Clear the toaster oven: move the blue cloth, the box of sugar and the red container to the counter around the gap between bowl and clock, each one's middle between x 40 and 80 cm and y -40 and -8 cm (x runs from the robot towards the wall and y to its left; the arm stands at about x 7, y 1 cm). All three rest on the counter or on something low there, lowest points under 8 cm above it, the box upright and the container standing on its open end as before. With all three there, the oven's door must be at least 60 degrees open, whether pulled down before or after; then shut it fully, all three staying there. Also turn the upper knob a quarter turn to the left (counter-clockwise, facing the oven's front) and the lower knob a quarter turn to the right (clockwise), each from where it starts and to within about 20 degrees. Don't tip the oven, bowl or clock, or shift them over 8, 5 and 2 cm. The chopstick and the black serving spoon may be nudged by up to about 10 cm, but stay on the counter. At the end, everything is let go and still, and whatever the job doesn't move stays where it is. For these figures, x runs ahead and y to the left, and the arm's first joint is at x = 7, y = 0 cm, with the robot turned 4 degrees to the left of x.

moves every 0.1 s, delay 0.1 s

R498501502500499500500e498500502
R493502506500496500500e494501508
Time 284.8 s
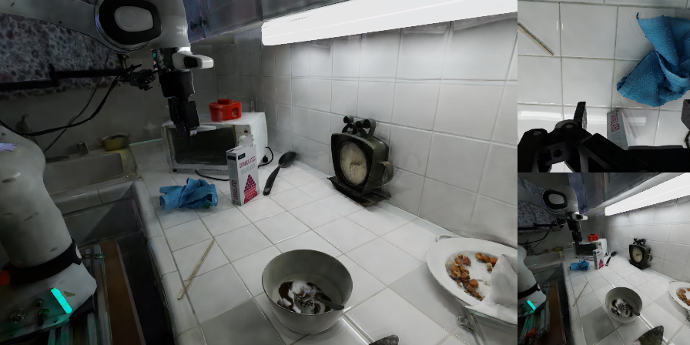C523 R451552420500600498445501583088e349468358

R486506513500491501500e487502516
R478512519499487502500e479503527
R473520521499483503500e473505537
R470529520498481504500e470508545
R469536517497480504500e469511550
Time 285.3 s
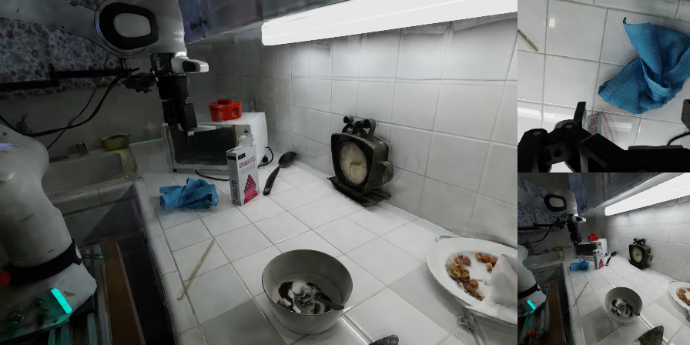C523 R443556428497600497432500574088e345468366

R471542512497480504500e469514552
R474544507497482504500e471516551
R479543502497484504500e474517547
R485537497498488503500e478516540
R492526495499492501500e482514530
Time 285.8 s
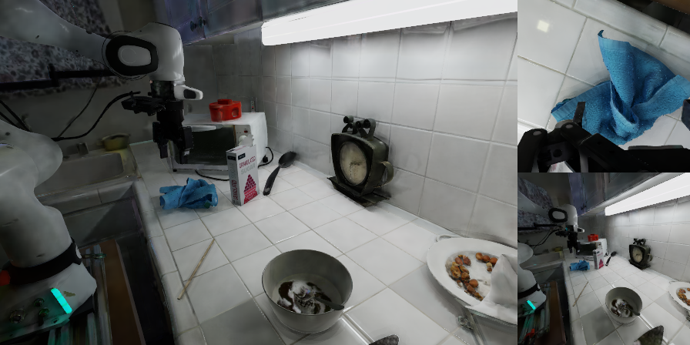C523 R433572433489599491418496557088e339471382

R497514494500495499500e484511518
R500505495500497498500
R502501496501498497500
R502500497
R502500497
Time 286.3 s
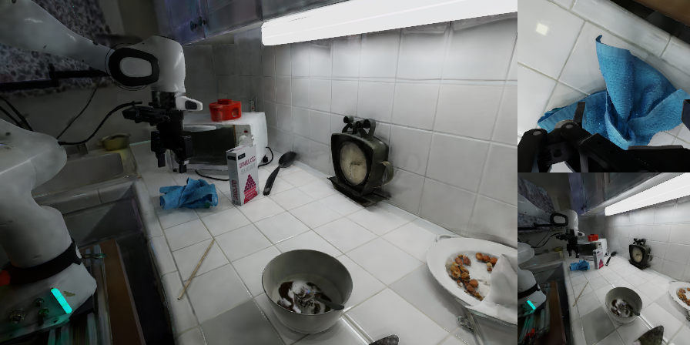C523 R432575433488599489416496554088e337472387

R501500497
R501500496
R501500497
R500500498
hold
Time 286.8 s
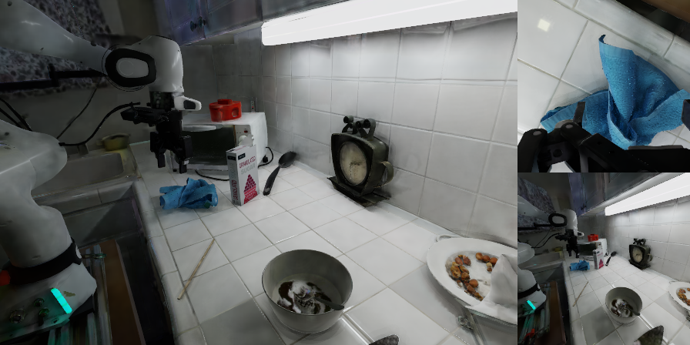C523 R432575432491599490415497553088e335474388

hold
hold
hold
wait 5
R499515500
R497530499
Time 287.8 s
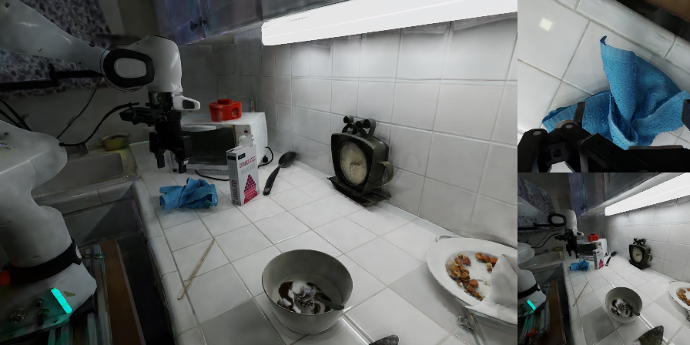C523 R432576432491599490415498553088e335474388

R496543496
R494550494
R494552493
R494551494
R495536496
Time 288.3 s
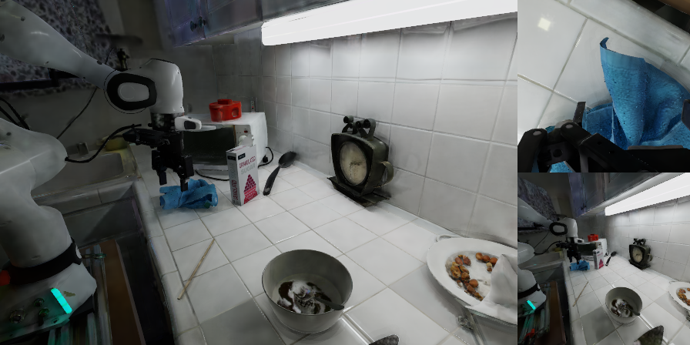C523 R431592430492599490415498553088e340472389

R497521499
R498508501
R500502503
R500500502
R500500502
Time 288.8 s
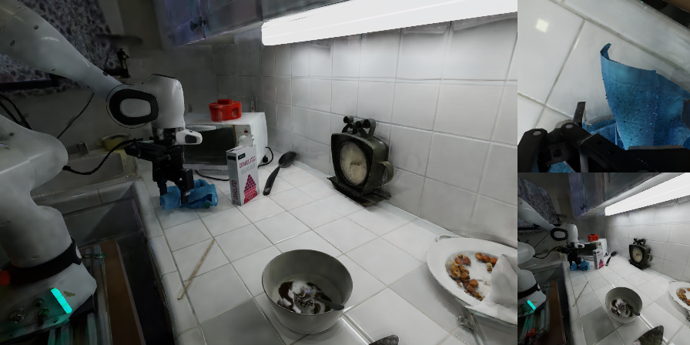C523 R430597429490599490415497553088e344470390

R499500502500500500460
R499500502500500500460
R500500501500501500460
R500500501500501500460
R500500501500501500460
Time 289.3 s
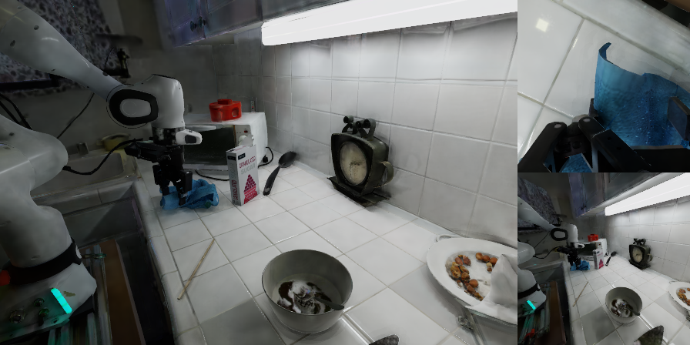C523 R430598429491599490415497553058e344470390

R500500500499501500460
R499501499499501501460
R498502497499501501460
R495479493499501501460
R492454489499501501460
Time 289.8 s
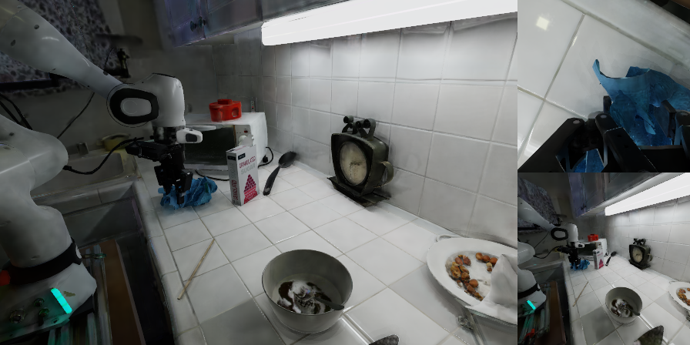C523 R430597430491599491415497553044e342471390

R490431486
R490414485499498498460
R492431488499497497460
R493446489499496496460
R493460489498496497490
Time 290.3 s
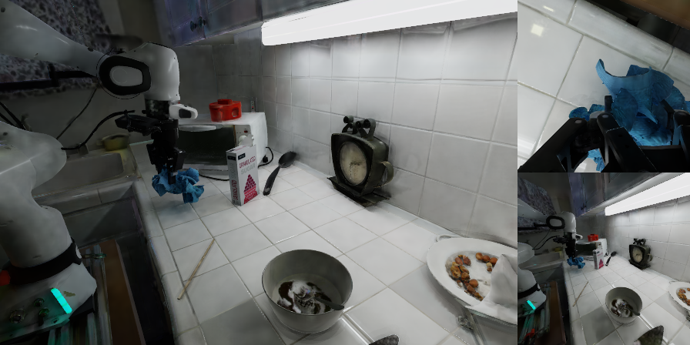C523 R428576428489599492417495556042e331476386

R494473489498496499490
R496481492498497499490
R497486493499497500490
R497489494499497500490
R498490494499497500490
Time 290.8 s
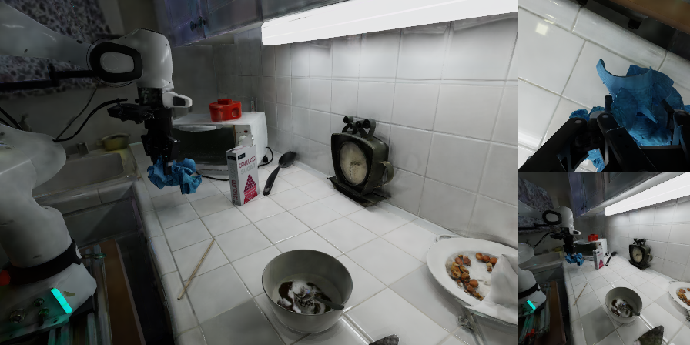C523 R427572426490599491417496556042e327479385

R498490494499497500490
R498491496499497500490
R498493498
R499496499
hold
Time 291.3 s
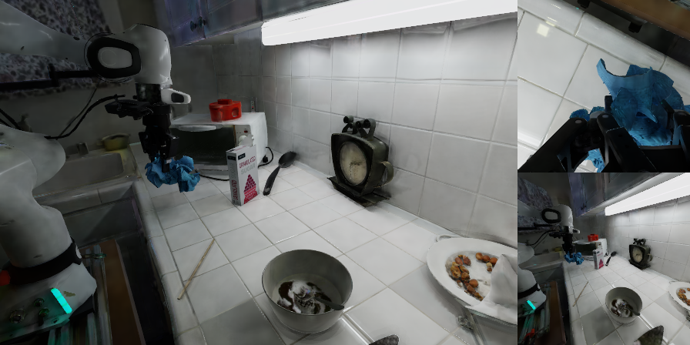C523 R427569425490599490415497553042e326479384

hold
hold
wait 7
R511502489501503499490
R521501478502505498490
R531501469502507497490
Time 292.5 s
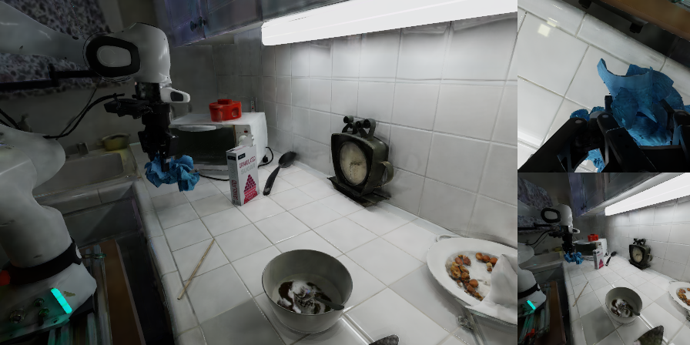C523 R428569423490599490416497555042e326479384

R537501465503507496490
R539502464503507495490
R539503465503507495490
R540503466503507495490
R541503467504507495490
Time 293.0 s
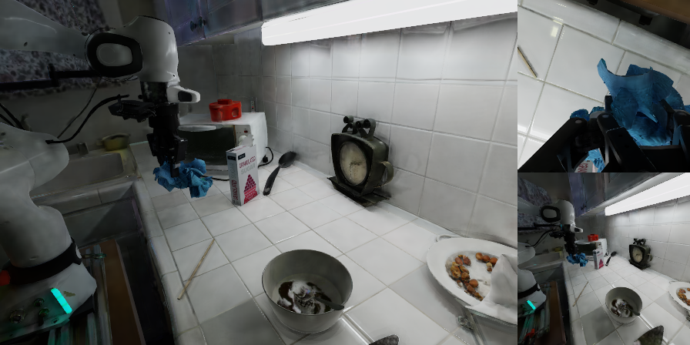C523 R441568410493600494422498562042e330477388

R541503468504507495490
R543503470505506494490
R545502472505505493490
R547501474506504493490
R550501477507503492490
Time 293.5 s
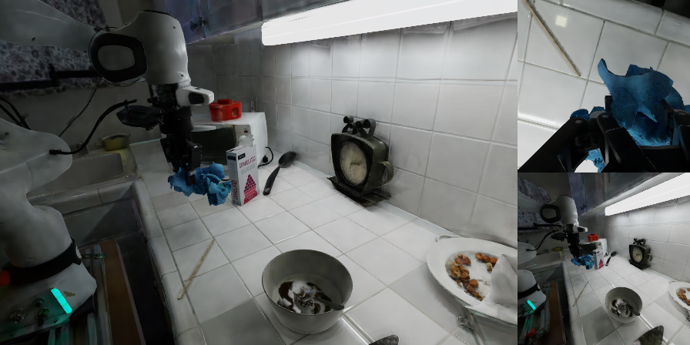C523 R454569398500600500427500568042e338473390

R552500480508502492490
R554500482509501491490
R555501485510499491490
R556501488510497492490
R556501490511496492490
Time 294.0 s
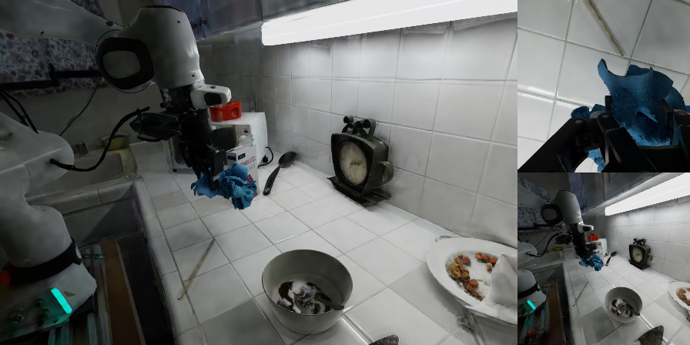C523 R471568390510599509427501568042e350468388

R558501492511493493490
R559501492510490494490
R560501492509488495490
R561501493509485496490
R561502494508483496490
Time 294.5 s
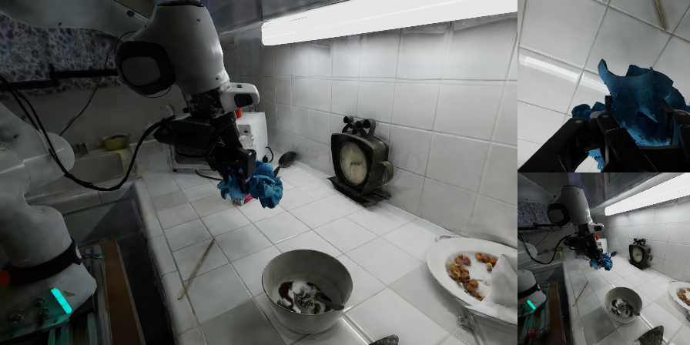C523 R488568385514597519418500557041e367464381

R562502494507480497490
R561503495507479498490
R560504495507478499490
R559505495506477500490
R557512493506478500490
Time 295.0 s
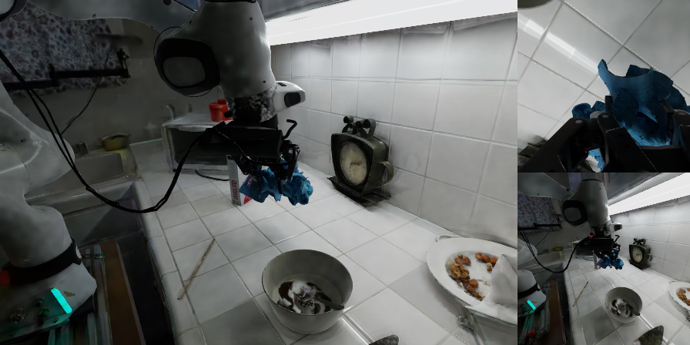C523 R507568382511596528406501533041e387464374

R556518492505480500490
R551522492504482500490
R542532492503486501490
R534539493503491501490
R527544494502494501490
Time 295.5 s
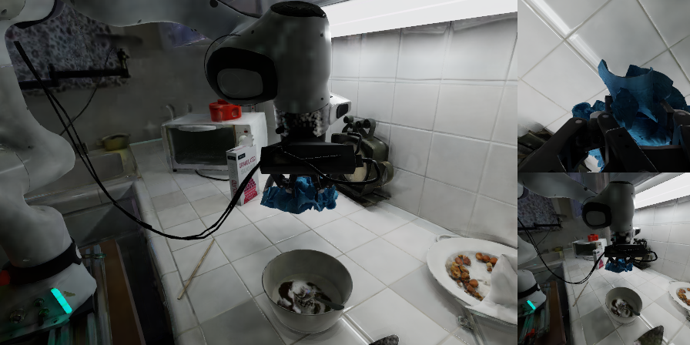C523 R522576379505594533401500513041e407470368

R523547495502496500490
R521548494
R517535497
R513522499
R511509500500501499540
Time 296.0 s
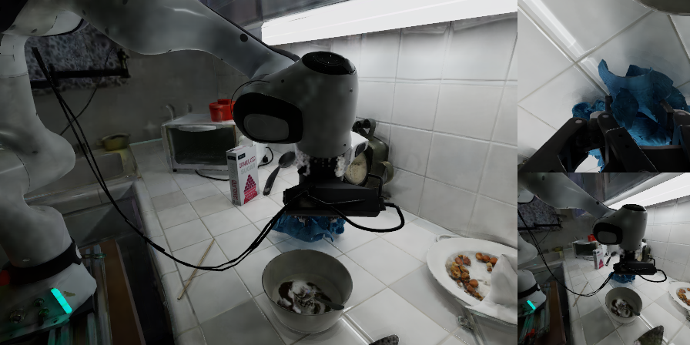C523 R526591377501594535400498509041e417475365

R509502501500501498540
R507501501500501498540
R506502501500501499539
R504503502500501499531
R503503502500501499522
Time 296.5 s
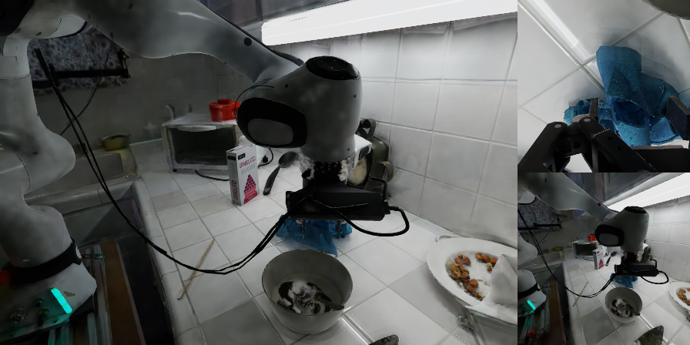C523 R528591376503594534400499509075e418476364

R502480494500501500513
R499456486500501500505
R488437490502503500500
R473425497504505500500
R461438514505507500500
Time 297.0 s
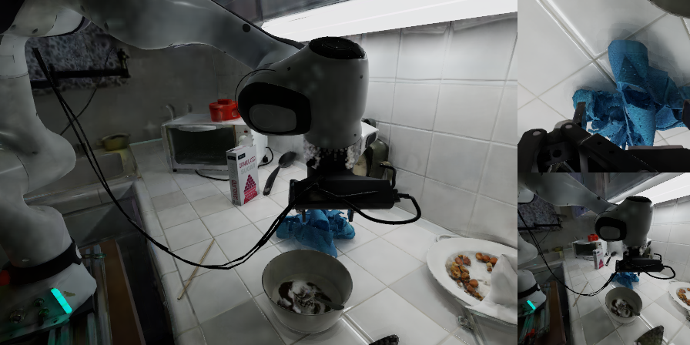C523 R529580373505594535401502510089e414474365

R455454529507509499500
R450472539508510500500
R447483541508511500500
R449487539508511499500
R452487537507512498500
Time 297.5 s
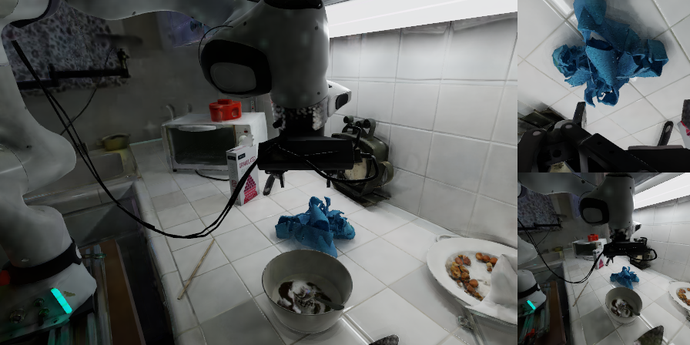C523 R518567384510590543402502519089e399467370

R453486537507512497500
R453484538507512497500
R453484538507512497500
R453484537507513497500
R454484537506513497500
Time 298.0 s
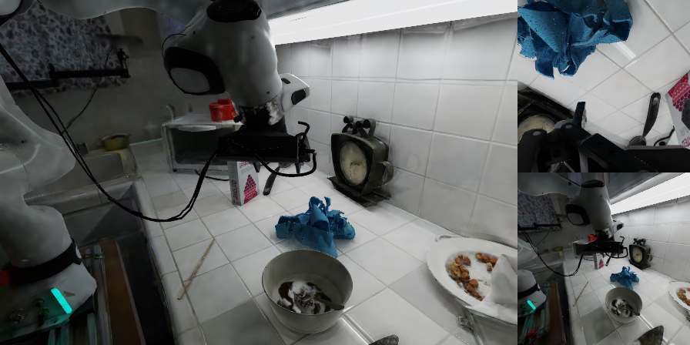C523 R505563398517585549404502529089e383463377

R454484536506513497500
R454484536507512497500
R455483536507512497500
R455484535507512496500
R456484535507513496500
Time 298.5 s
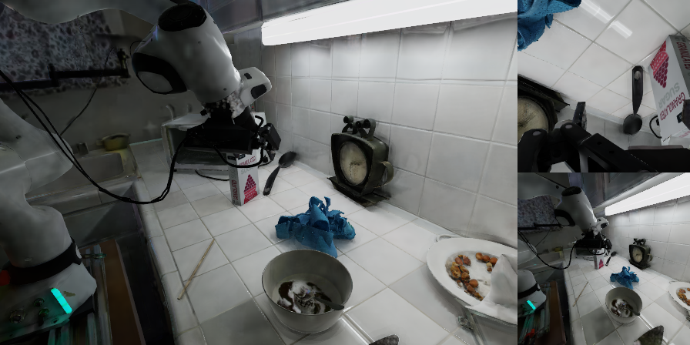C523 R492559411525581554408501540089e365464382

R456484534507512496500
R459485531507512497500
R465487523505510497500
R470489518505509498500
R474491515505508498500
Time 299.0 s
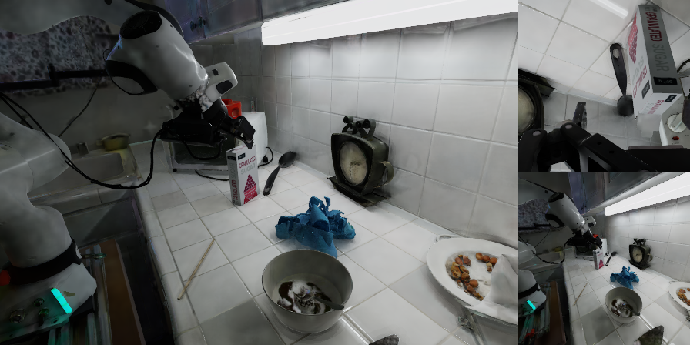C523 R481555422533576556413501549089e348468384

R478492514505507498500
R480493513504506498500
R483493511504505498500
R484493510503505499500
R485494509504504499500
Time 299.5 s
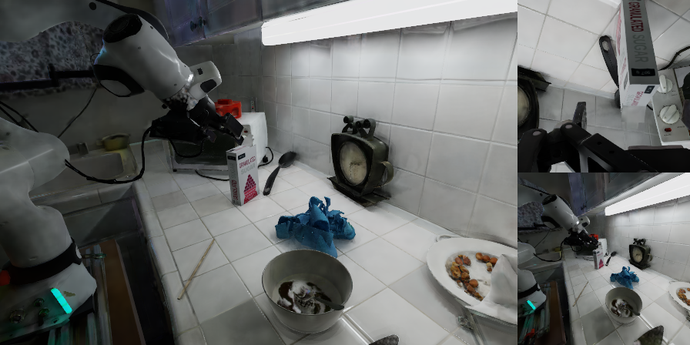C523 R476553426536574556415501553089e340471384

R486494509504504499500
R486494509504504499500e476513503
R488495508503504499500e478513503
R489496506502504499500
R492496503502503499500
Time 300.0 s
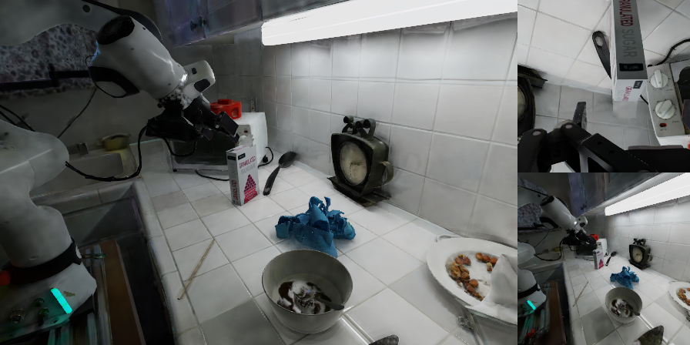C523 R474552429538573557416501555089e336473384

R493496501502503499500
R494497500502503500500
R494497501502503500500
R495497501
R496498501
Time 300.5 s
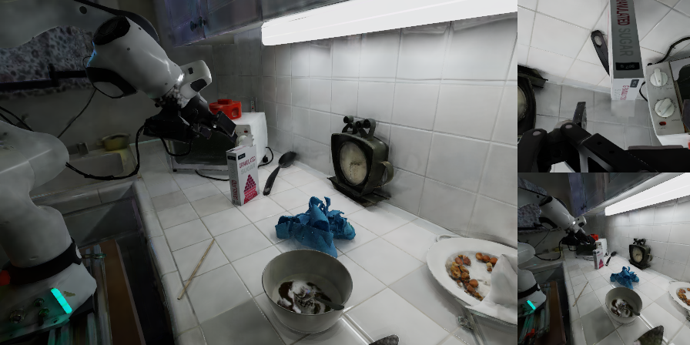C523 R473552429539573557418500557089e334474385

R497498501
hold
hold
hold
R500501502
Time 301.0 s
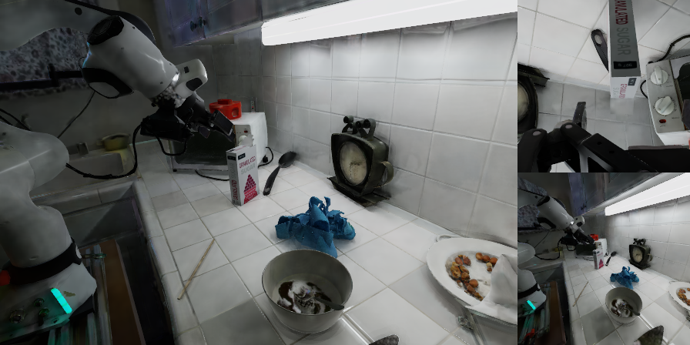C523 R472551429540572556418501557089e332475385

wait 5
R507512508
R513523517
R520532523
R525537526
R529538528
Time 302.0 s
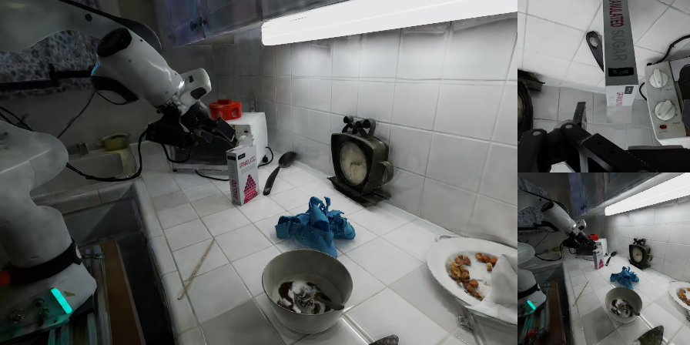C523 R474558434540572557419499558089e339472385

R530537528
R526527521
R522519516
R518511511
R515505507500499497500
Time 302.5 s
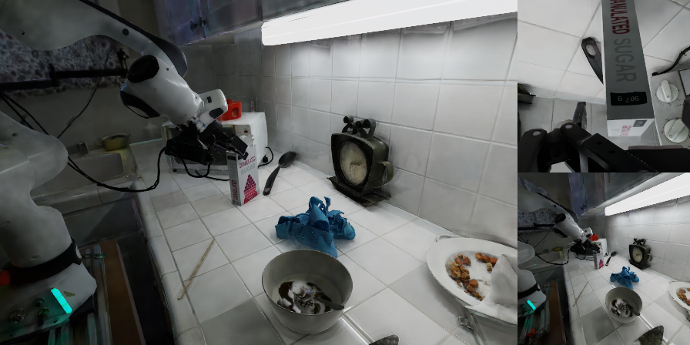C523 R479569442538573557419498558089e355466386

R511501504499499497500
R509499502499499497460
R508498501499499497460
R507497500499499497460
R507498500499499497460
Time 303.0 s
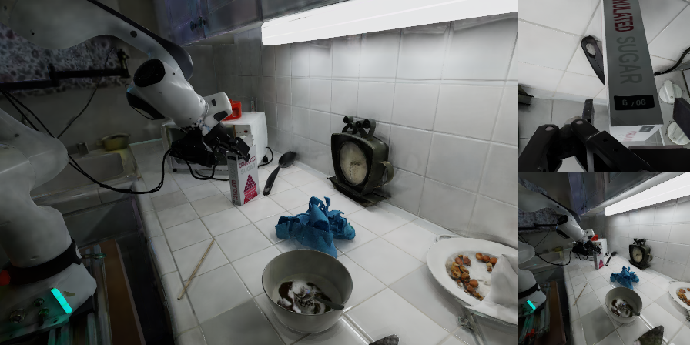C523 R480569443539572557418498558067e359465386

R506498500499499498460
R504499500499499499460
R503500500500499499460
R501501499500500500462
R501478499500500500463
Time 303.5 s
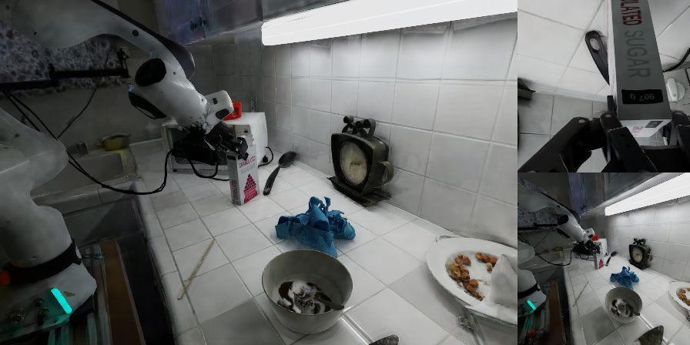C523 R482569443540572557418500557037e359465385

R501456498500500500463
R500456498500500500463
R497463498
R492478497
R491490496
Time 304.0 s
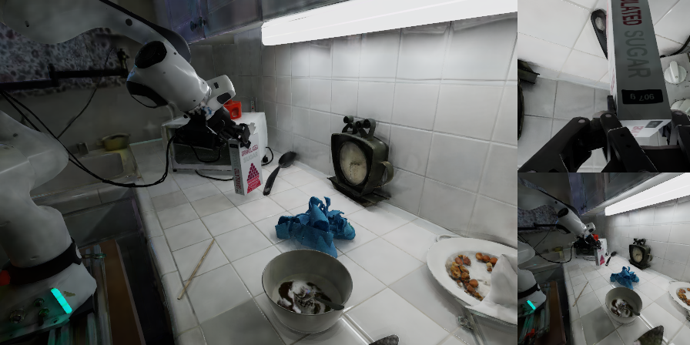C523 R484559444541571557417502556037e355466385

R491495495500501503490
R491496495500501503490
R492496495
R494496496
R496497497
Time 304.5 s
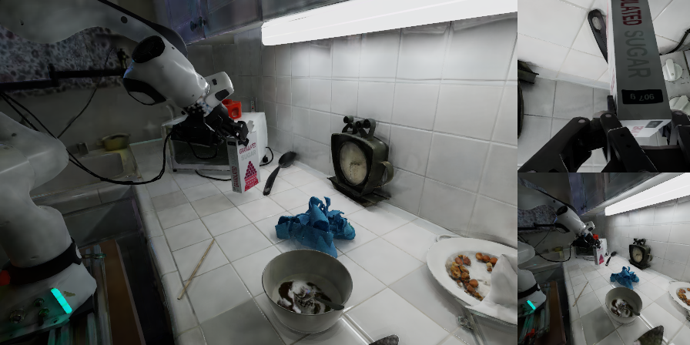C523 R482558443540572557418500557037e352466386

R498499499
hold
hold
R502501501
R502501501
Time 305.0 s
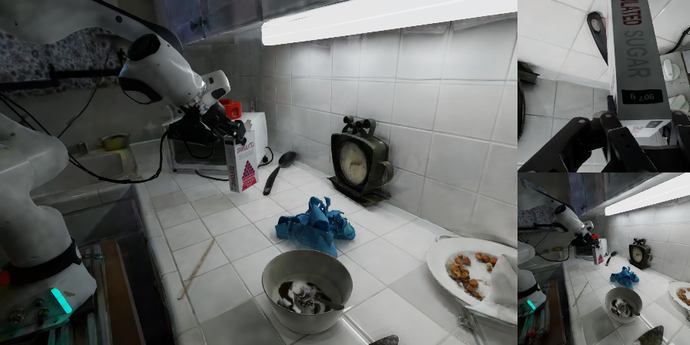C523 R481558442540572557418500557037e352467386

R502501501
R502501502
R502501502
R502501501
R502501501
R516502497
R531503492
R544504488500501500490
R553505486
R557507486500501499490
R558507487
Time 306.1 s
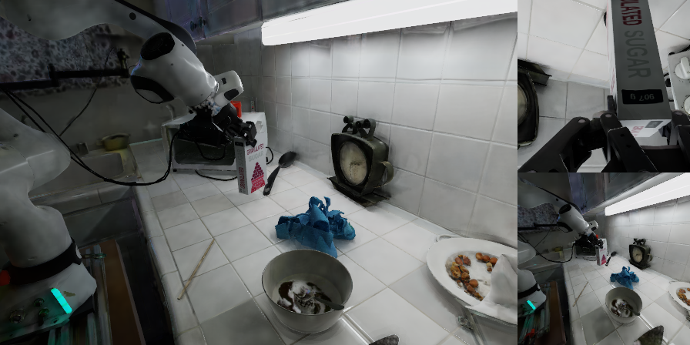C523 R492559438540572556419499559037e362465386

R558507488500501498490
R557507488500501498490
R557507488500502498490
R557507488
R557507488
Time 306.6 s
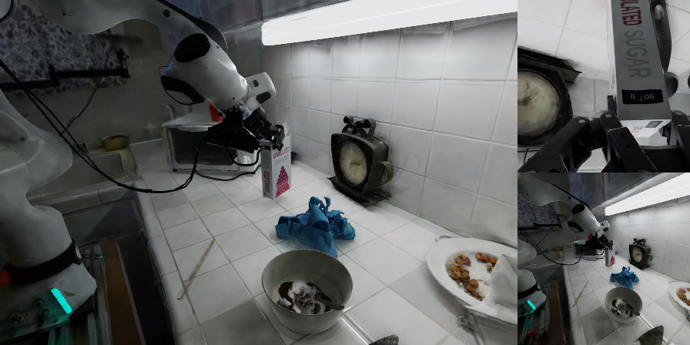C523 R510561433541572556421498561037e381464383

R557507488499501498490
R556511488
R555516489500502499490
R551519491
R538515496
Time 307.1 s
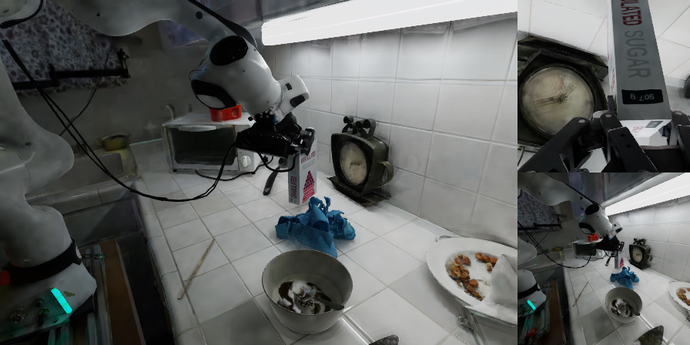C523 R528564428542572555421500561037e397466379

R525510500
R514508502
R508507503
R505505503
R504503503
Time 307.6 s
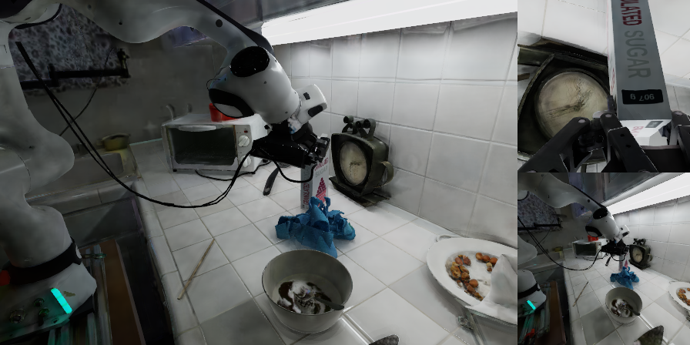C523 R533568427542572555421498562037e405468376

R504502504
R503501504
R503501504
R502501504
R501501502500500499540
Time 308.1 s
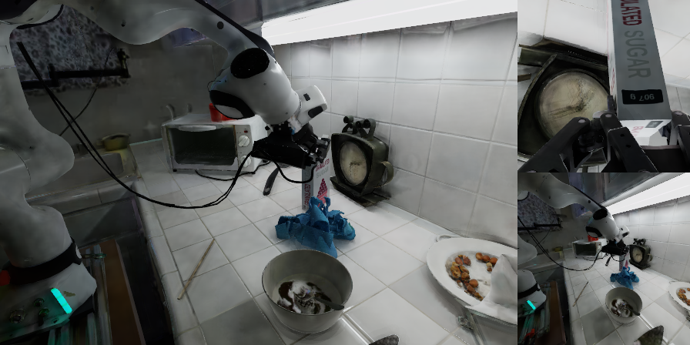C523 R534569427543572554422499562037e406469376

R500501501500500499540
R500500500500500499540
R499501500500500500540
R489499489502500499534
R479497477505500497525
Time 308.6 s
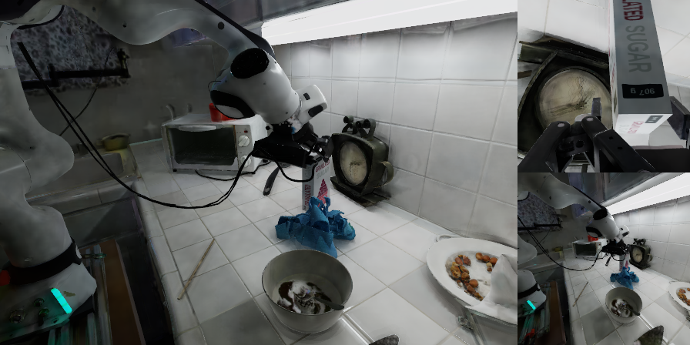C523 R535568428544571555422500562072e405468376

R470495466506500496517
R460492458506500495508
R455488457506499495500
R452485459506498495500
R445482471506498495500
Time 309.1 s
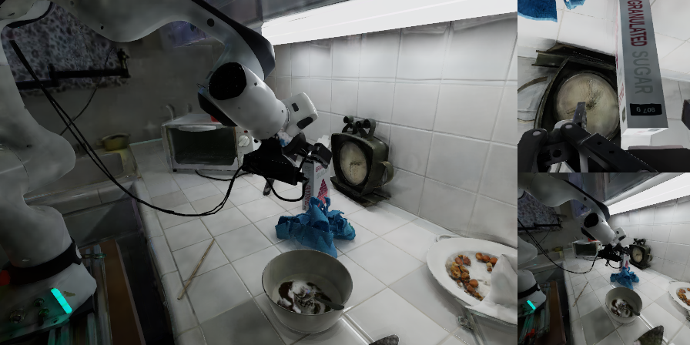C523 R528567415549563560423500564089e397466376

R440480481507498495500
R440481490507499495500
R442481506505499496500
R446481519504499497500
R449482530503499497500
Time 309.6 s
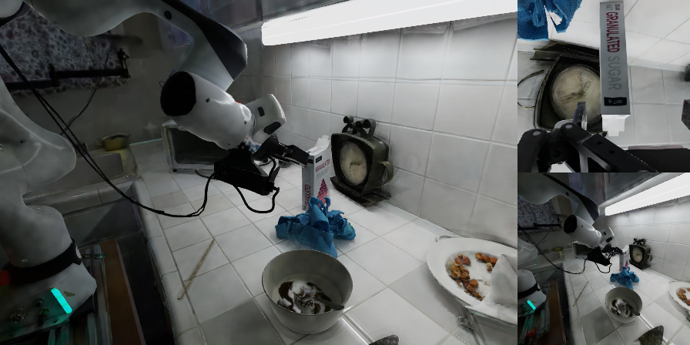C523 R514562412553556564423500564089e382463380

R451483536502499498500
R452484538502499498500
R454485536
R456485534502500499500
R457486533
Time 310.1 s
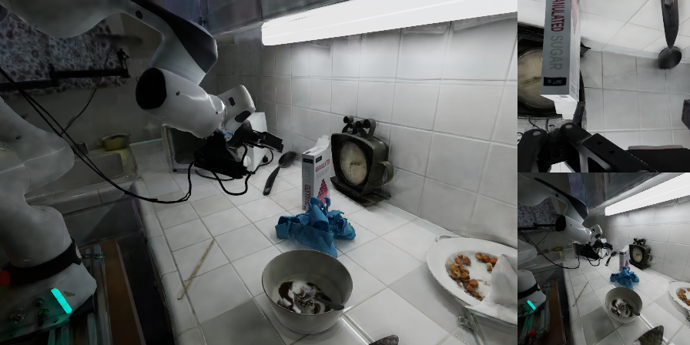C523 R501556427553552567421501561089e366464385

R458486532502502500500
R458487532
R459487532502503500500
R459487532502503500500
R460487532502502499500
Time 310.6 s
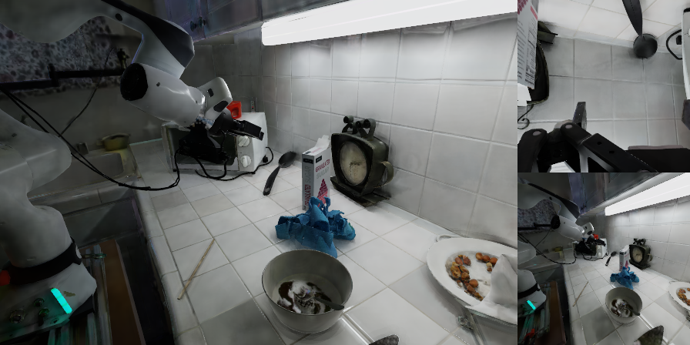C523 R489552441554549569421501561089e352467387

R460487531
R462487530502502499500
R462487530502502500500
R463487530502502500500
R463487530502502500500
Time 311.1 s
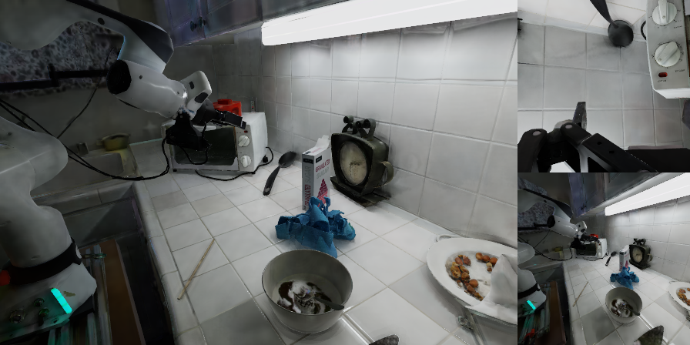C523 R477547455555546570421501561089e340471386

R464487530502503499500
R465487531502503499500
R466486532502502499500
R468485533503502499500
R469484534503502499500
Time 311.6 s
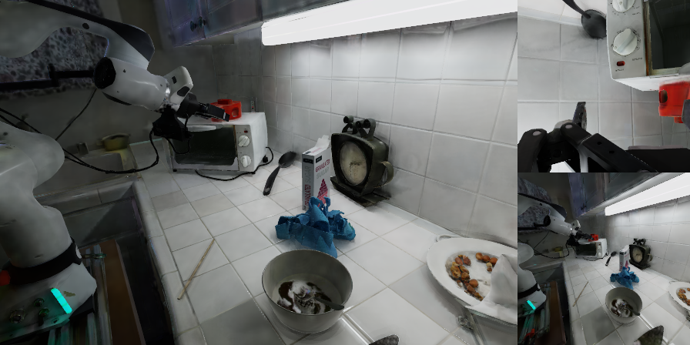C523 R464543469556544570421501562089e332475384

R470484534503502499500
R471485535503502499500
R472485536503502499500e481515507
R474485537503502499500
R480486540503502499500
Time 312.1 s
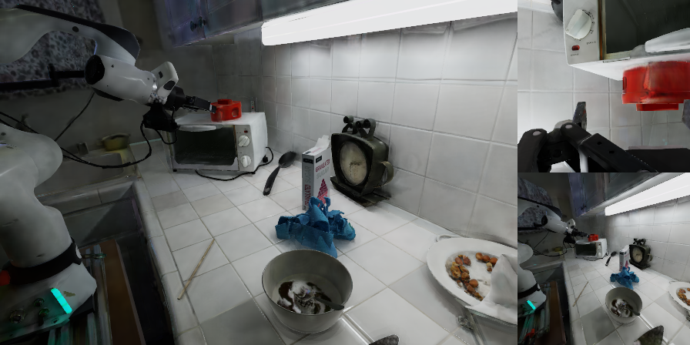C523 R453539483557542571421501562089e327479385

R486487542503502499500
R493489541503503499500
R500492530502503499500
R508495526502503500500
R512497522502503500500
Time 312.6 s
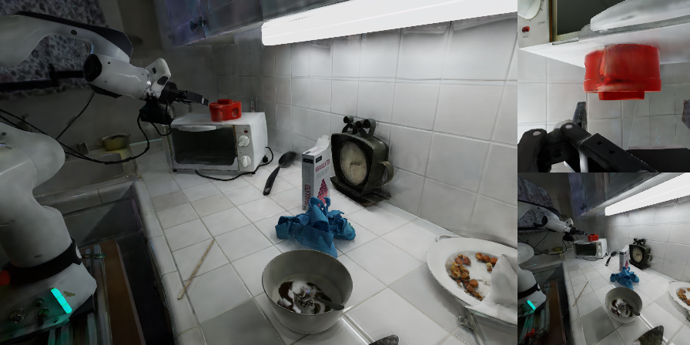C523 R446535496558539572421502562089e325481390

R514498520502503501500e503507528
R514499519
R512500516
R510500514
R509500513
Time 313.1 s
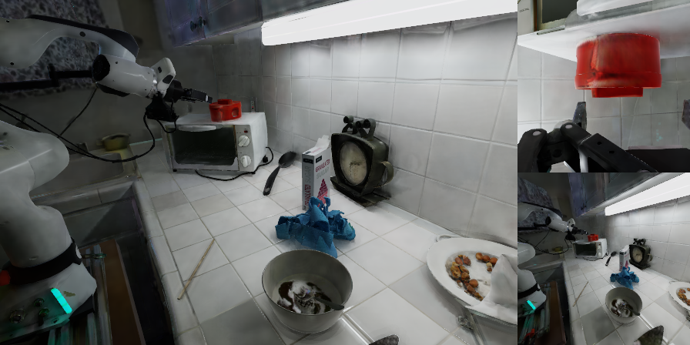C523 R449535503559538571422502563089e326482397

R508500512
R508501512
R509501511
R508501508
R507501505
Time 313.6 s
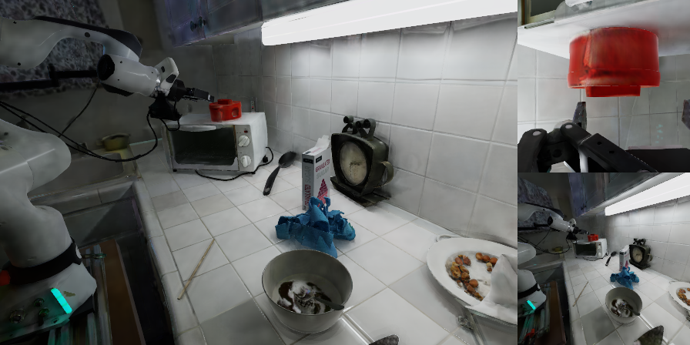C523 R450534506559538572422502563089e327483400

R506501502
R505501501
R505501501
R505501501
R503501501
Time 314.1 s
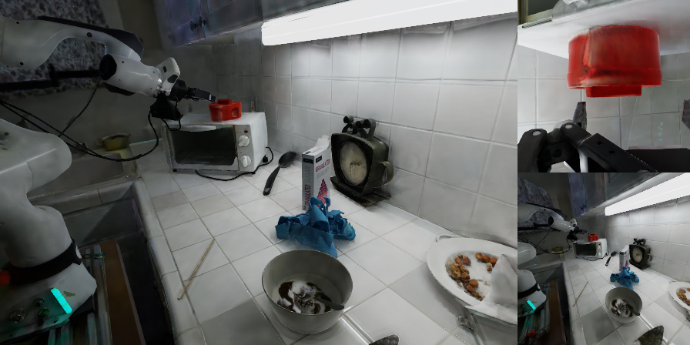C523 R451534507559538571423500564089e328483401

hold
hold
hold
hold
hold
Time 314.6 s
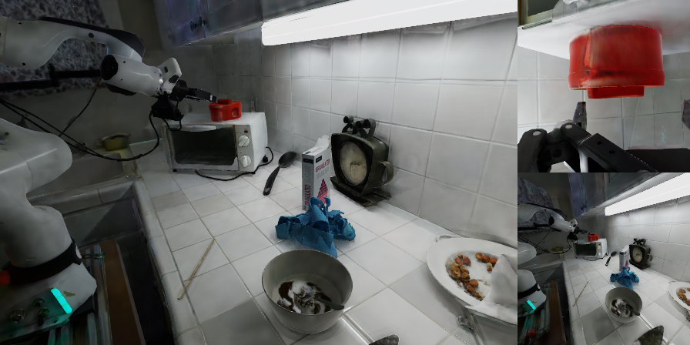C523 R452535507559538571423500564089e328483402

hold
hold
R511503509e503505515
R522505518e511507528
R531506525
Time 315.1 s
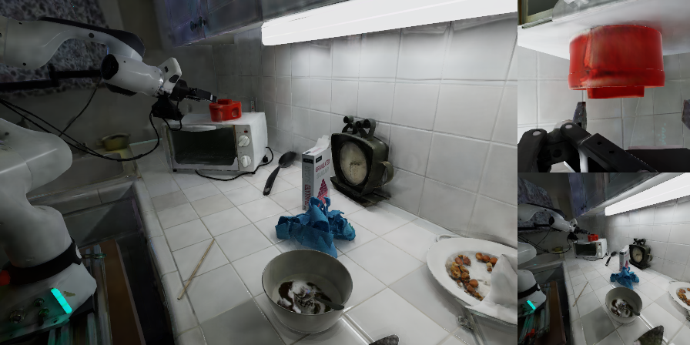C523 R453535508559539571423500564089e330483404

R528505523
R527503522
R522502521
R517501520
R514501519
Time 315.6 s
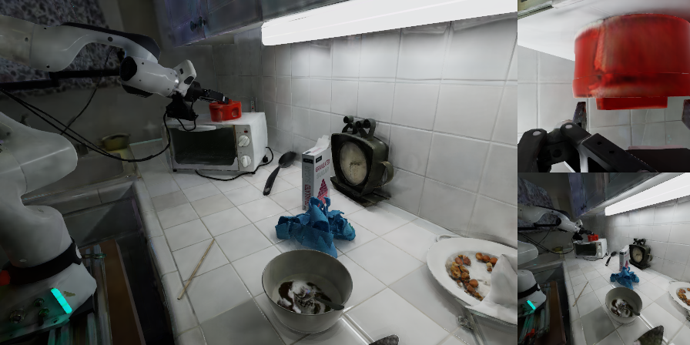C523 R463538515560539570424501565089e335485414

R512501517
R508501514
R505500510
R502499507
R501498505
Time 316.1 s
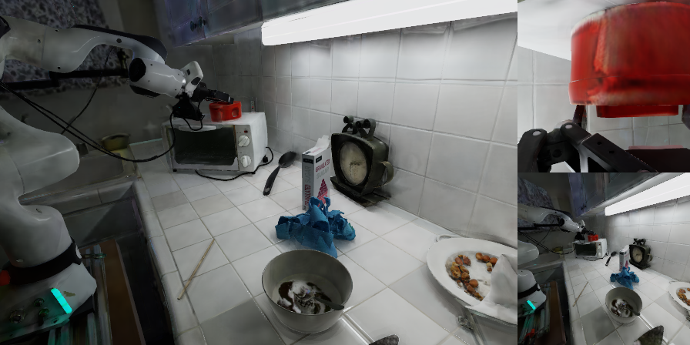C523 R466539518560539570424500565089e338486418

R500498505
R501498503
R501498502
R501498500
hold
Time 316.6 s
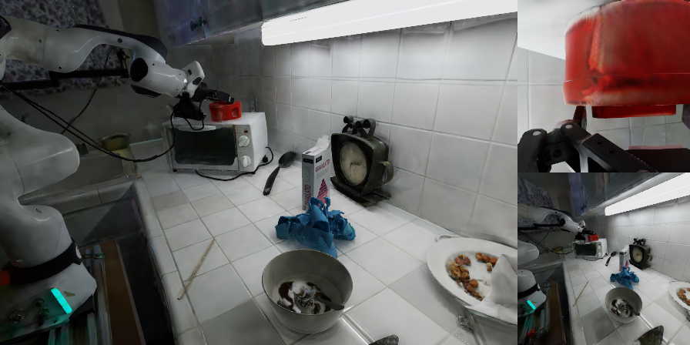C523 R465538520559539571423499564089e338486419

R501499500501500498460
R501499500501500498460
R501499499501500499460
R500500498500501499460
R500500498500501500460
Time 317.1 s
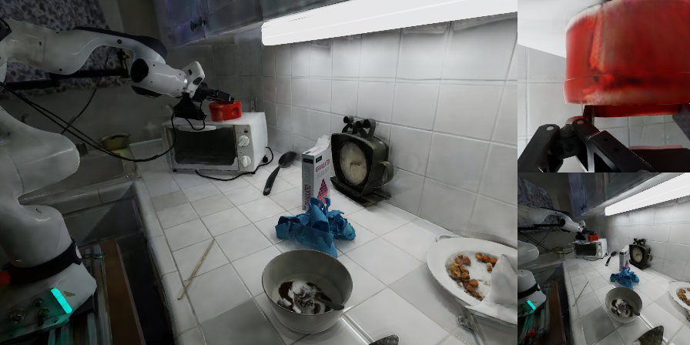C523 R466538520559538572423501563075e337488419

R500500498500501500460
R499493496
R497486495
R497487495
R496490496
R495495497
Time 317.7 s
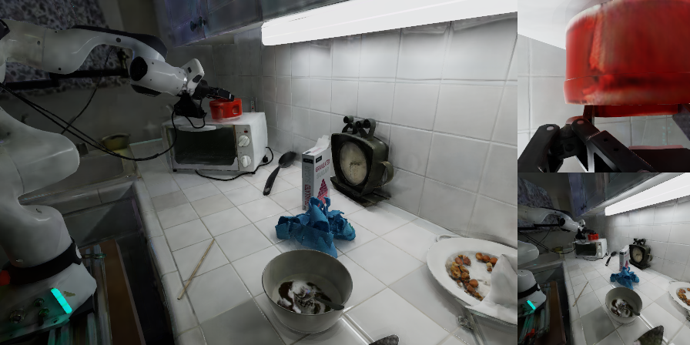C523 R466535520560536572423501564075e337488419

R495498497
R495499497
R496499498
R497500499
R499501499
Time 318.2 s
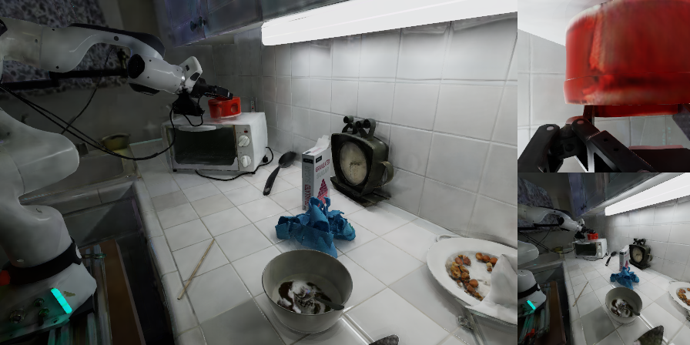C523 R465534519560537571423501564075e337486418

hold
hold
hold
hold
hold
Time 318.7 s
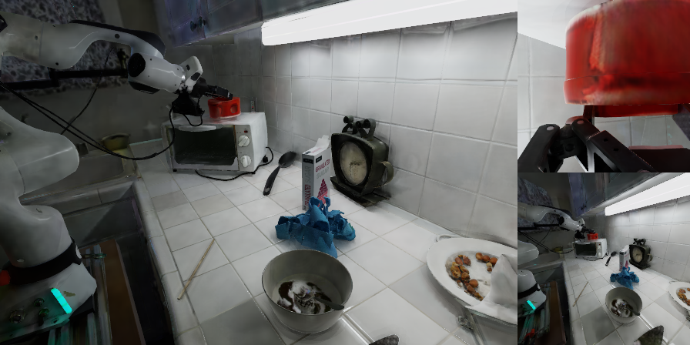C523 R465534519559538571423499564075e338484416

hold
R501500485
R503500470
R504499457
R503499452
R502499452
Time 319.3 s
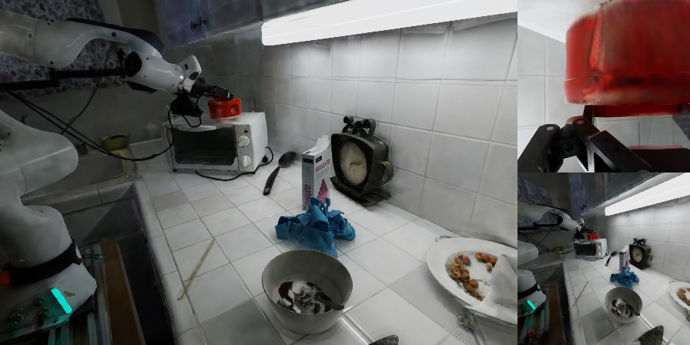C523 R467534509561538569425501566075e336483412

R501500453502497500490
R500500454502497500490e480501480
R500500454501497500490
R500498453
R499497453
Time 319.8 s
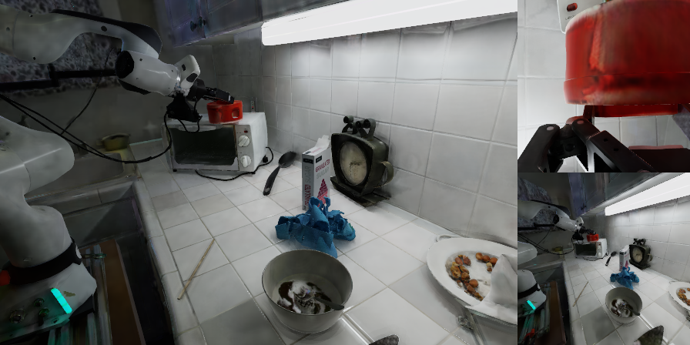C523 R470535490560539570424500565075e333480403

R498496453501497498490
R498495453501497498490
R498498453501497498490
R499500453501496498490e478512492
R499502454501495498490
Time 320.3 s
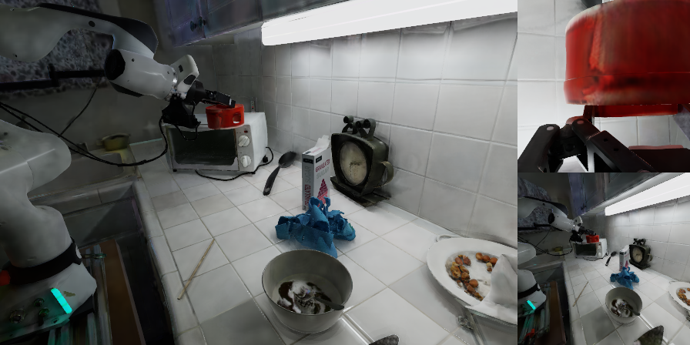C523 R472535472559539570424499565075e330480396

R500507455501493498490
R501510456501492498490
R502513458501491497490
R505515459501491497490
R507517460501490497490
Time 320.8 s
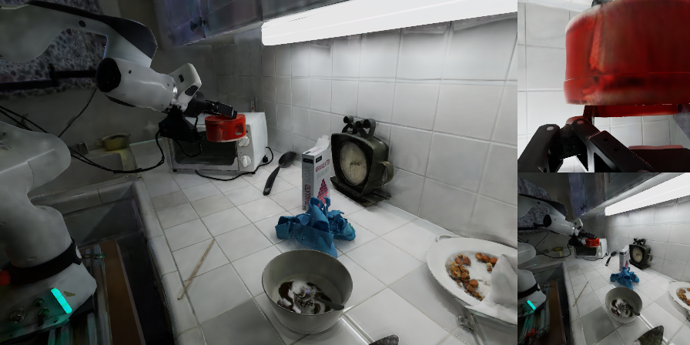C523 R474542455553539575419499558075e330478394

R510518461501490498490
R511519461502490498490
R513519461502490498490
R514519461502490498490
R514518461503490498490
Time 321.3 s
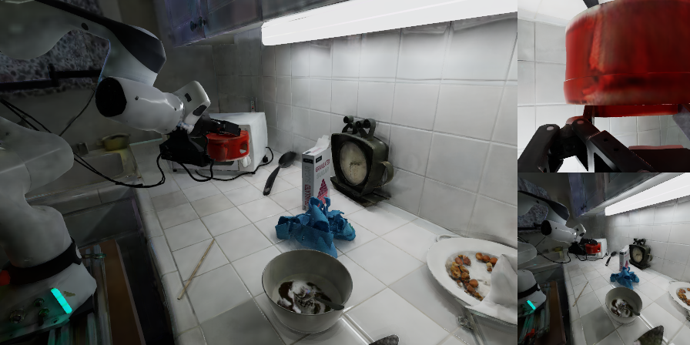C523 R476552440545540580413500549075e341473394

R515518461503490498490
R516517462503490498490
R519515462503491498490
R521514462504491497490
R522513462504492497490
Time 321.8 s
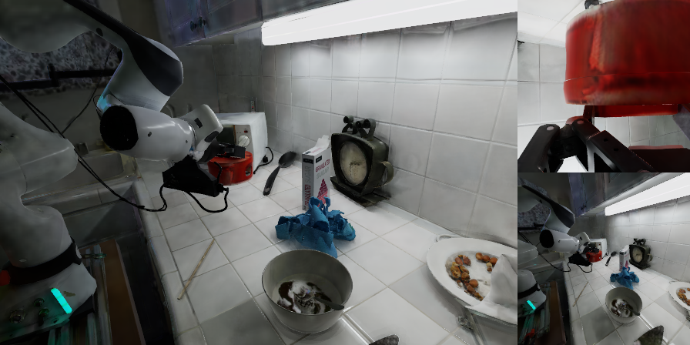C523 R478562425535541584408499539075e360466390

R522514461504493497490
R522515460504495497490
R521514460504496497490
R519520466504497497490
R518526473504498497490
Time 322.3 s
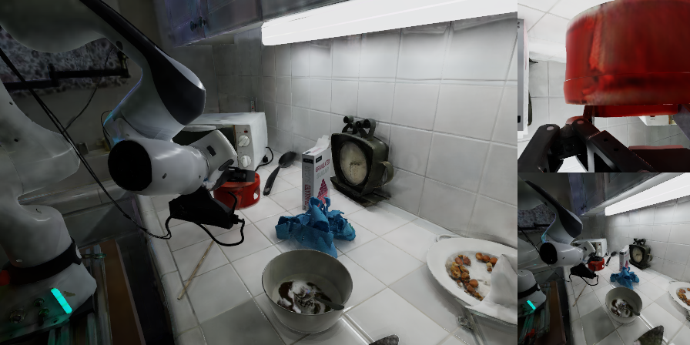C523 R483572410530541586406498533075e379463380

R516529479504498497490
R515530486503499497490
R514530489502500496490
R513522493502500496490
R513514494502501496490
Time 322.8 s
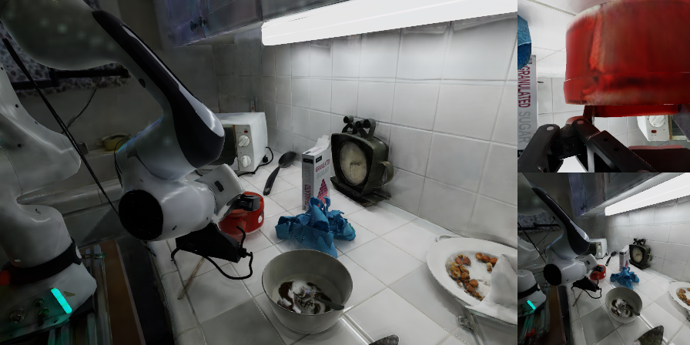C523 R483586406528539588405497531075e393465370

R514503494501501496490
R514497493500502497490
R511497493500502498490
R510497494500502498490
R510497494500502498490
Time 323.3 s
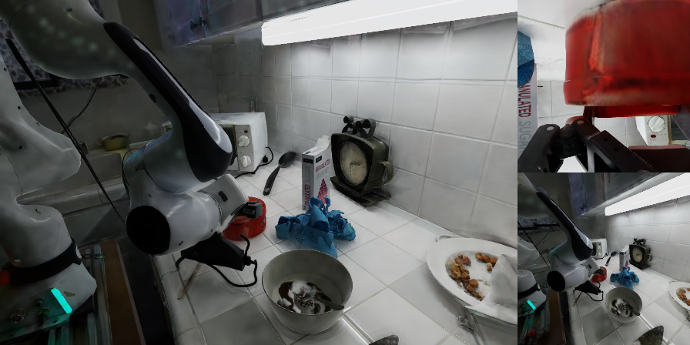C523 R485588406527538588405498530075e398466367

R509497494500502498490
R509497494500502498514
R507497496500502498514
R504497498501501498514
R502497501501501499507
R501497502
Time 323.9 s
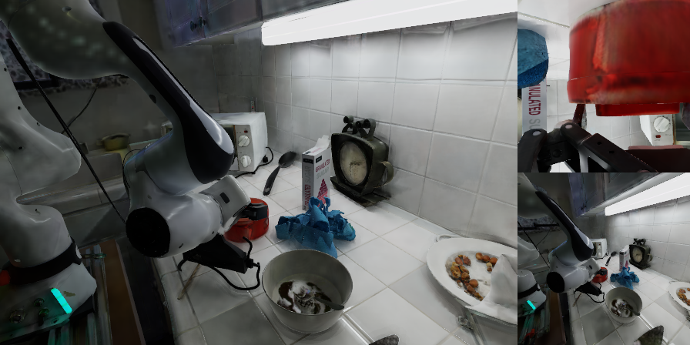C523 R487588404529538588405500532089e398466367

R501497503
R500473503
R499449503
R496439521500499501500
R491437539500499504500
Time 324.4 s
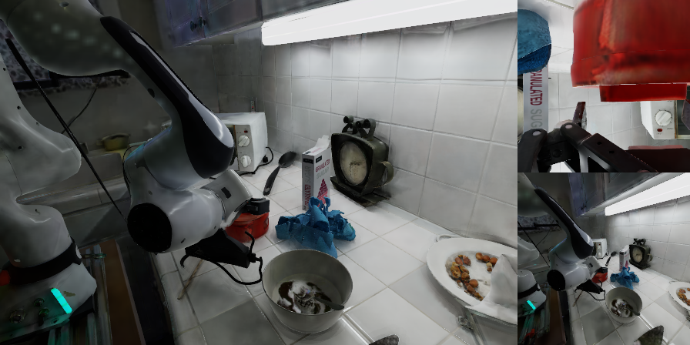C523 R489580406530535589405501532089e394465370

R486455552499498505500
R482474558499498506500
R480490555500498507500
R483499549500499507500
R486503546500500507500
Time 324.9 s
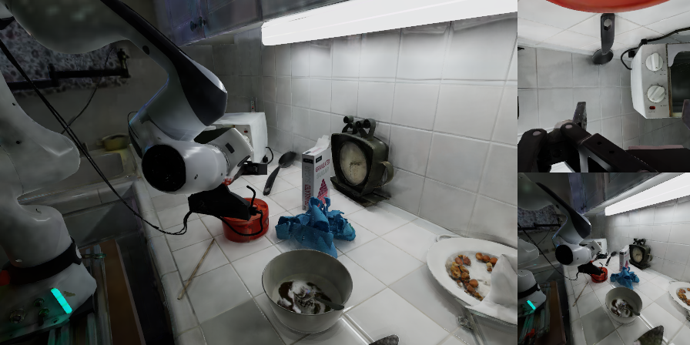C523 R486569426524536590404497527089e384463380

R488503545500500507500
R489503547500500507500
R489502548500499507500
R490502548500499507500
R492502548500499507500
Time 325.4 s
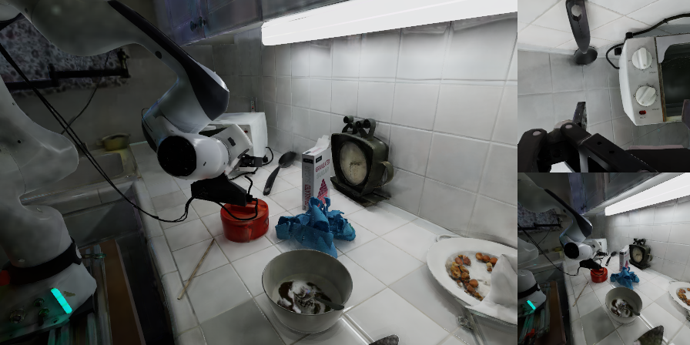C523 R482570443520536591404492525089e383463383

R495502549500499506500
R496502550500499506500
R497502548501499506500
R498501544501499506500
R499501537501500506500
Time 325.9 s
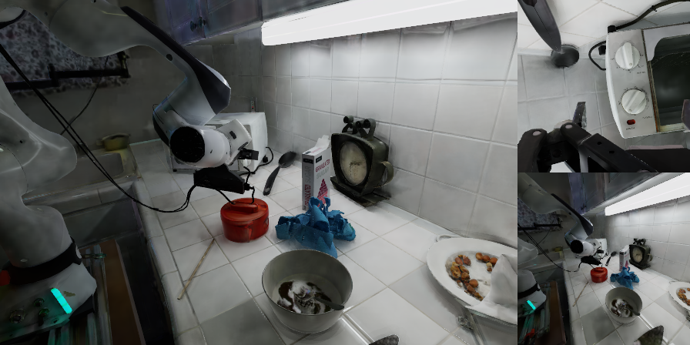C523 R479571461517536592403488522089e384464384

R500501531501500506500
R500501525501500505500
R501501519500500505500
R501501516500501504500
R501500514500501504500
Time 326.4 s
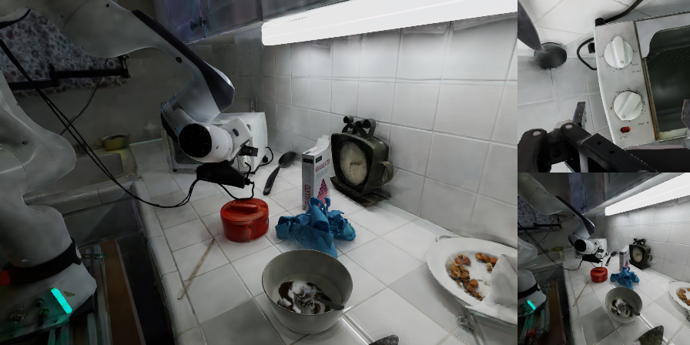C523 R478571469514536592403485521089e388464384

R500500513500501504500
R499500513500500504500
R499500513499500503500
R500500513499501503500
R500500511499501503500
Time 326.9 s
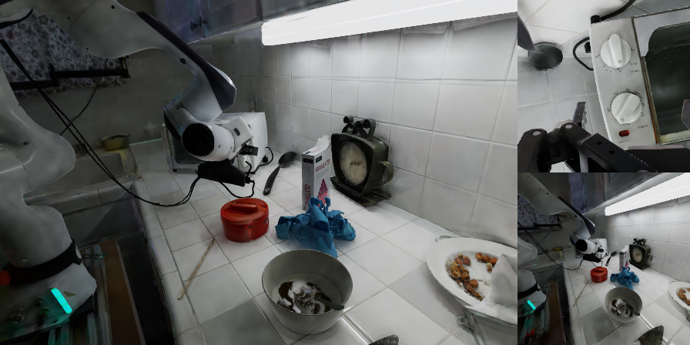C523 R478572473513536592403484520089e390465384

R500500508500501503500
R500500505500501503500
R500500503500501503500
R500499503499501503500
R500499503
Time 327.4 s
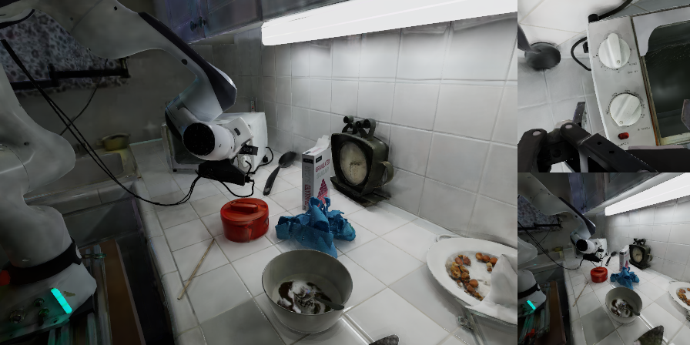C523 R478572474513535593404483520089e391465384

R500499502
hold
hold
hold
hold
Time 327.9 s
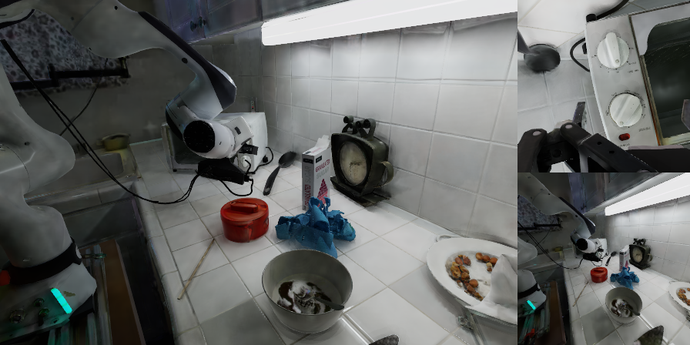C523 R478572475513536592404481522089e391465384

hold
hold
hold
hold
R500514504500499499460
R502529507500499499460
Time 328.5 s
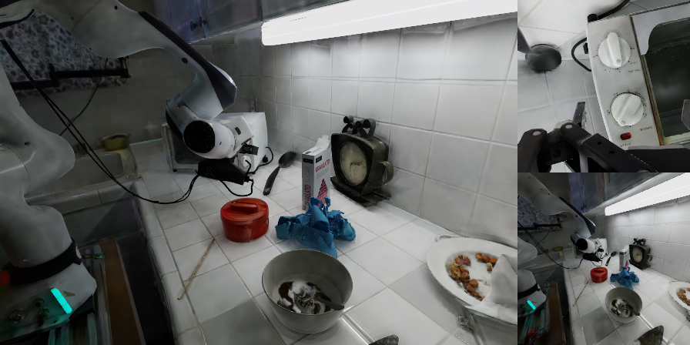C523 R478572475514536592404481522086e393465383

R504542511500499498460
R508544523501499498460
R512542534502500498469
R514534537503500498478
R512523529503500498487
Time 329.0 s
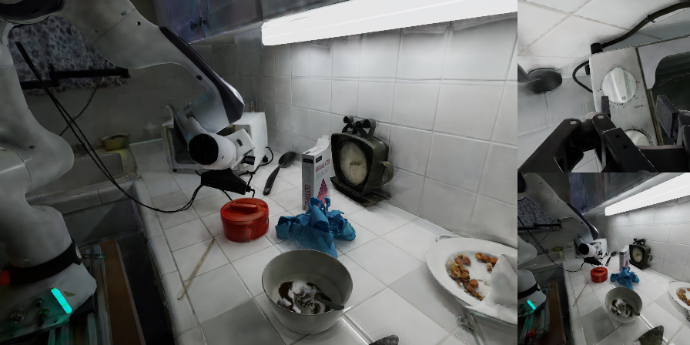C523 R478585481513539591404482521039e404469381

R510513518503501498500
R509506509502501498500
R507502505502501498500
R506500503501501497500
R504501503501501497500
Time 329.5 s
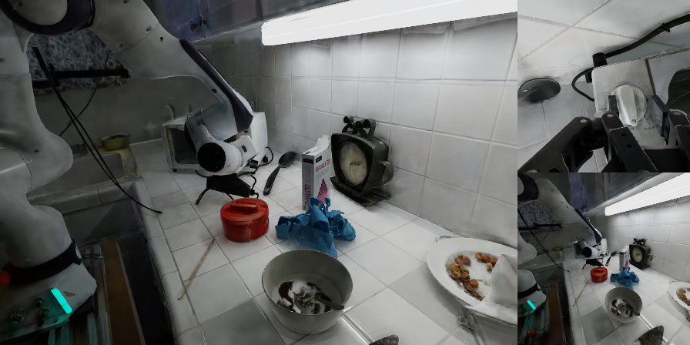C523 R479588485512537592404481520035e414473380

R503501502501501498465
R501502503501501499465
R501502502501500500468
R500501501500500500478
R500500501501501508487
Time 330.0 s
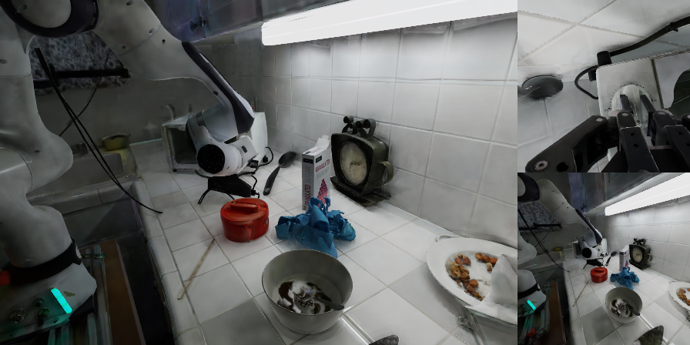C523 R480588485514536592404483521012e415473380

R500500500501502517489
R500500500501503525489
R500500500502502529489
R500500500502503531490
R500500500502503531490
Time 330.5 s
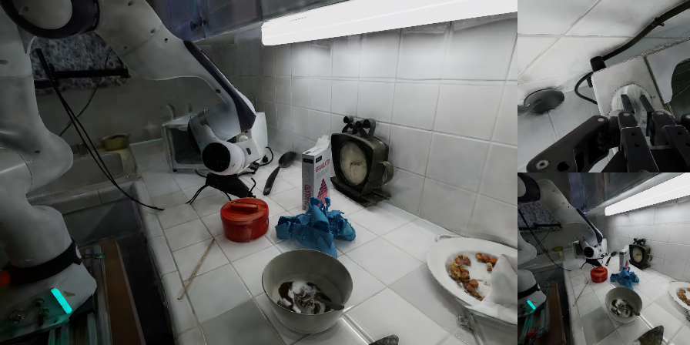C523 R480588485508538592411461524012e416474380

R501500500502504532490
R501500500502504532490
R501500500502505533490
R501500500502505533490
R501500500502506533490
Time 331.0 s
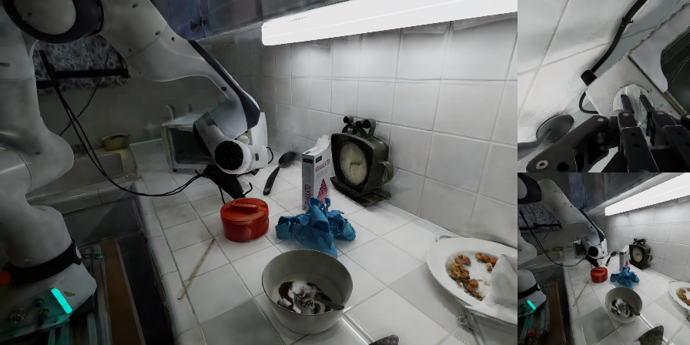C523 R480588485500538593431433527013e418476378

R501500501502506533490
R501500501502506533490
R501500501503505533490
R502500501504505533490
R502500501504505533490
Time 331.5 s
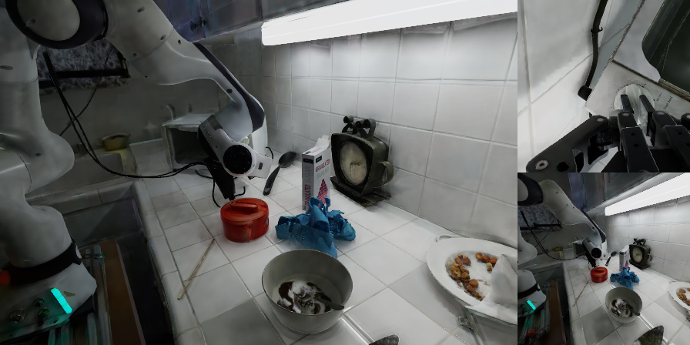C523 R480588485494534594461413529013e421477376

R502500502504506533490
R502500502504506533490
R502500502504505528490
R502500502503504523490
R502500502502502516490
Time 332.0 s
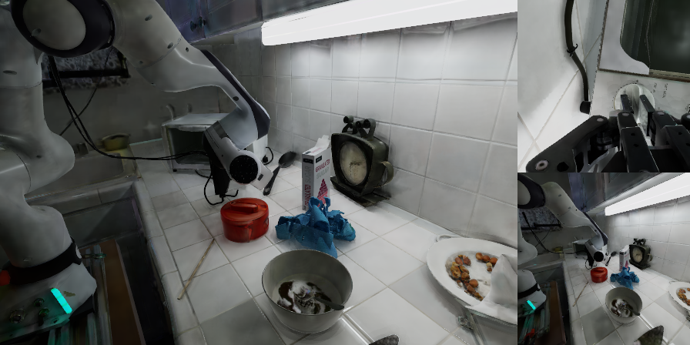C523 R480588485491527596493404527013e425480374

R502500502501501511490
R502500502500500508525
R502500502500499507525
R502500502500499506524
R501499502500499505516
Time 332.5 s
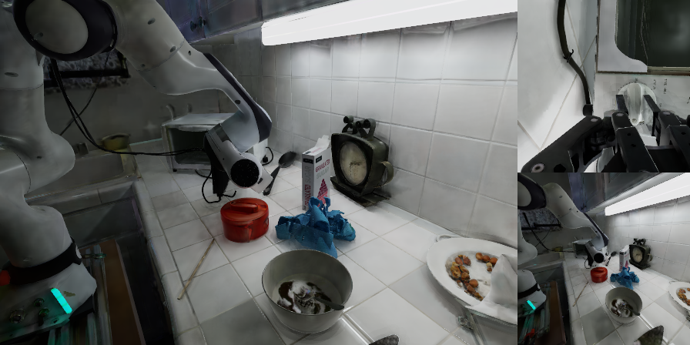C523 R480589485492526596500404526030e426481374

R495491490500498504507
R489484478499498504500
R483480466499498503500
R465467468494498505500
R448456474490497506500
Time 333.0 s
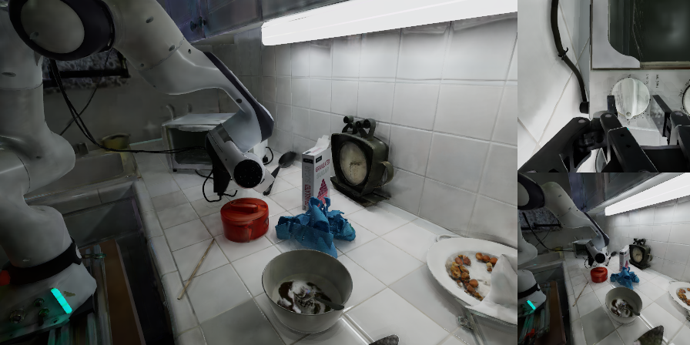C523 R481585481490524597503403524038e421478374

R432447486485496507500
R441461489485496505500
R439462490482497504500
R438461490482499505500
R434455492482499507500
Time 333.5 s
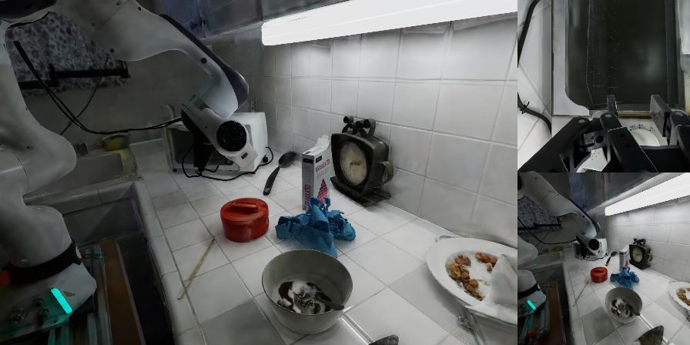C523 R464567483481534592507407535038e394467382

R431451494481499507500
R430450494480500506500
R447466489483501503500
R465483483487502501500
R481499479492503500500
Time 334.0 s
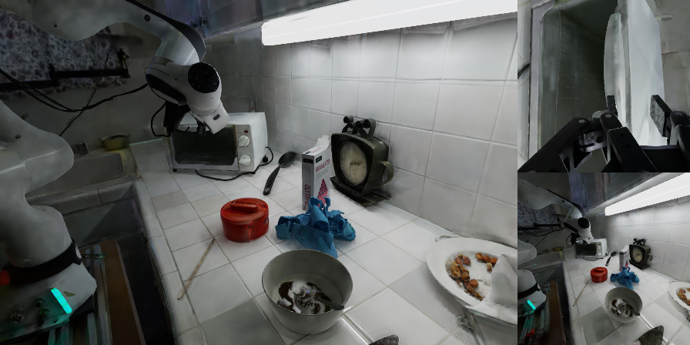C523 R444548488476548585511415551038e362466392

R490507478495502502500
R494510480497502503500
R495509483498501503500
R495508485498501503500
R495507486498501502500
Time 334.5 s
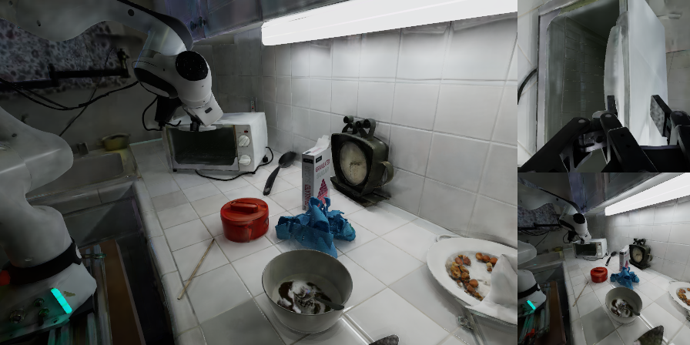C523 R442548485477550584511416553038e354467393

R496506488
R497504492
R498502495
R499500498
hold
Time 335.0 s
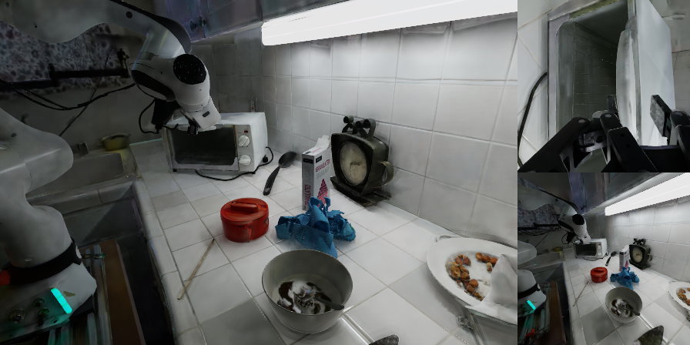C523 R441550482477551583513417554038e353468393

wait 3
R501501501
R501501501
R501501502
R500501502
hold
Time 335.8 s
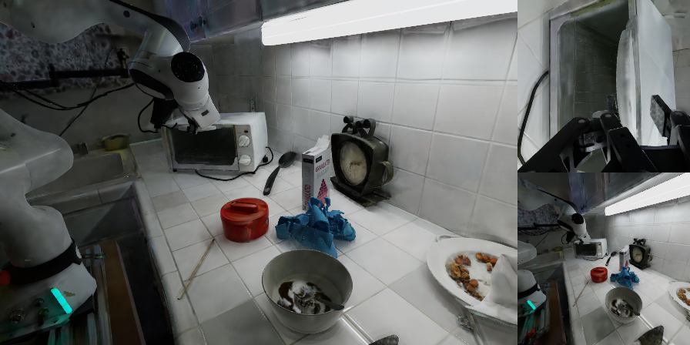C523 R441550482477551583513417555038e351468394

hold
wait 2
R498507514
R495514526
R493520538
R496517537
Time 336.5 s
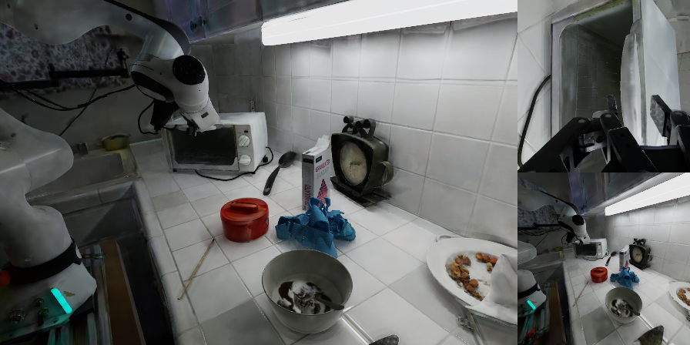C523 R439554486476552582513418556038e353468394

R498512531
R503505519503502499500
R506501511503502499500
R507499507503502498500
R507498505503502498500
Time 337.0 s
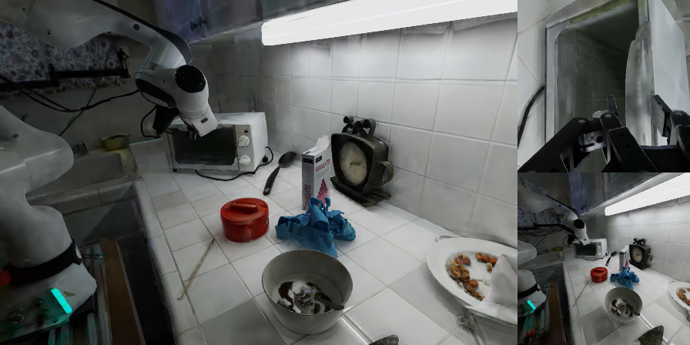C523 R436557492474552582514418556038e357467395

R507498505502502497500
R507498505502502497500
R505498504502501498463
R502499504501501499463
R500500502501500499466
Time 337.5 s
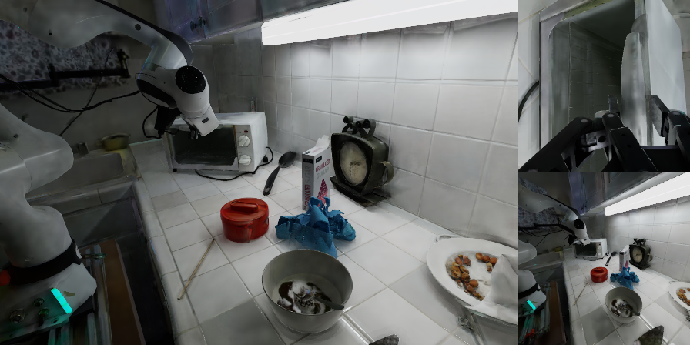C523 R438557494477551583514417554025e357467394

R499500501500500499476
R496501491504500498476
R493503480509500497476
R490508467514500496490
R486514455517500496490
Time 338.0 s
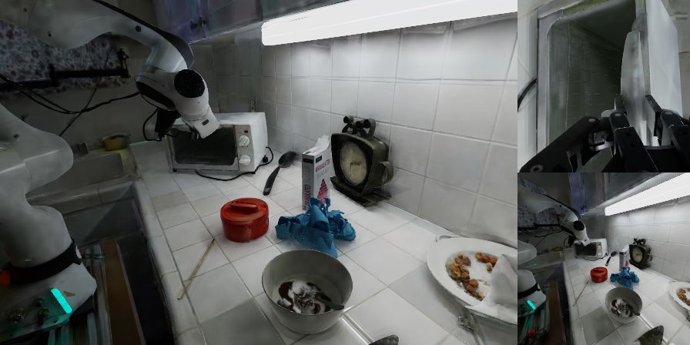C523 R438557492477545586511413549024e358467394

R486515455514501497490
R485522452514501497490
R485527451514501497490
R486527457511501498490
R489522467507501500540
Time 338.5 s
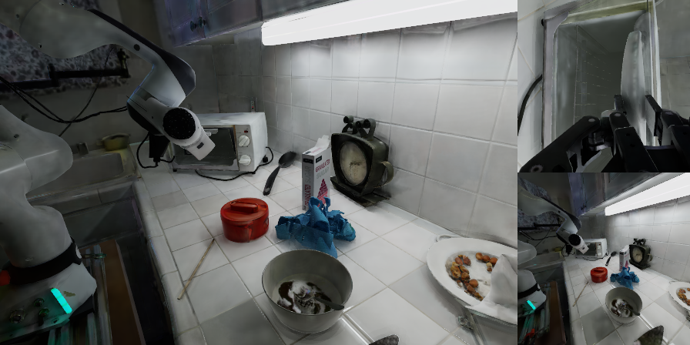C523 R435561479480527594505404529025e360466391

R492517478502501501540
R494512486499501502540
R494505492499500501536
R495501495499499501527
R495501495499499501518
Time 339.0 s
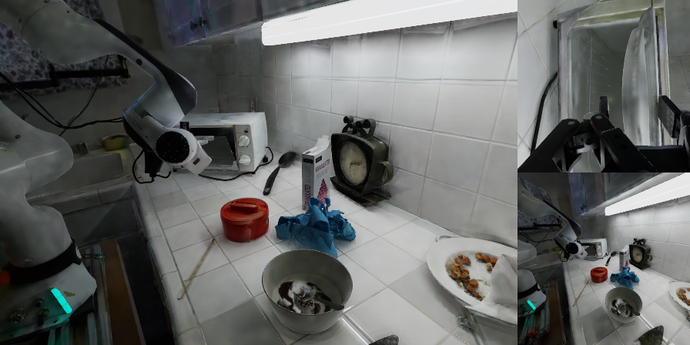C523 R434565475481525595506404526060e364465390

R495501495499499501509
R495500496
R496499497
R496497498
R497497499
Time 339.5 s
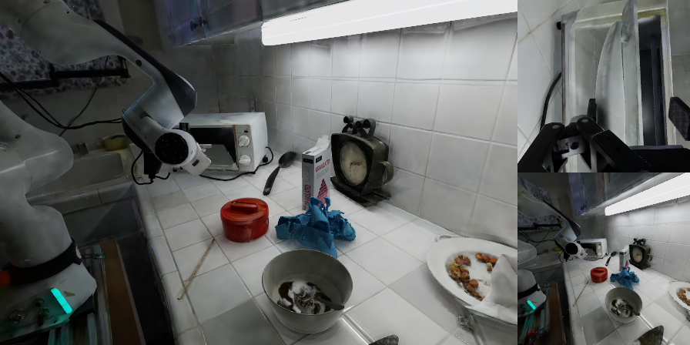C523 R434566474481525595507404527069e364465390

R497496500
R498496501
R498496501
R498496499
R497496496
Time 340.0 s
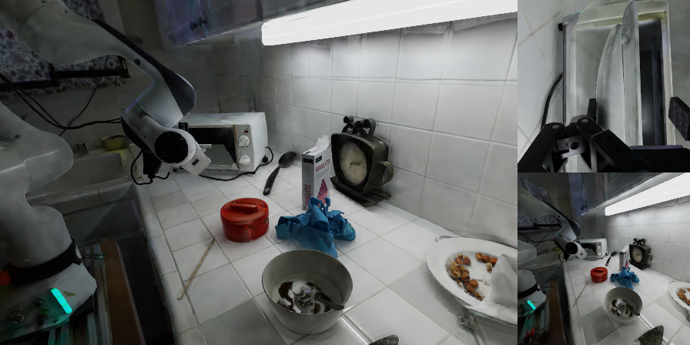C523 R433566473480526595506404527069e363465391

R496508490
R496520485
R496529484
R498533485
R501532488
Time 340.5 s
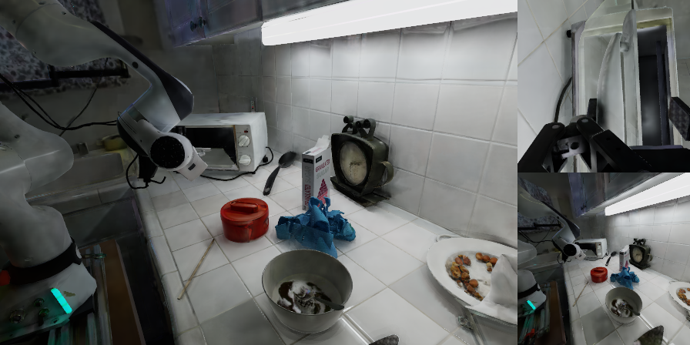C523 R431570469479526594507404528069e364465390

R503525493
R505524496
R505523497
R505522498
R505521499
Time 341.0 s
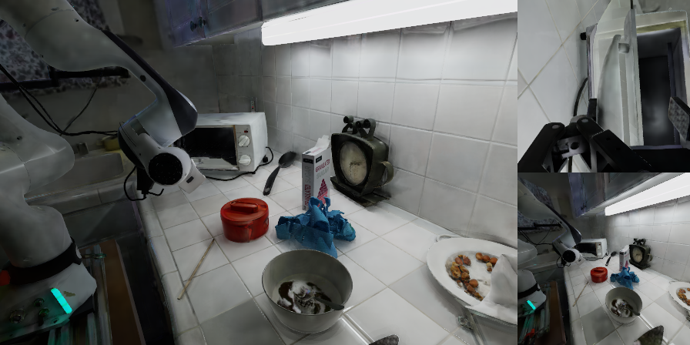C523 R430576466479525595508404527069e371464389

R506520499
R506520499
R506520499
R506518500
R506515501
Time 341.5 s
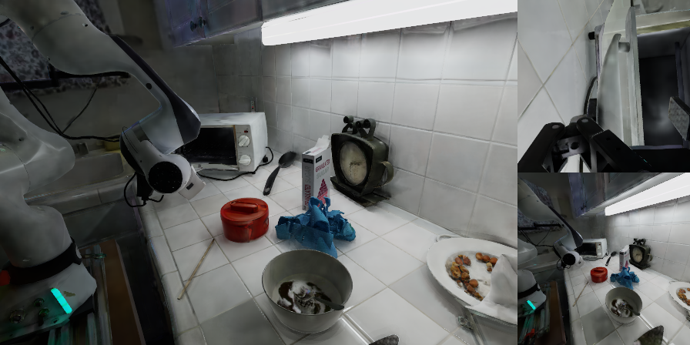C523 R430580465479525595509404527069e377464387

R506512502
R506510503
R506509503
R506507504
R506504503
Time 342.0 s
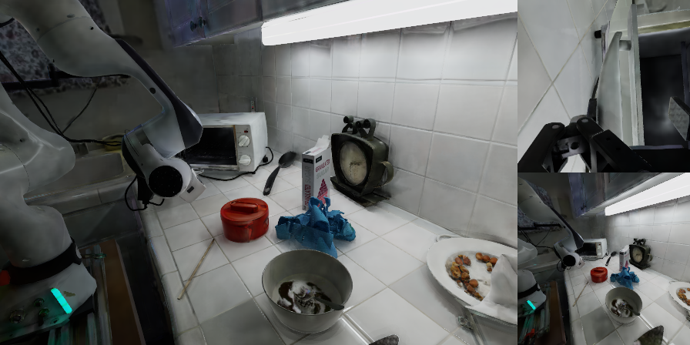C523 R430582464480526594507404528069e380464386

R504502503
R502500502
hold
hold
hold
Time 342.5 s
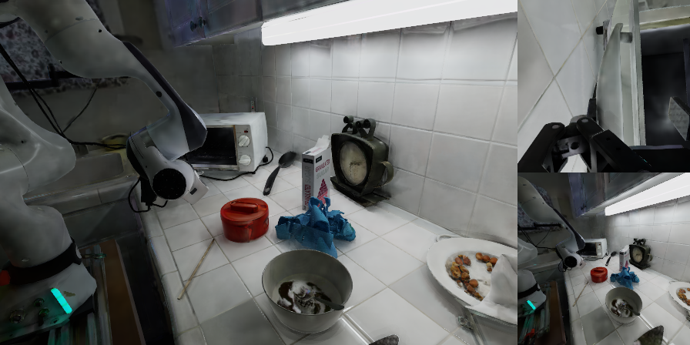C523 R431583465480525595507404527069e383464386

hold
R499498500
R499498500
R499498500
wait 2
R500486503500500499495
R501474506500500500495
R504456518
R507443529
R510440542
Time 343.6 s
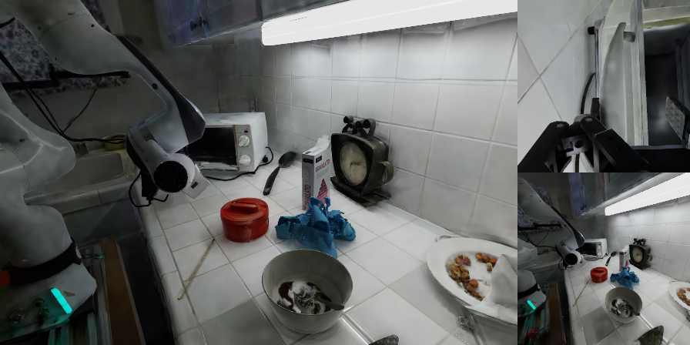C523 R433575468479525595506404526064e376464388

R511442550
R510454551
R510467549
R511479546500502502500
R513486545500502503500
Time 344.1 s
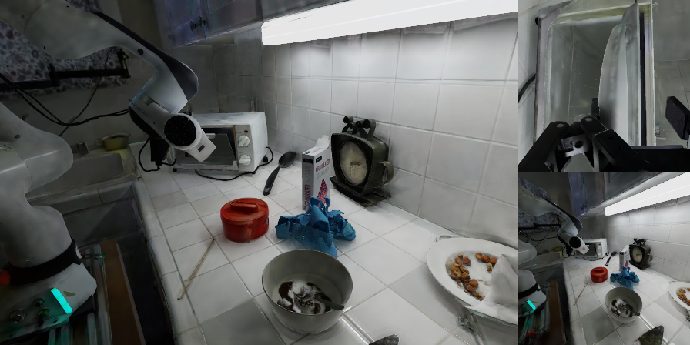C523 R435558486479526594503404527064e363465391

R514492539501503504500
R514497534501503504500
R513500526502503505500
R512503520502503505500
R511504515501503505500
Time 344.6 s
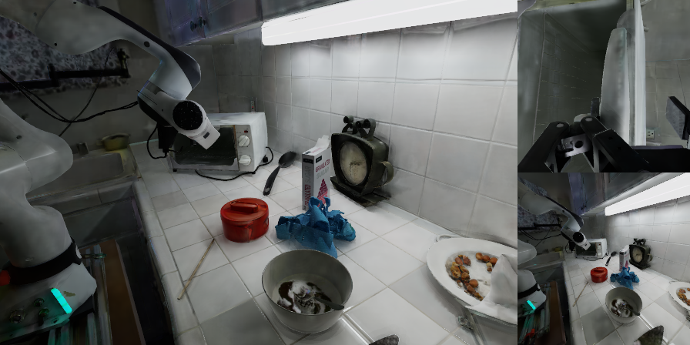C523 R437555497478526594502404528064e366465392

R511505513501503504500
R510505511501503504500
R510506510501503503500
R510506508501503503500
R509506506500503503500
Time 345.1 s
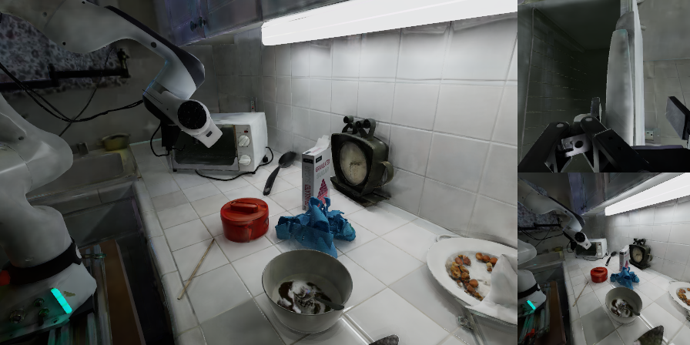C523 R438555501478526594503404527064e370465391

R509506505500503503500
R509506505500503502500
R509506505500503502500
R509506506500503502500
R509506506500503502500
R509506506500503502500
R509505506501503502500
R509505506501503502500
R505505492501503502500
R501505477501503502500
R498505463501503502500
R505508454501506506500
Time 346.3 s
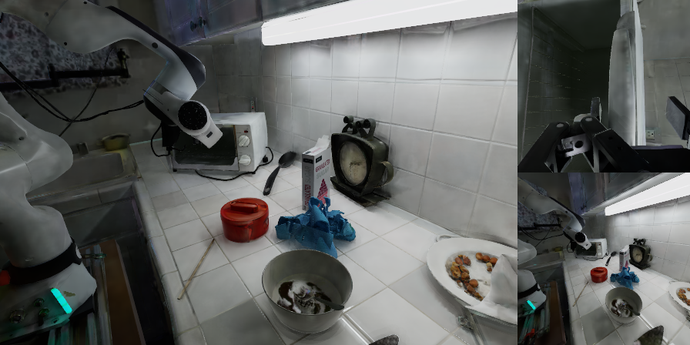C523 R438555499478525594505404526064e370465391

R512511451501509509500
R524514458502512513500
R534515465503514518500
R542515472504516520470
R546516477506517522470
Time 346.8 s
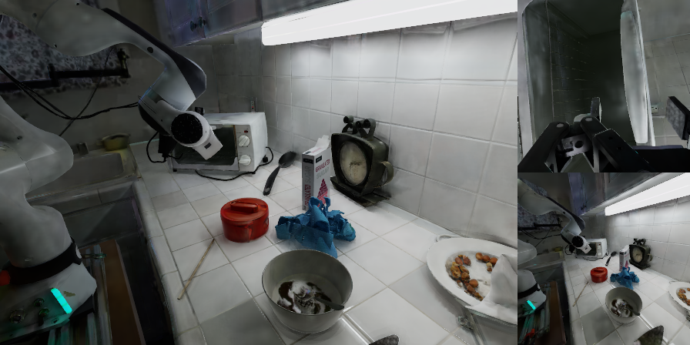C523 R447557486487522597519405524061e371464390

R549518479507518523473
R552520480506518524482
R553521481506518524492
R551521483505516522500
R541519487504513518500
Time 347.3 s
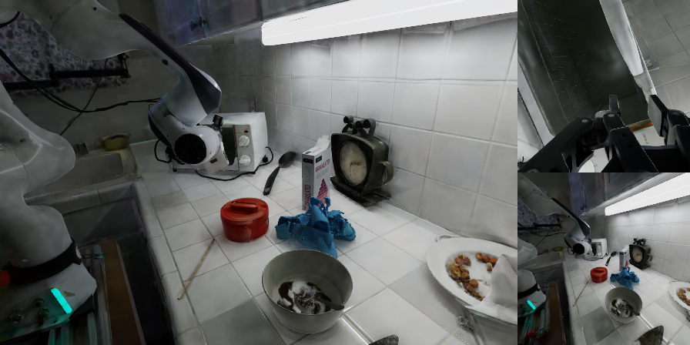C523 R462560479502514599544411512034e382464386

R536519489503512516500
R531518490503511515500
R527517490502510513500
R523516490502509512500
R521516491501508511500
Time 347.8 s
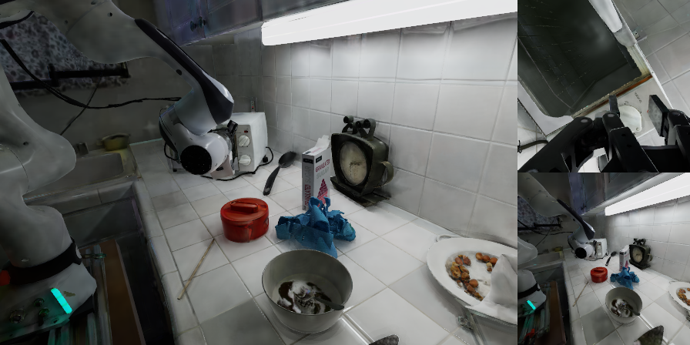C523 R472562477510512599556417504034e391465383

R518516491501507510500
R515515492500506508500
R514516492500506508500
R514516491500506508500
R515516491501506509500
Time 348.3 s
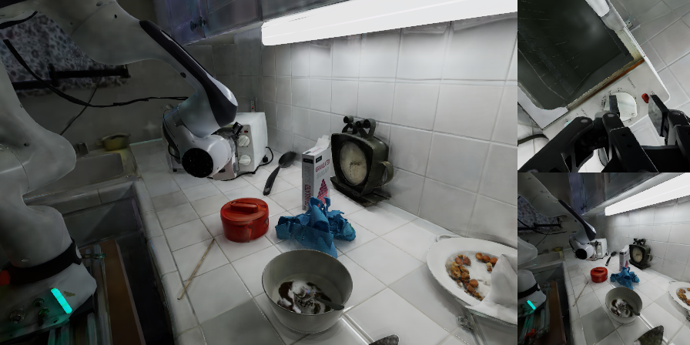C523 R475563476513511598560420501034e394465382

R513516491500505508500
R511515492504507530500
R509515493508509550500
R507514494507508546500
R506514494509509555500
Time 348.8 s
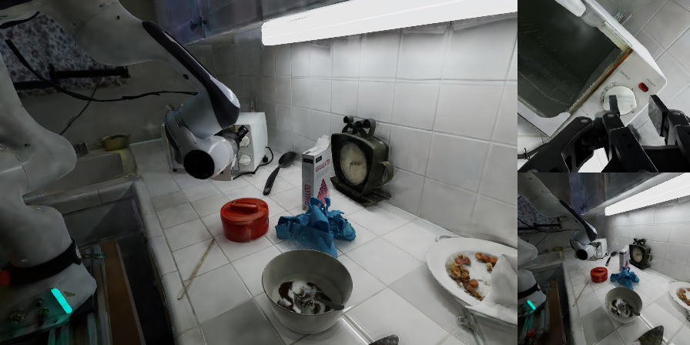C523 R477563476515511598582443494034e395466381

R505515494510510562500
R505515494508509552500
R505514494509509558500
R505514494510510563500
R505514494508509553500
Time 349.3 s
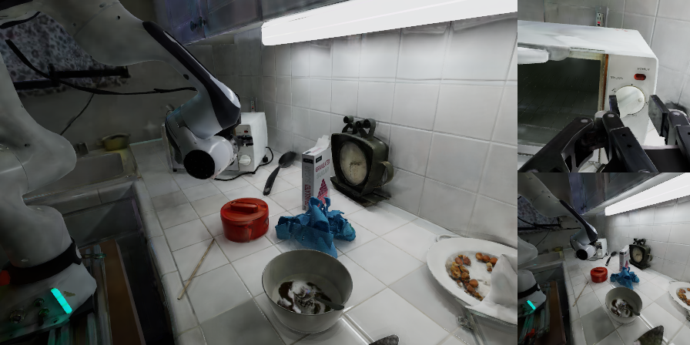C523 R478563476515511598599506484034e395466381

R505514494510510558500
R505514494511510563500
R504514494509509553500
R504514494505506535500
R504514495502504519500
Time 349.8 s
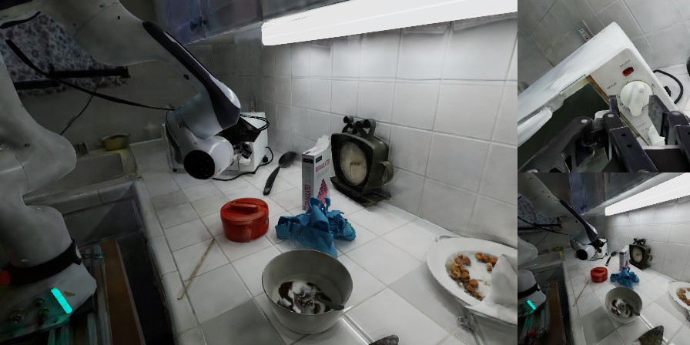C523 R478563475515511598575564481034e396466381

R503514495501503511500
R503514495500503508500
R503514495500503506500
R503513496500503505500
R502509497500502503500
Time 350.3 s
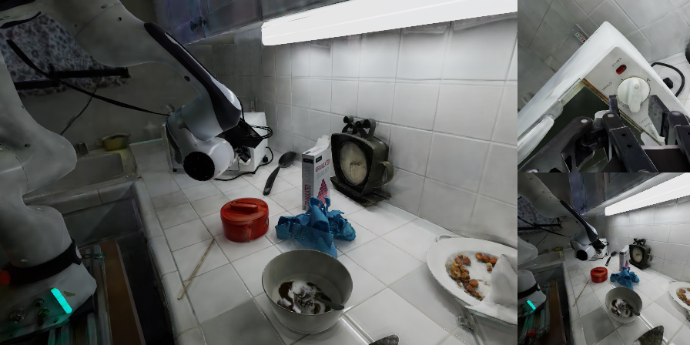C523 R479566475516512598569570480034e397466381

R501505499
hold
hold
hold
hold
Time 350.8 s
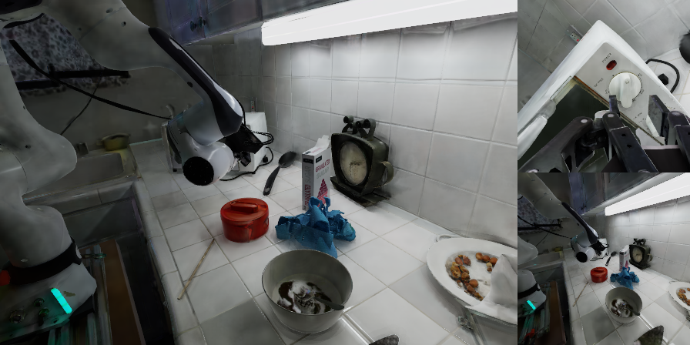C523 R479567475517512598567571480034e399467380

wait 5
R502502513499500498500
R505504528499500497500
R508506542499499497500
R507506537
R506507527
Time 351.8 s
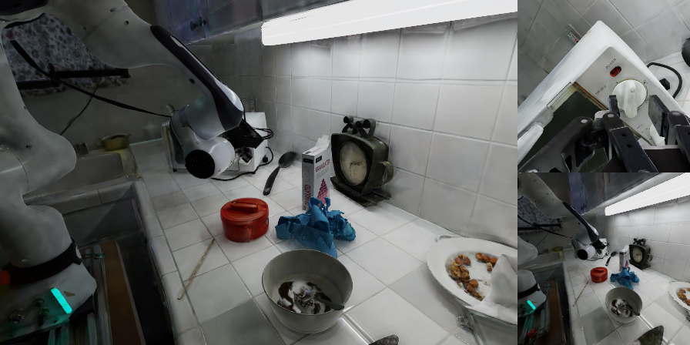C523 R480567482517514598569569478034e400467381

R507507513
R507508505
R505507503
R504506503
R504505502
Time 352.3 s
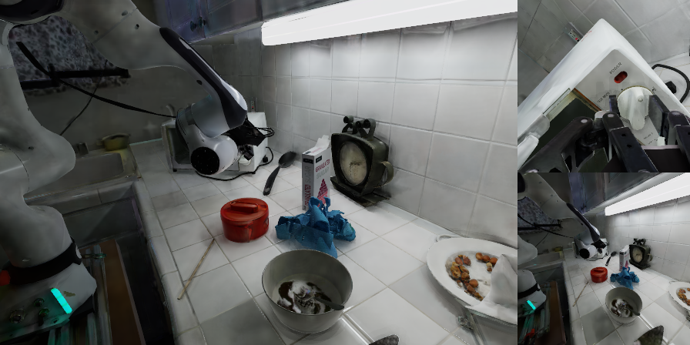C523 R480567485517513598569569479034e404468380

R503505502
R503504502501500500466
R502502501501500500466
R500501501500500500469
R499499501500500499479
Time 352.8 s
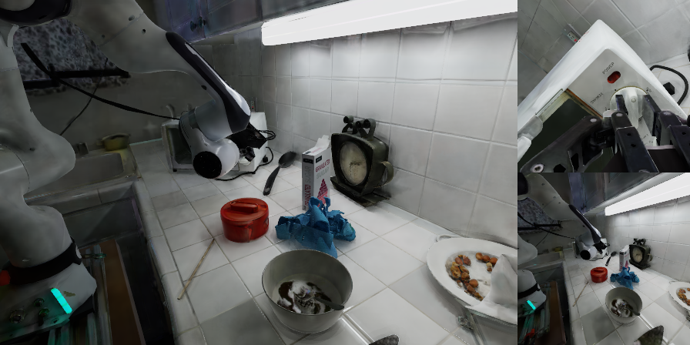C523 R481569486517512598569569480013e407469379

R500500500496498484488
R500500499493497470489
R500500499491495459489
R500500499490495453489
R500500499490495451490
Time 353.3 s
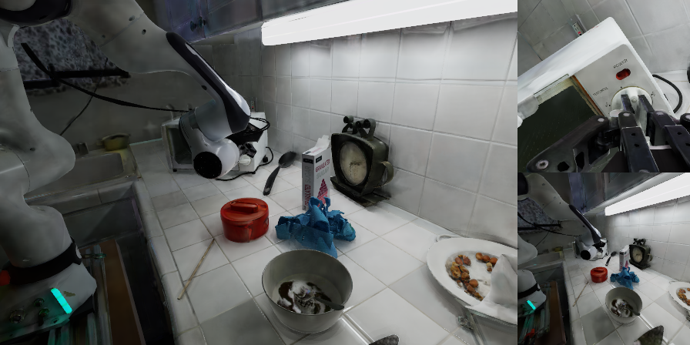C523 R481568486517512598590540480012e407469379

R501501499490494450490
R501501499490494450490
R502501499490495449490
R502501498489495449490
R502501498489495449490
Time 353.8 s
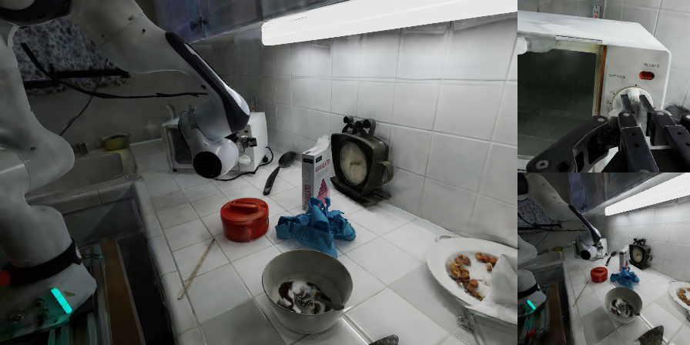C523 R481568486516511598596475487012e406469380

R503501498489495449490
R503501498489495449490
R503501498492497464490
R504501498495499479490
R504500497498500491525
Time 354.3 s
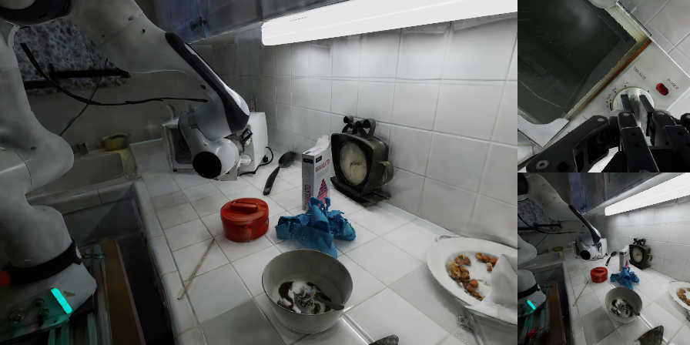C523 R480568486516512598570428497013e406469380

R504500497499501496525
R504500497499501498525
R501500498499501499516
R495498485500500500507
R491496474
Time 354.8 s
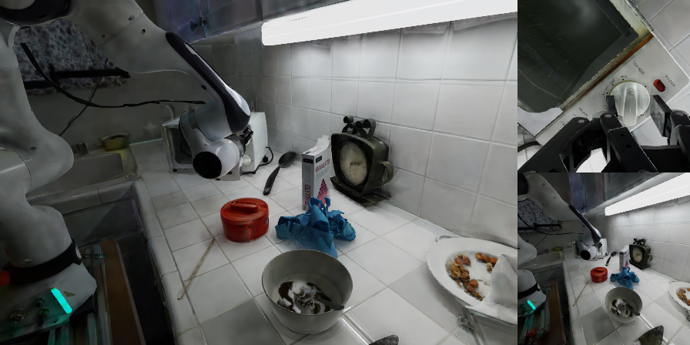C523 R482569485518512598567426497038e406469380

R487495464
R484492463
R480480458500498500540
R478468455499497501540
R478471464499497501540
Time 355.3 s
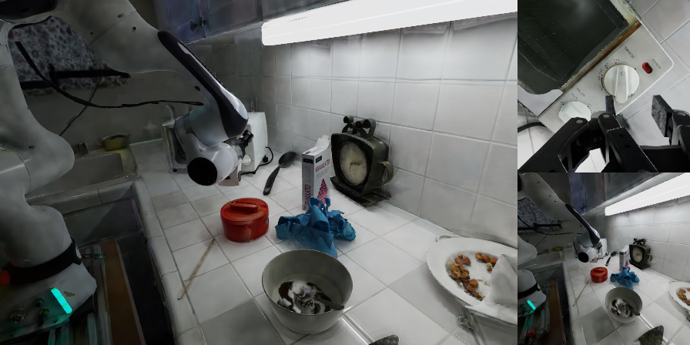C523 R483567475520510597566425494049e401467380

R479478475498497502539
R479488486498497502530
R480494492499496503522
R482497494500496504513
R484498495500496504500
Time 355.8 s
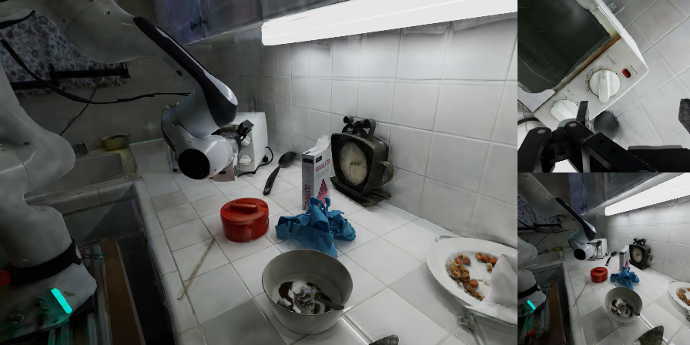C523 R480562470520512597565424496089e391465382

R488498494500497503500
R493498495
R497498498
hold
hold
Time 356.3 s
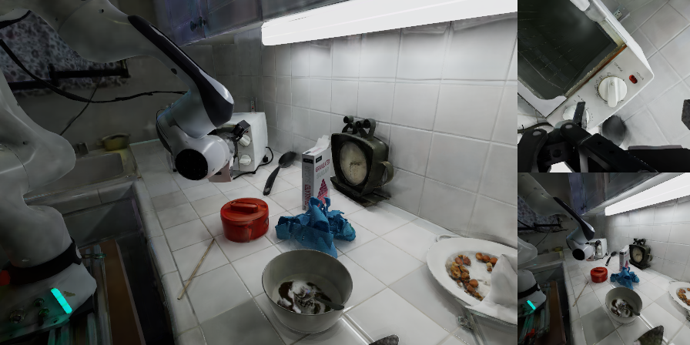C523 R477561468517512598567426498089e389464382

hold
hold
R502501500
R502501500
hold
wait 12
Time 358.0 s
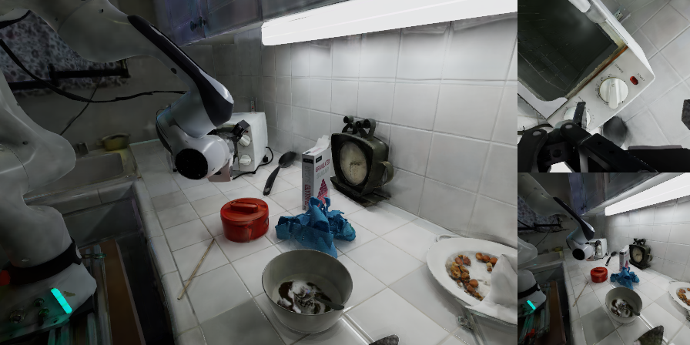C523 R477561468517512598568426498089e389464382

hold
hold
hold
hold
hold
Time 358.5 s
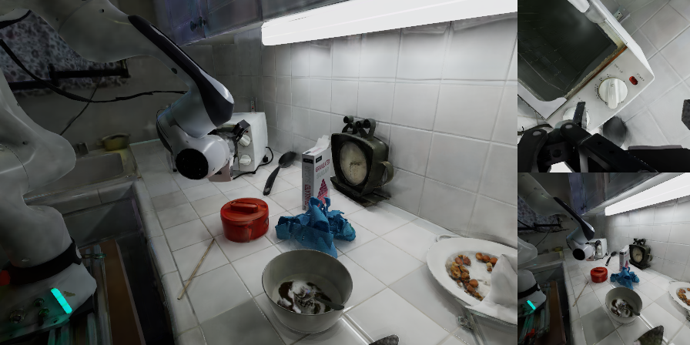C523 R477561468517512598568426497089e389464382

done
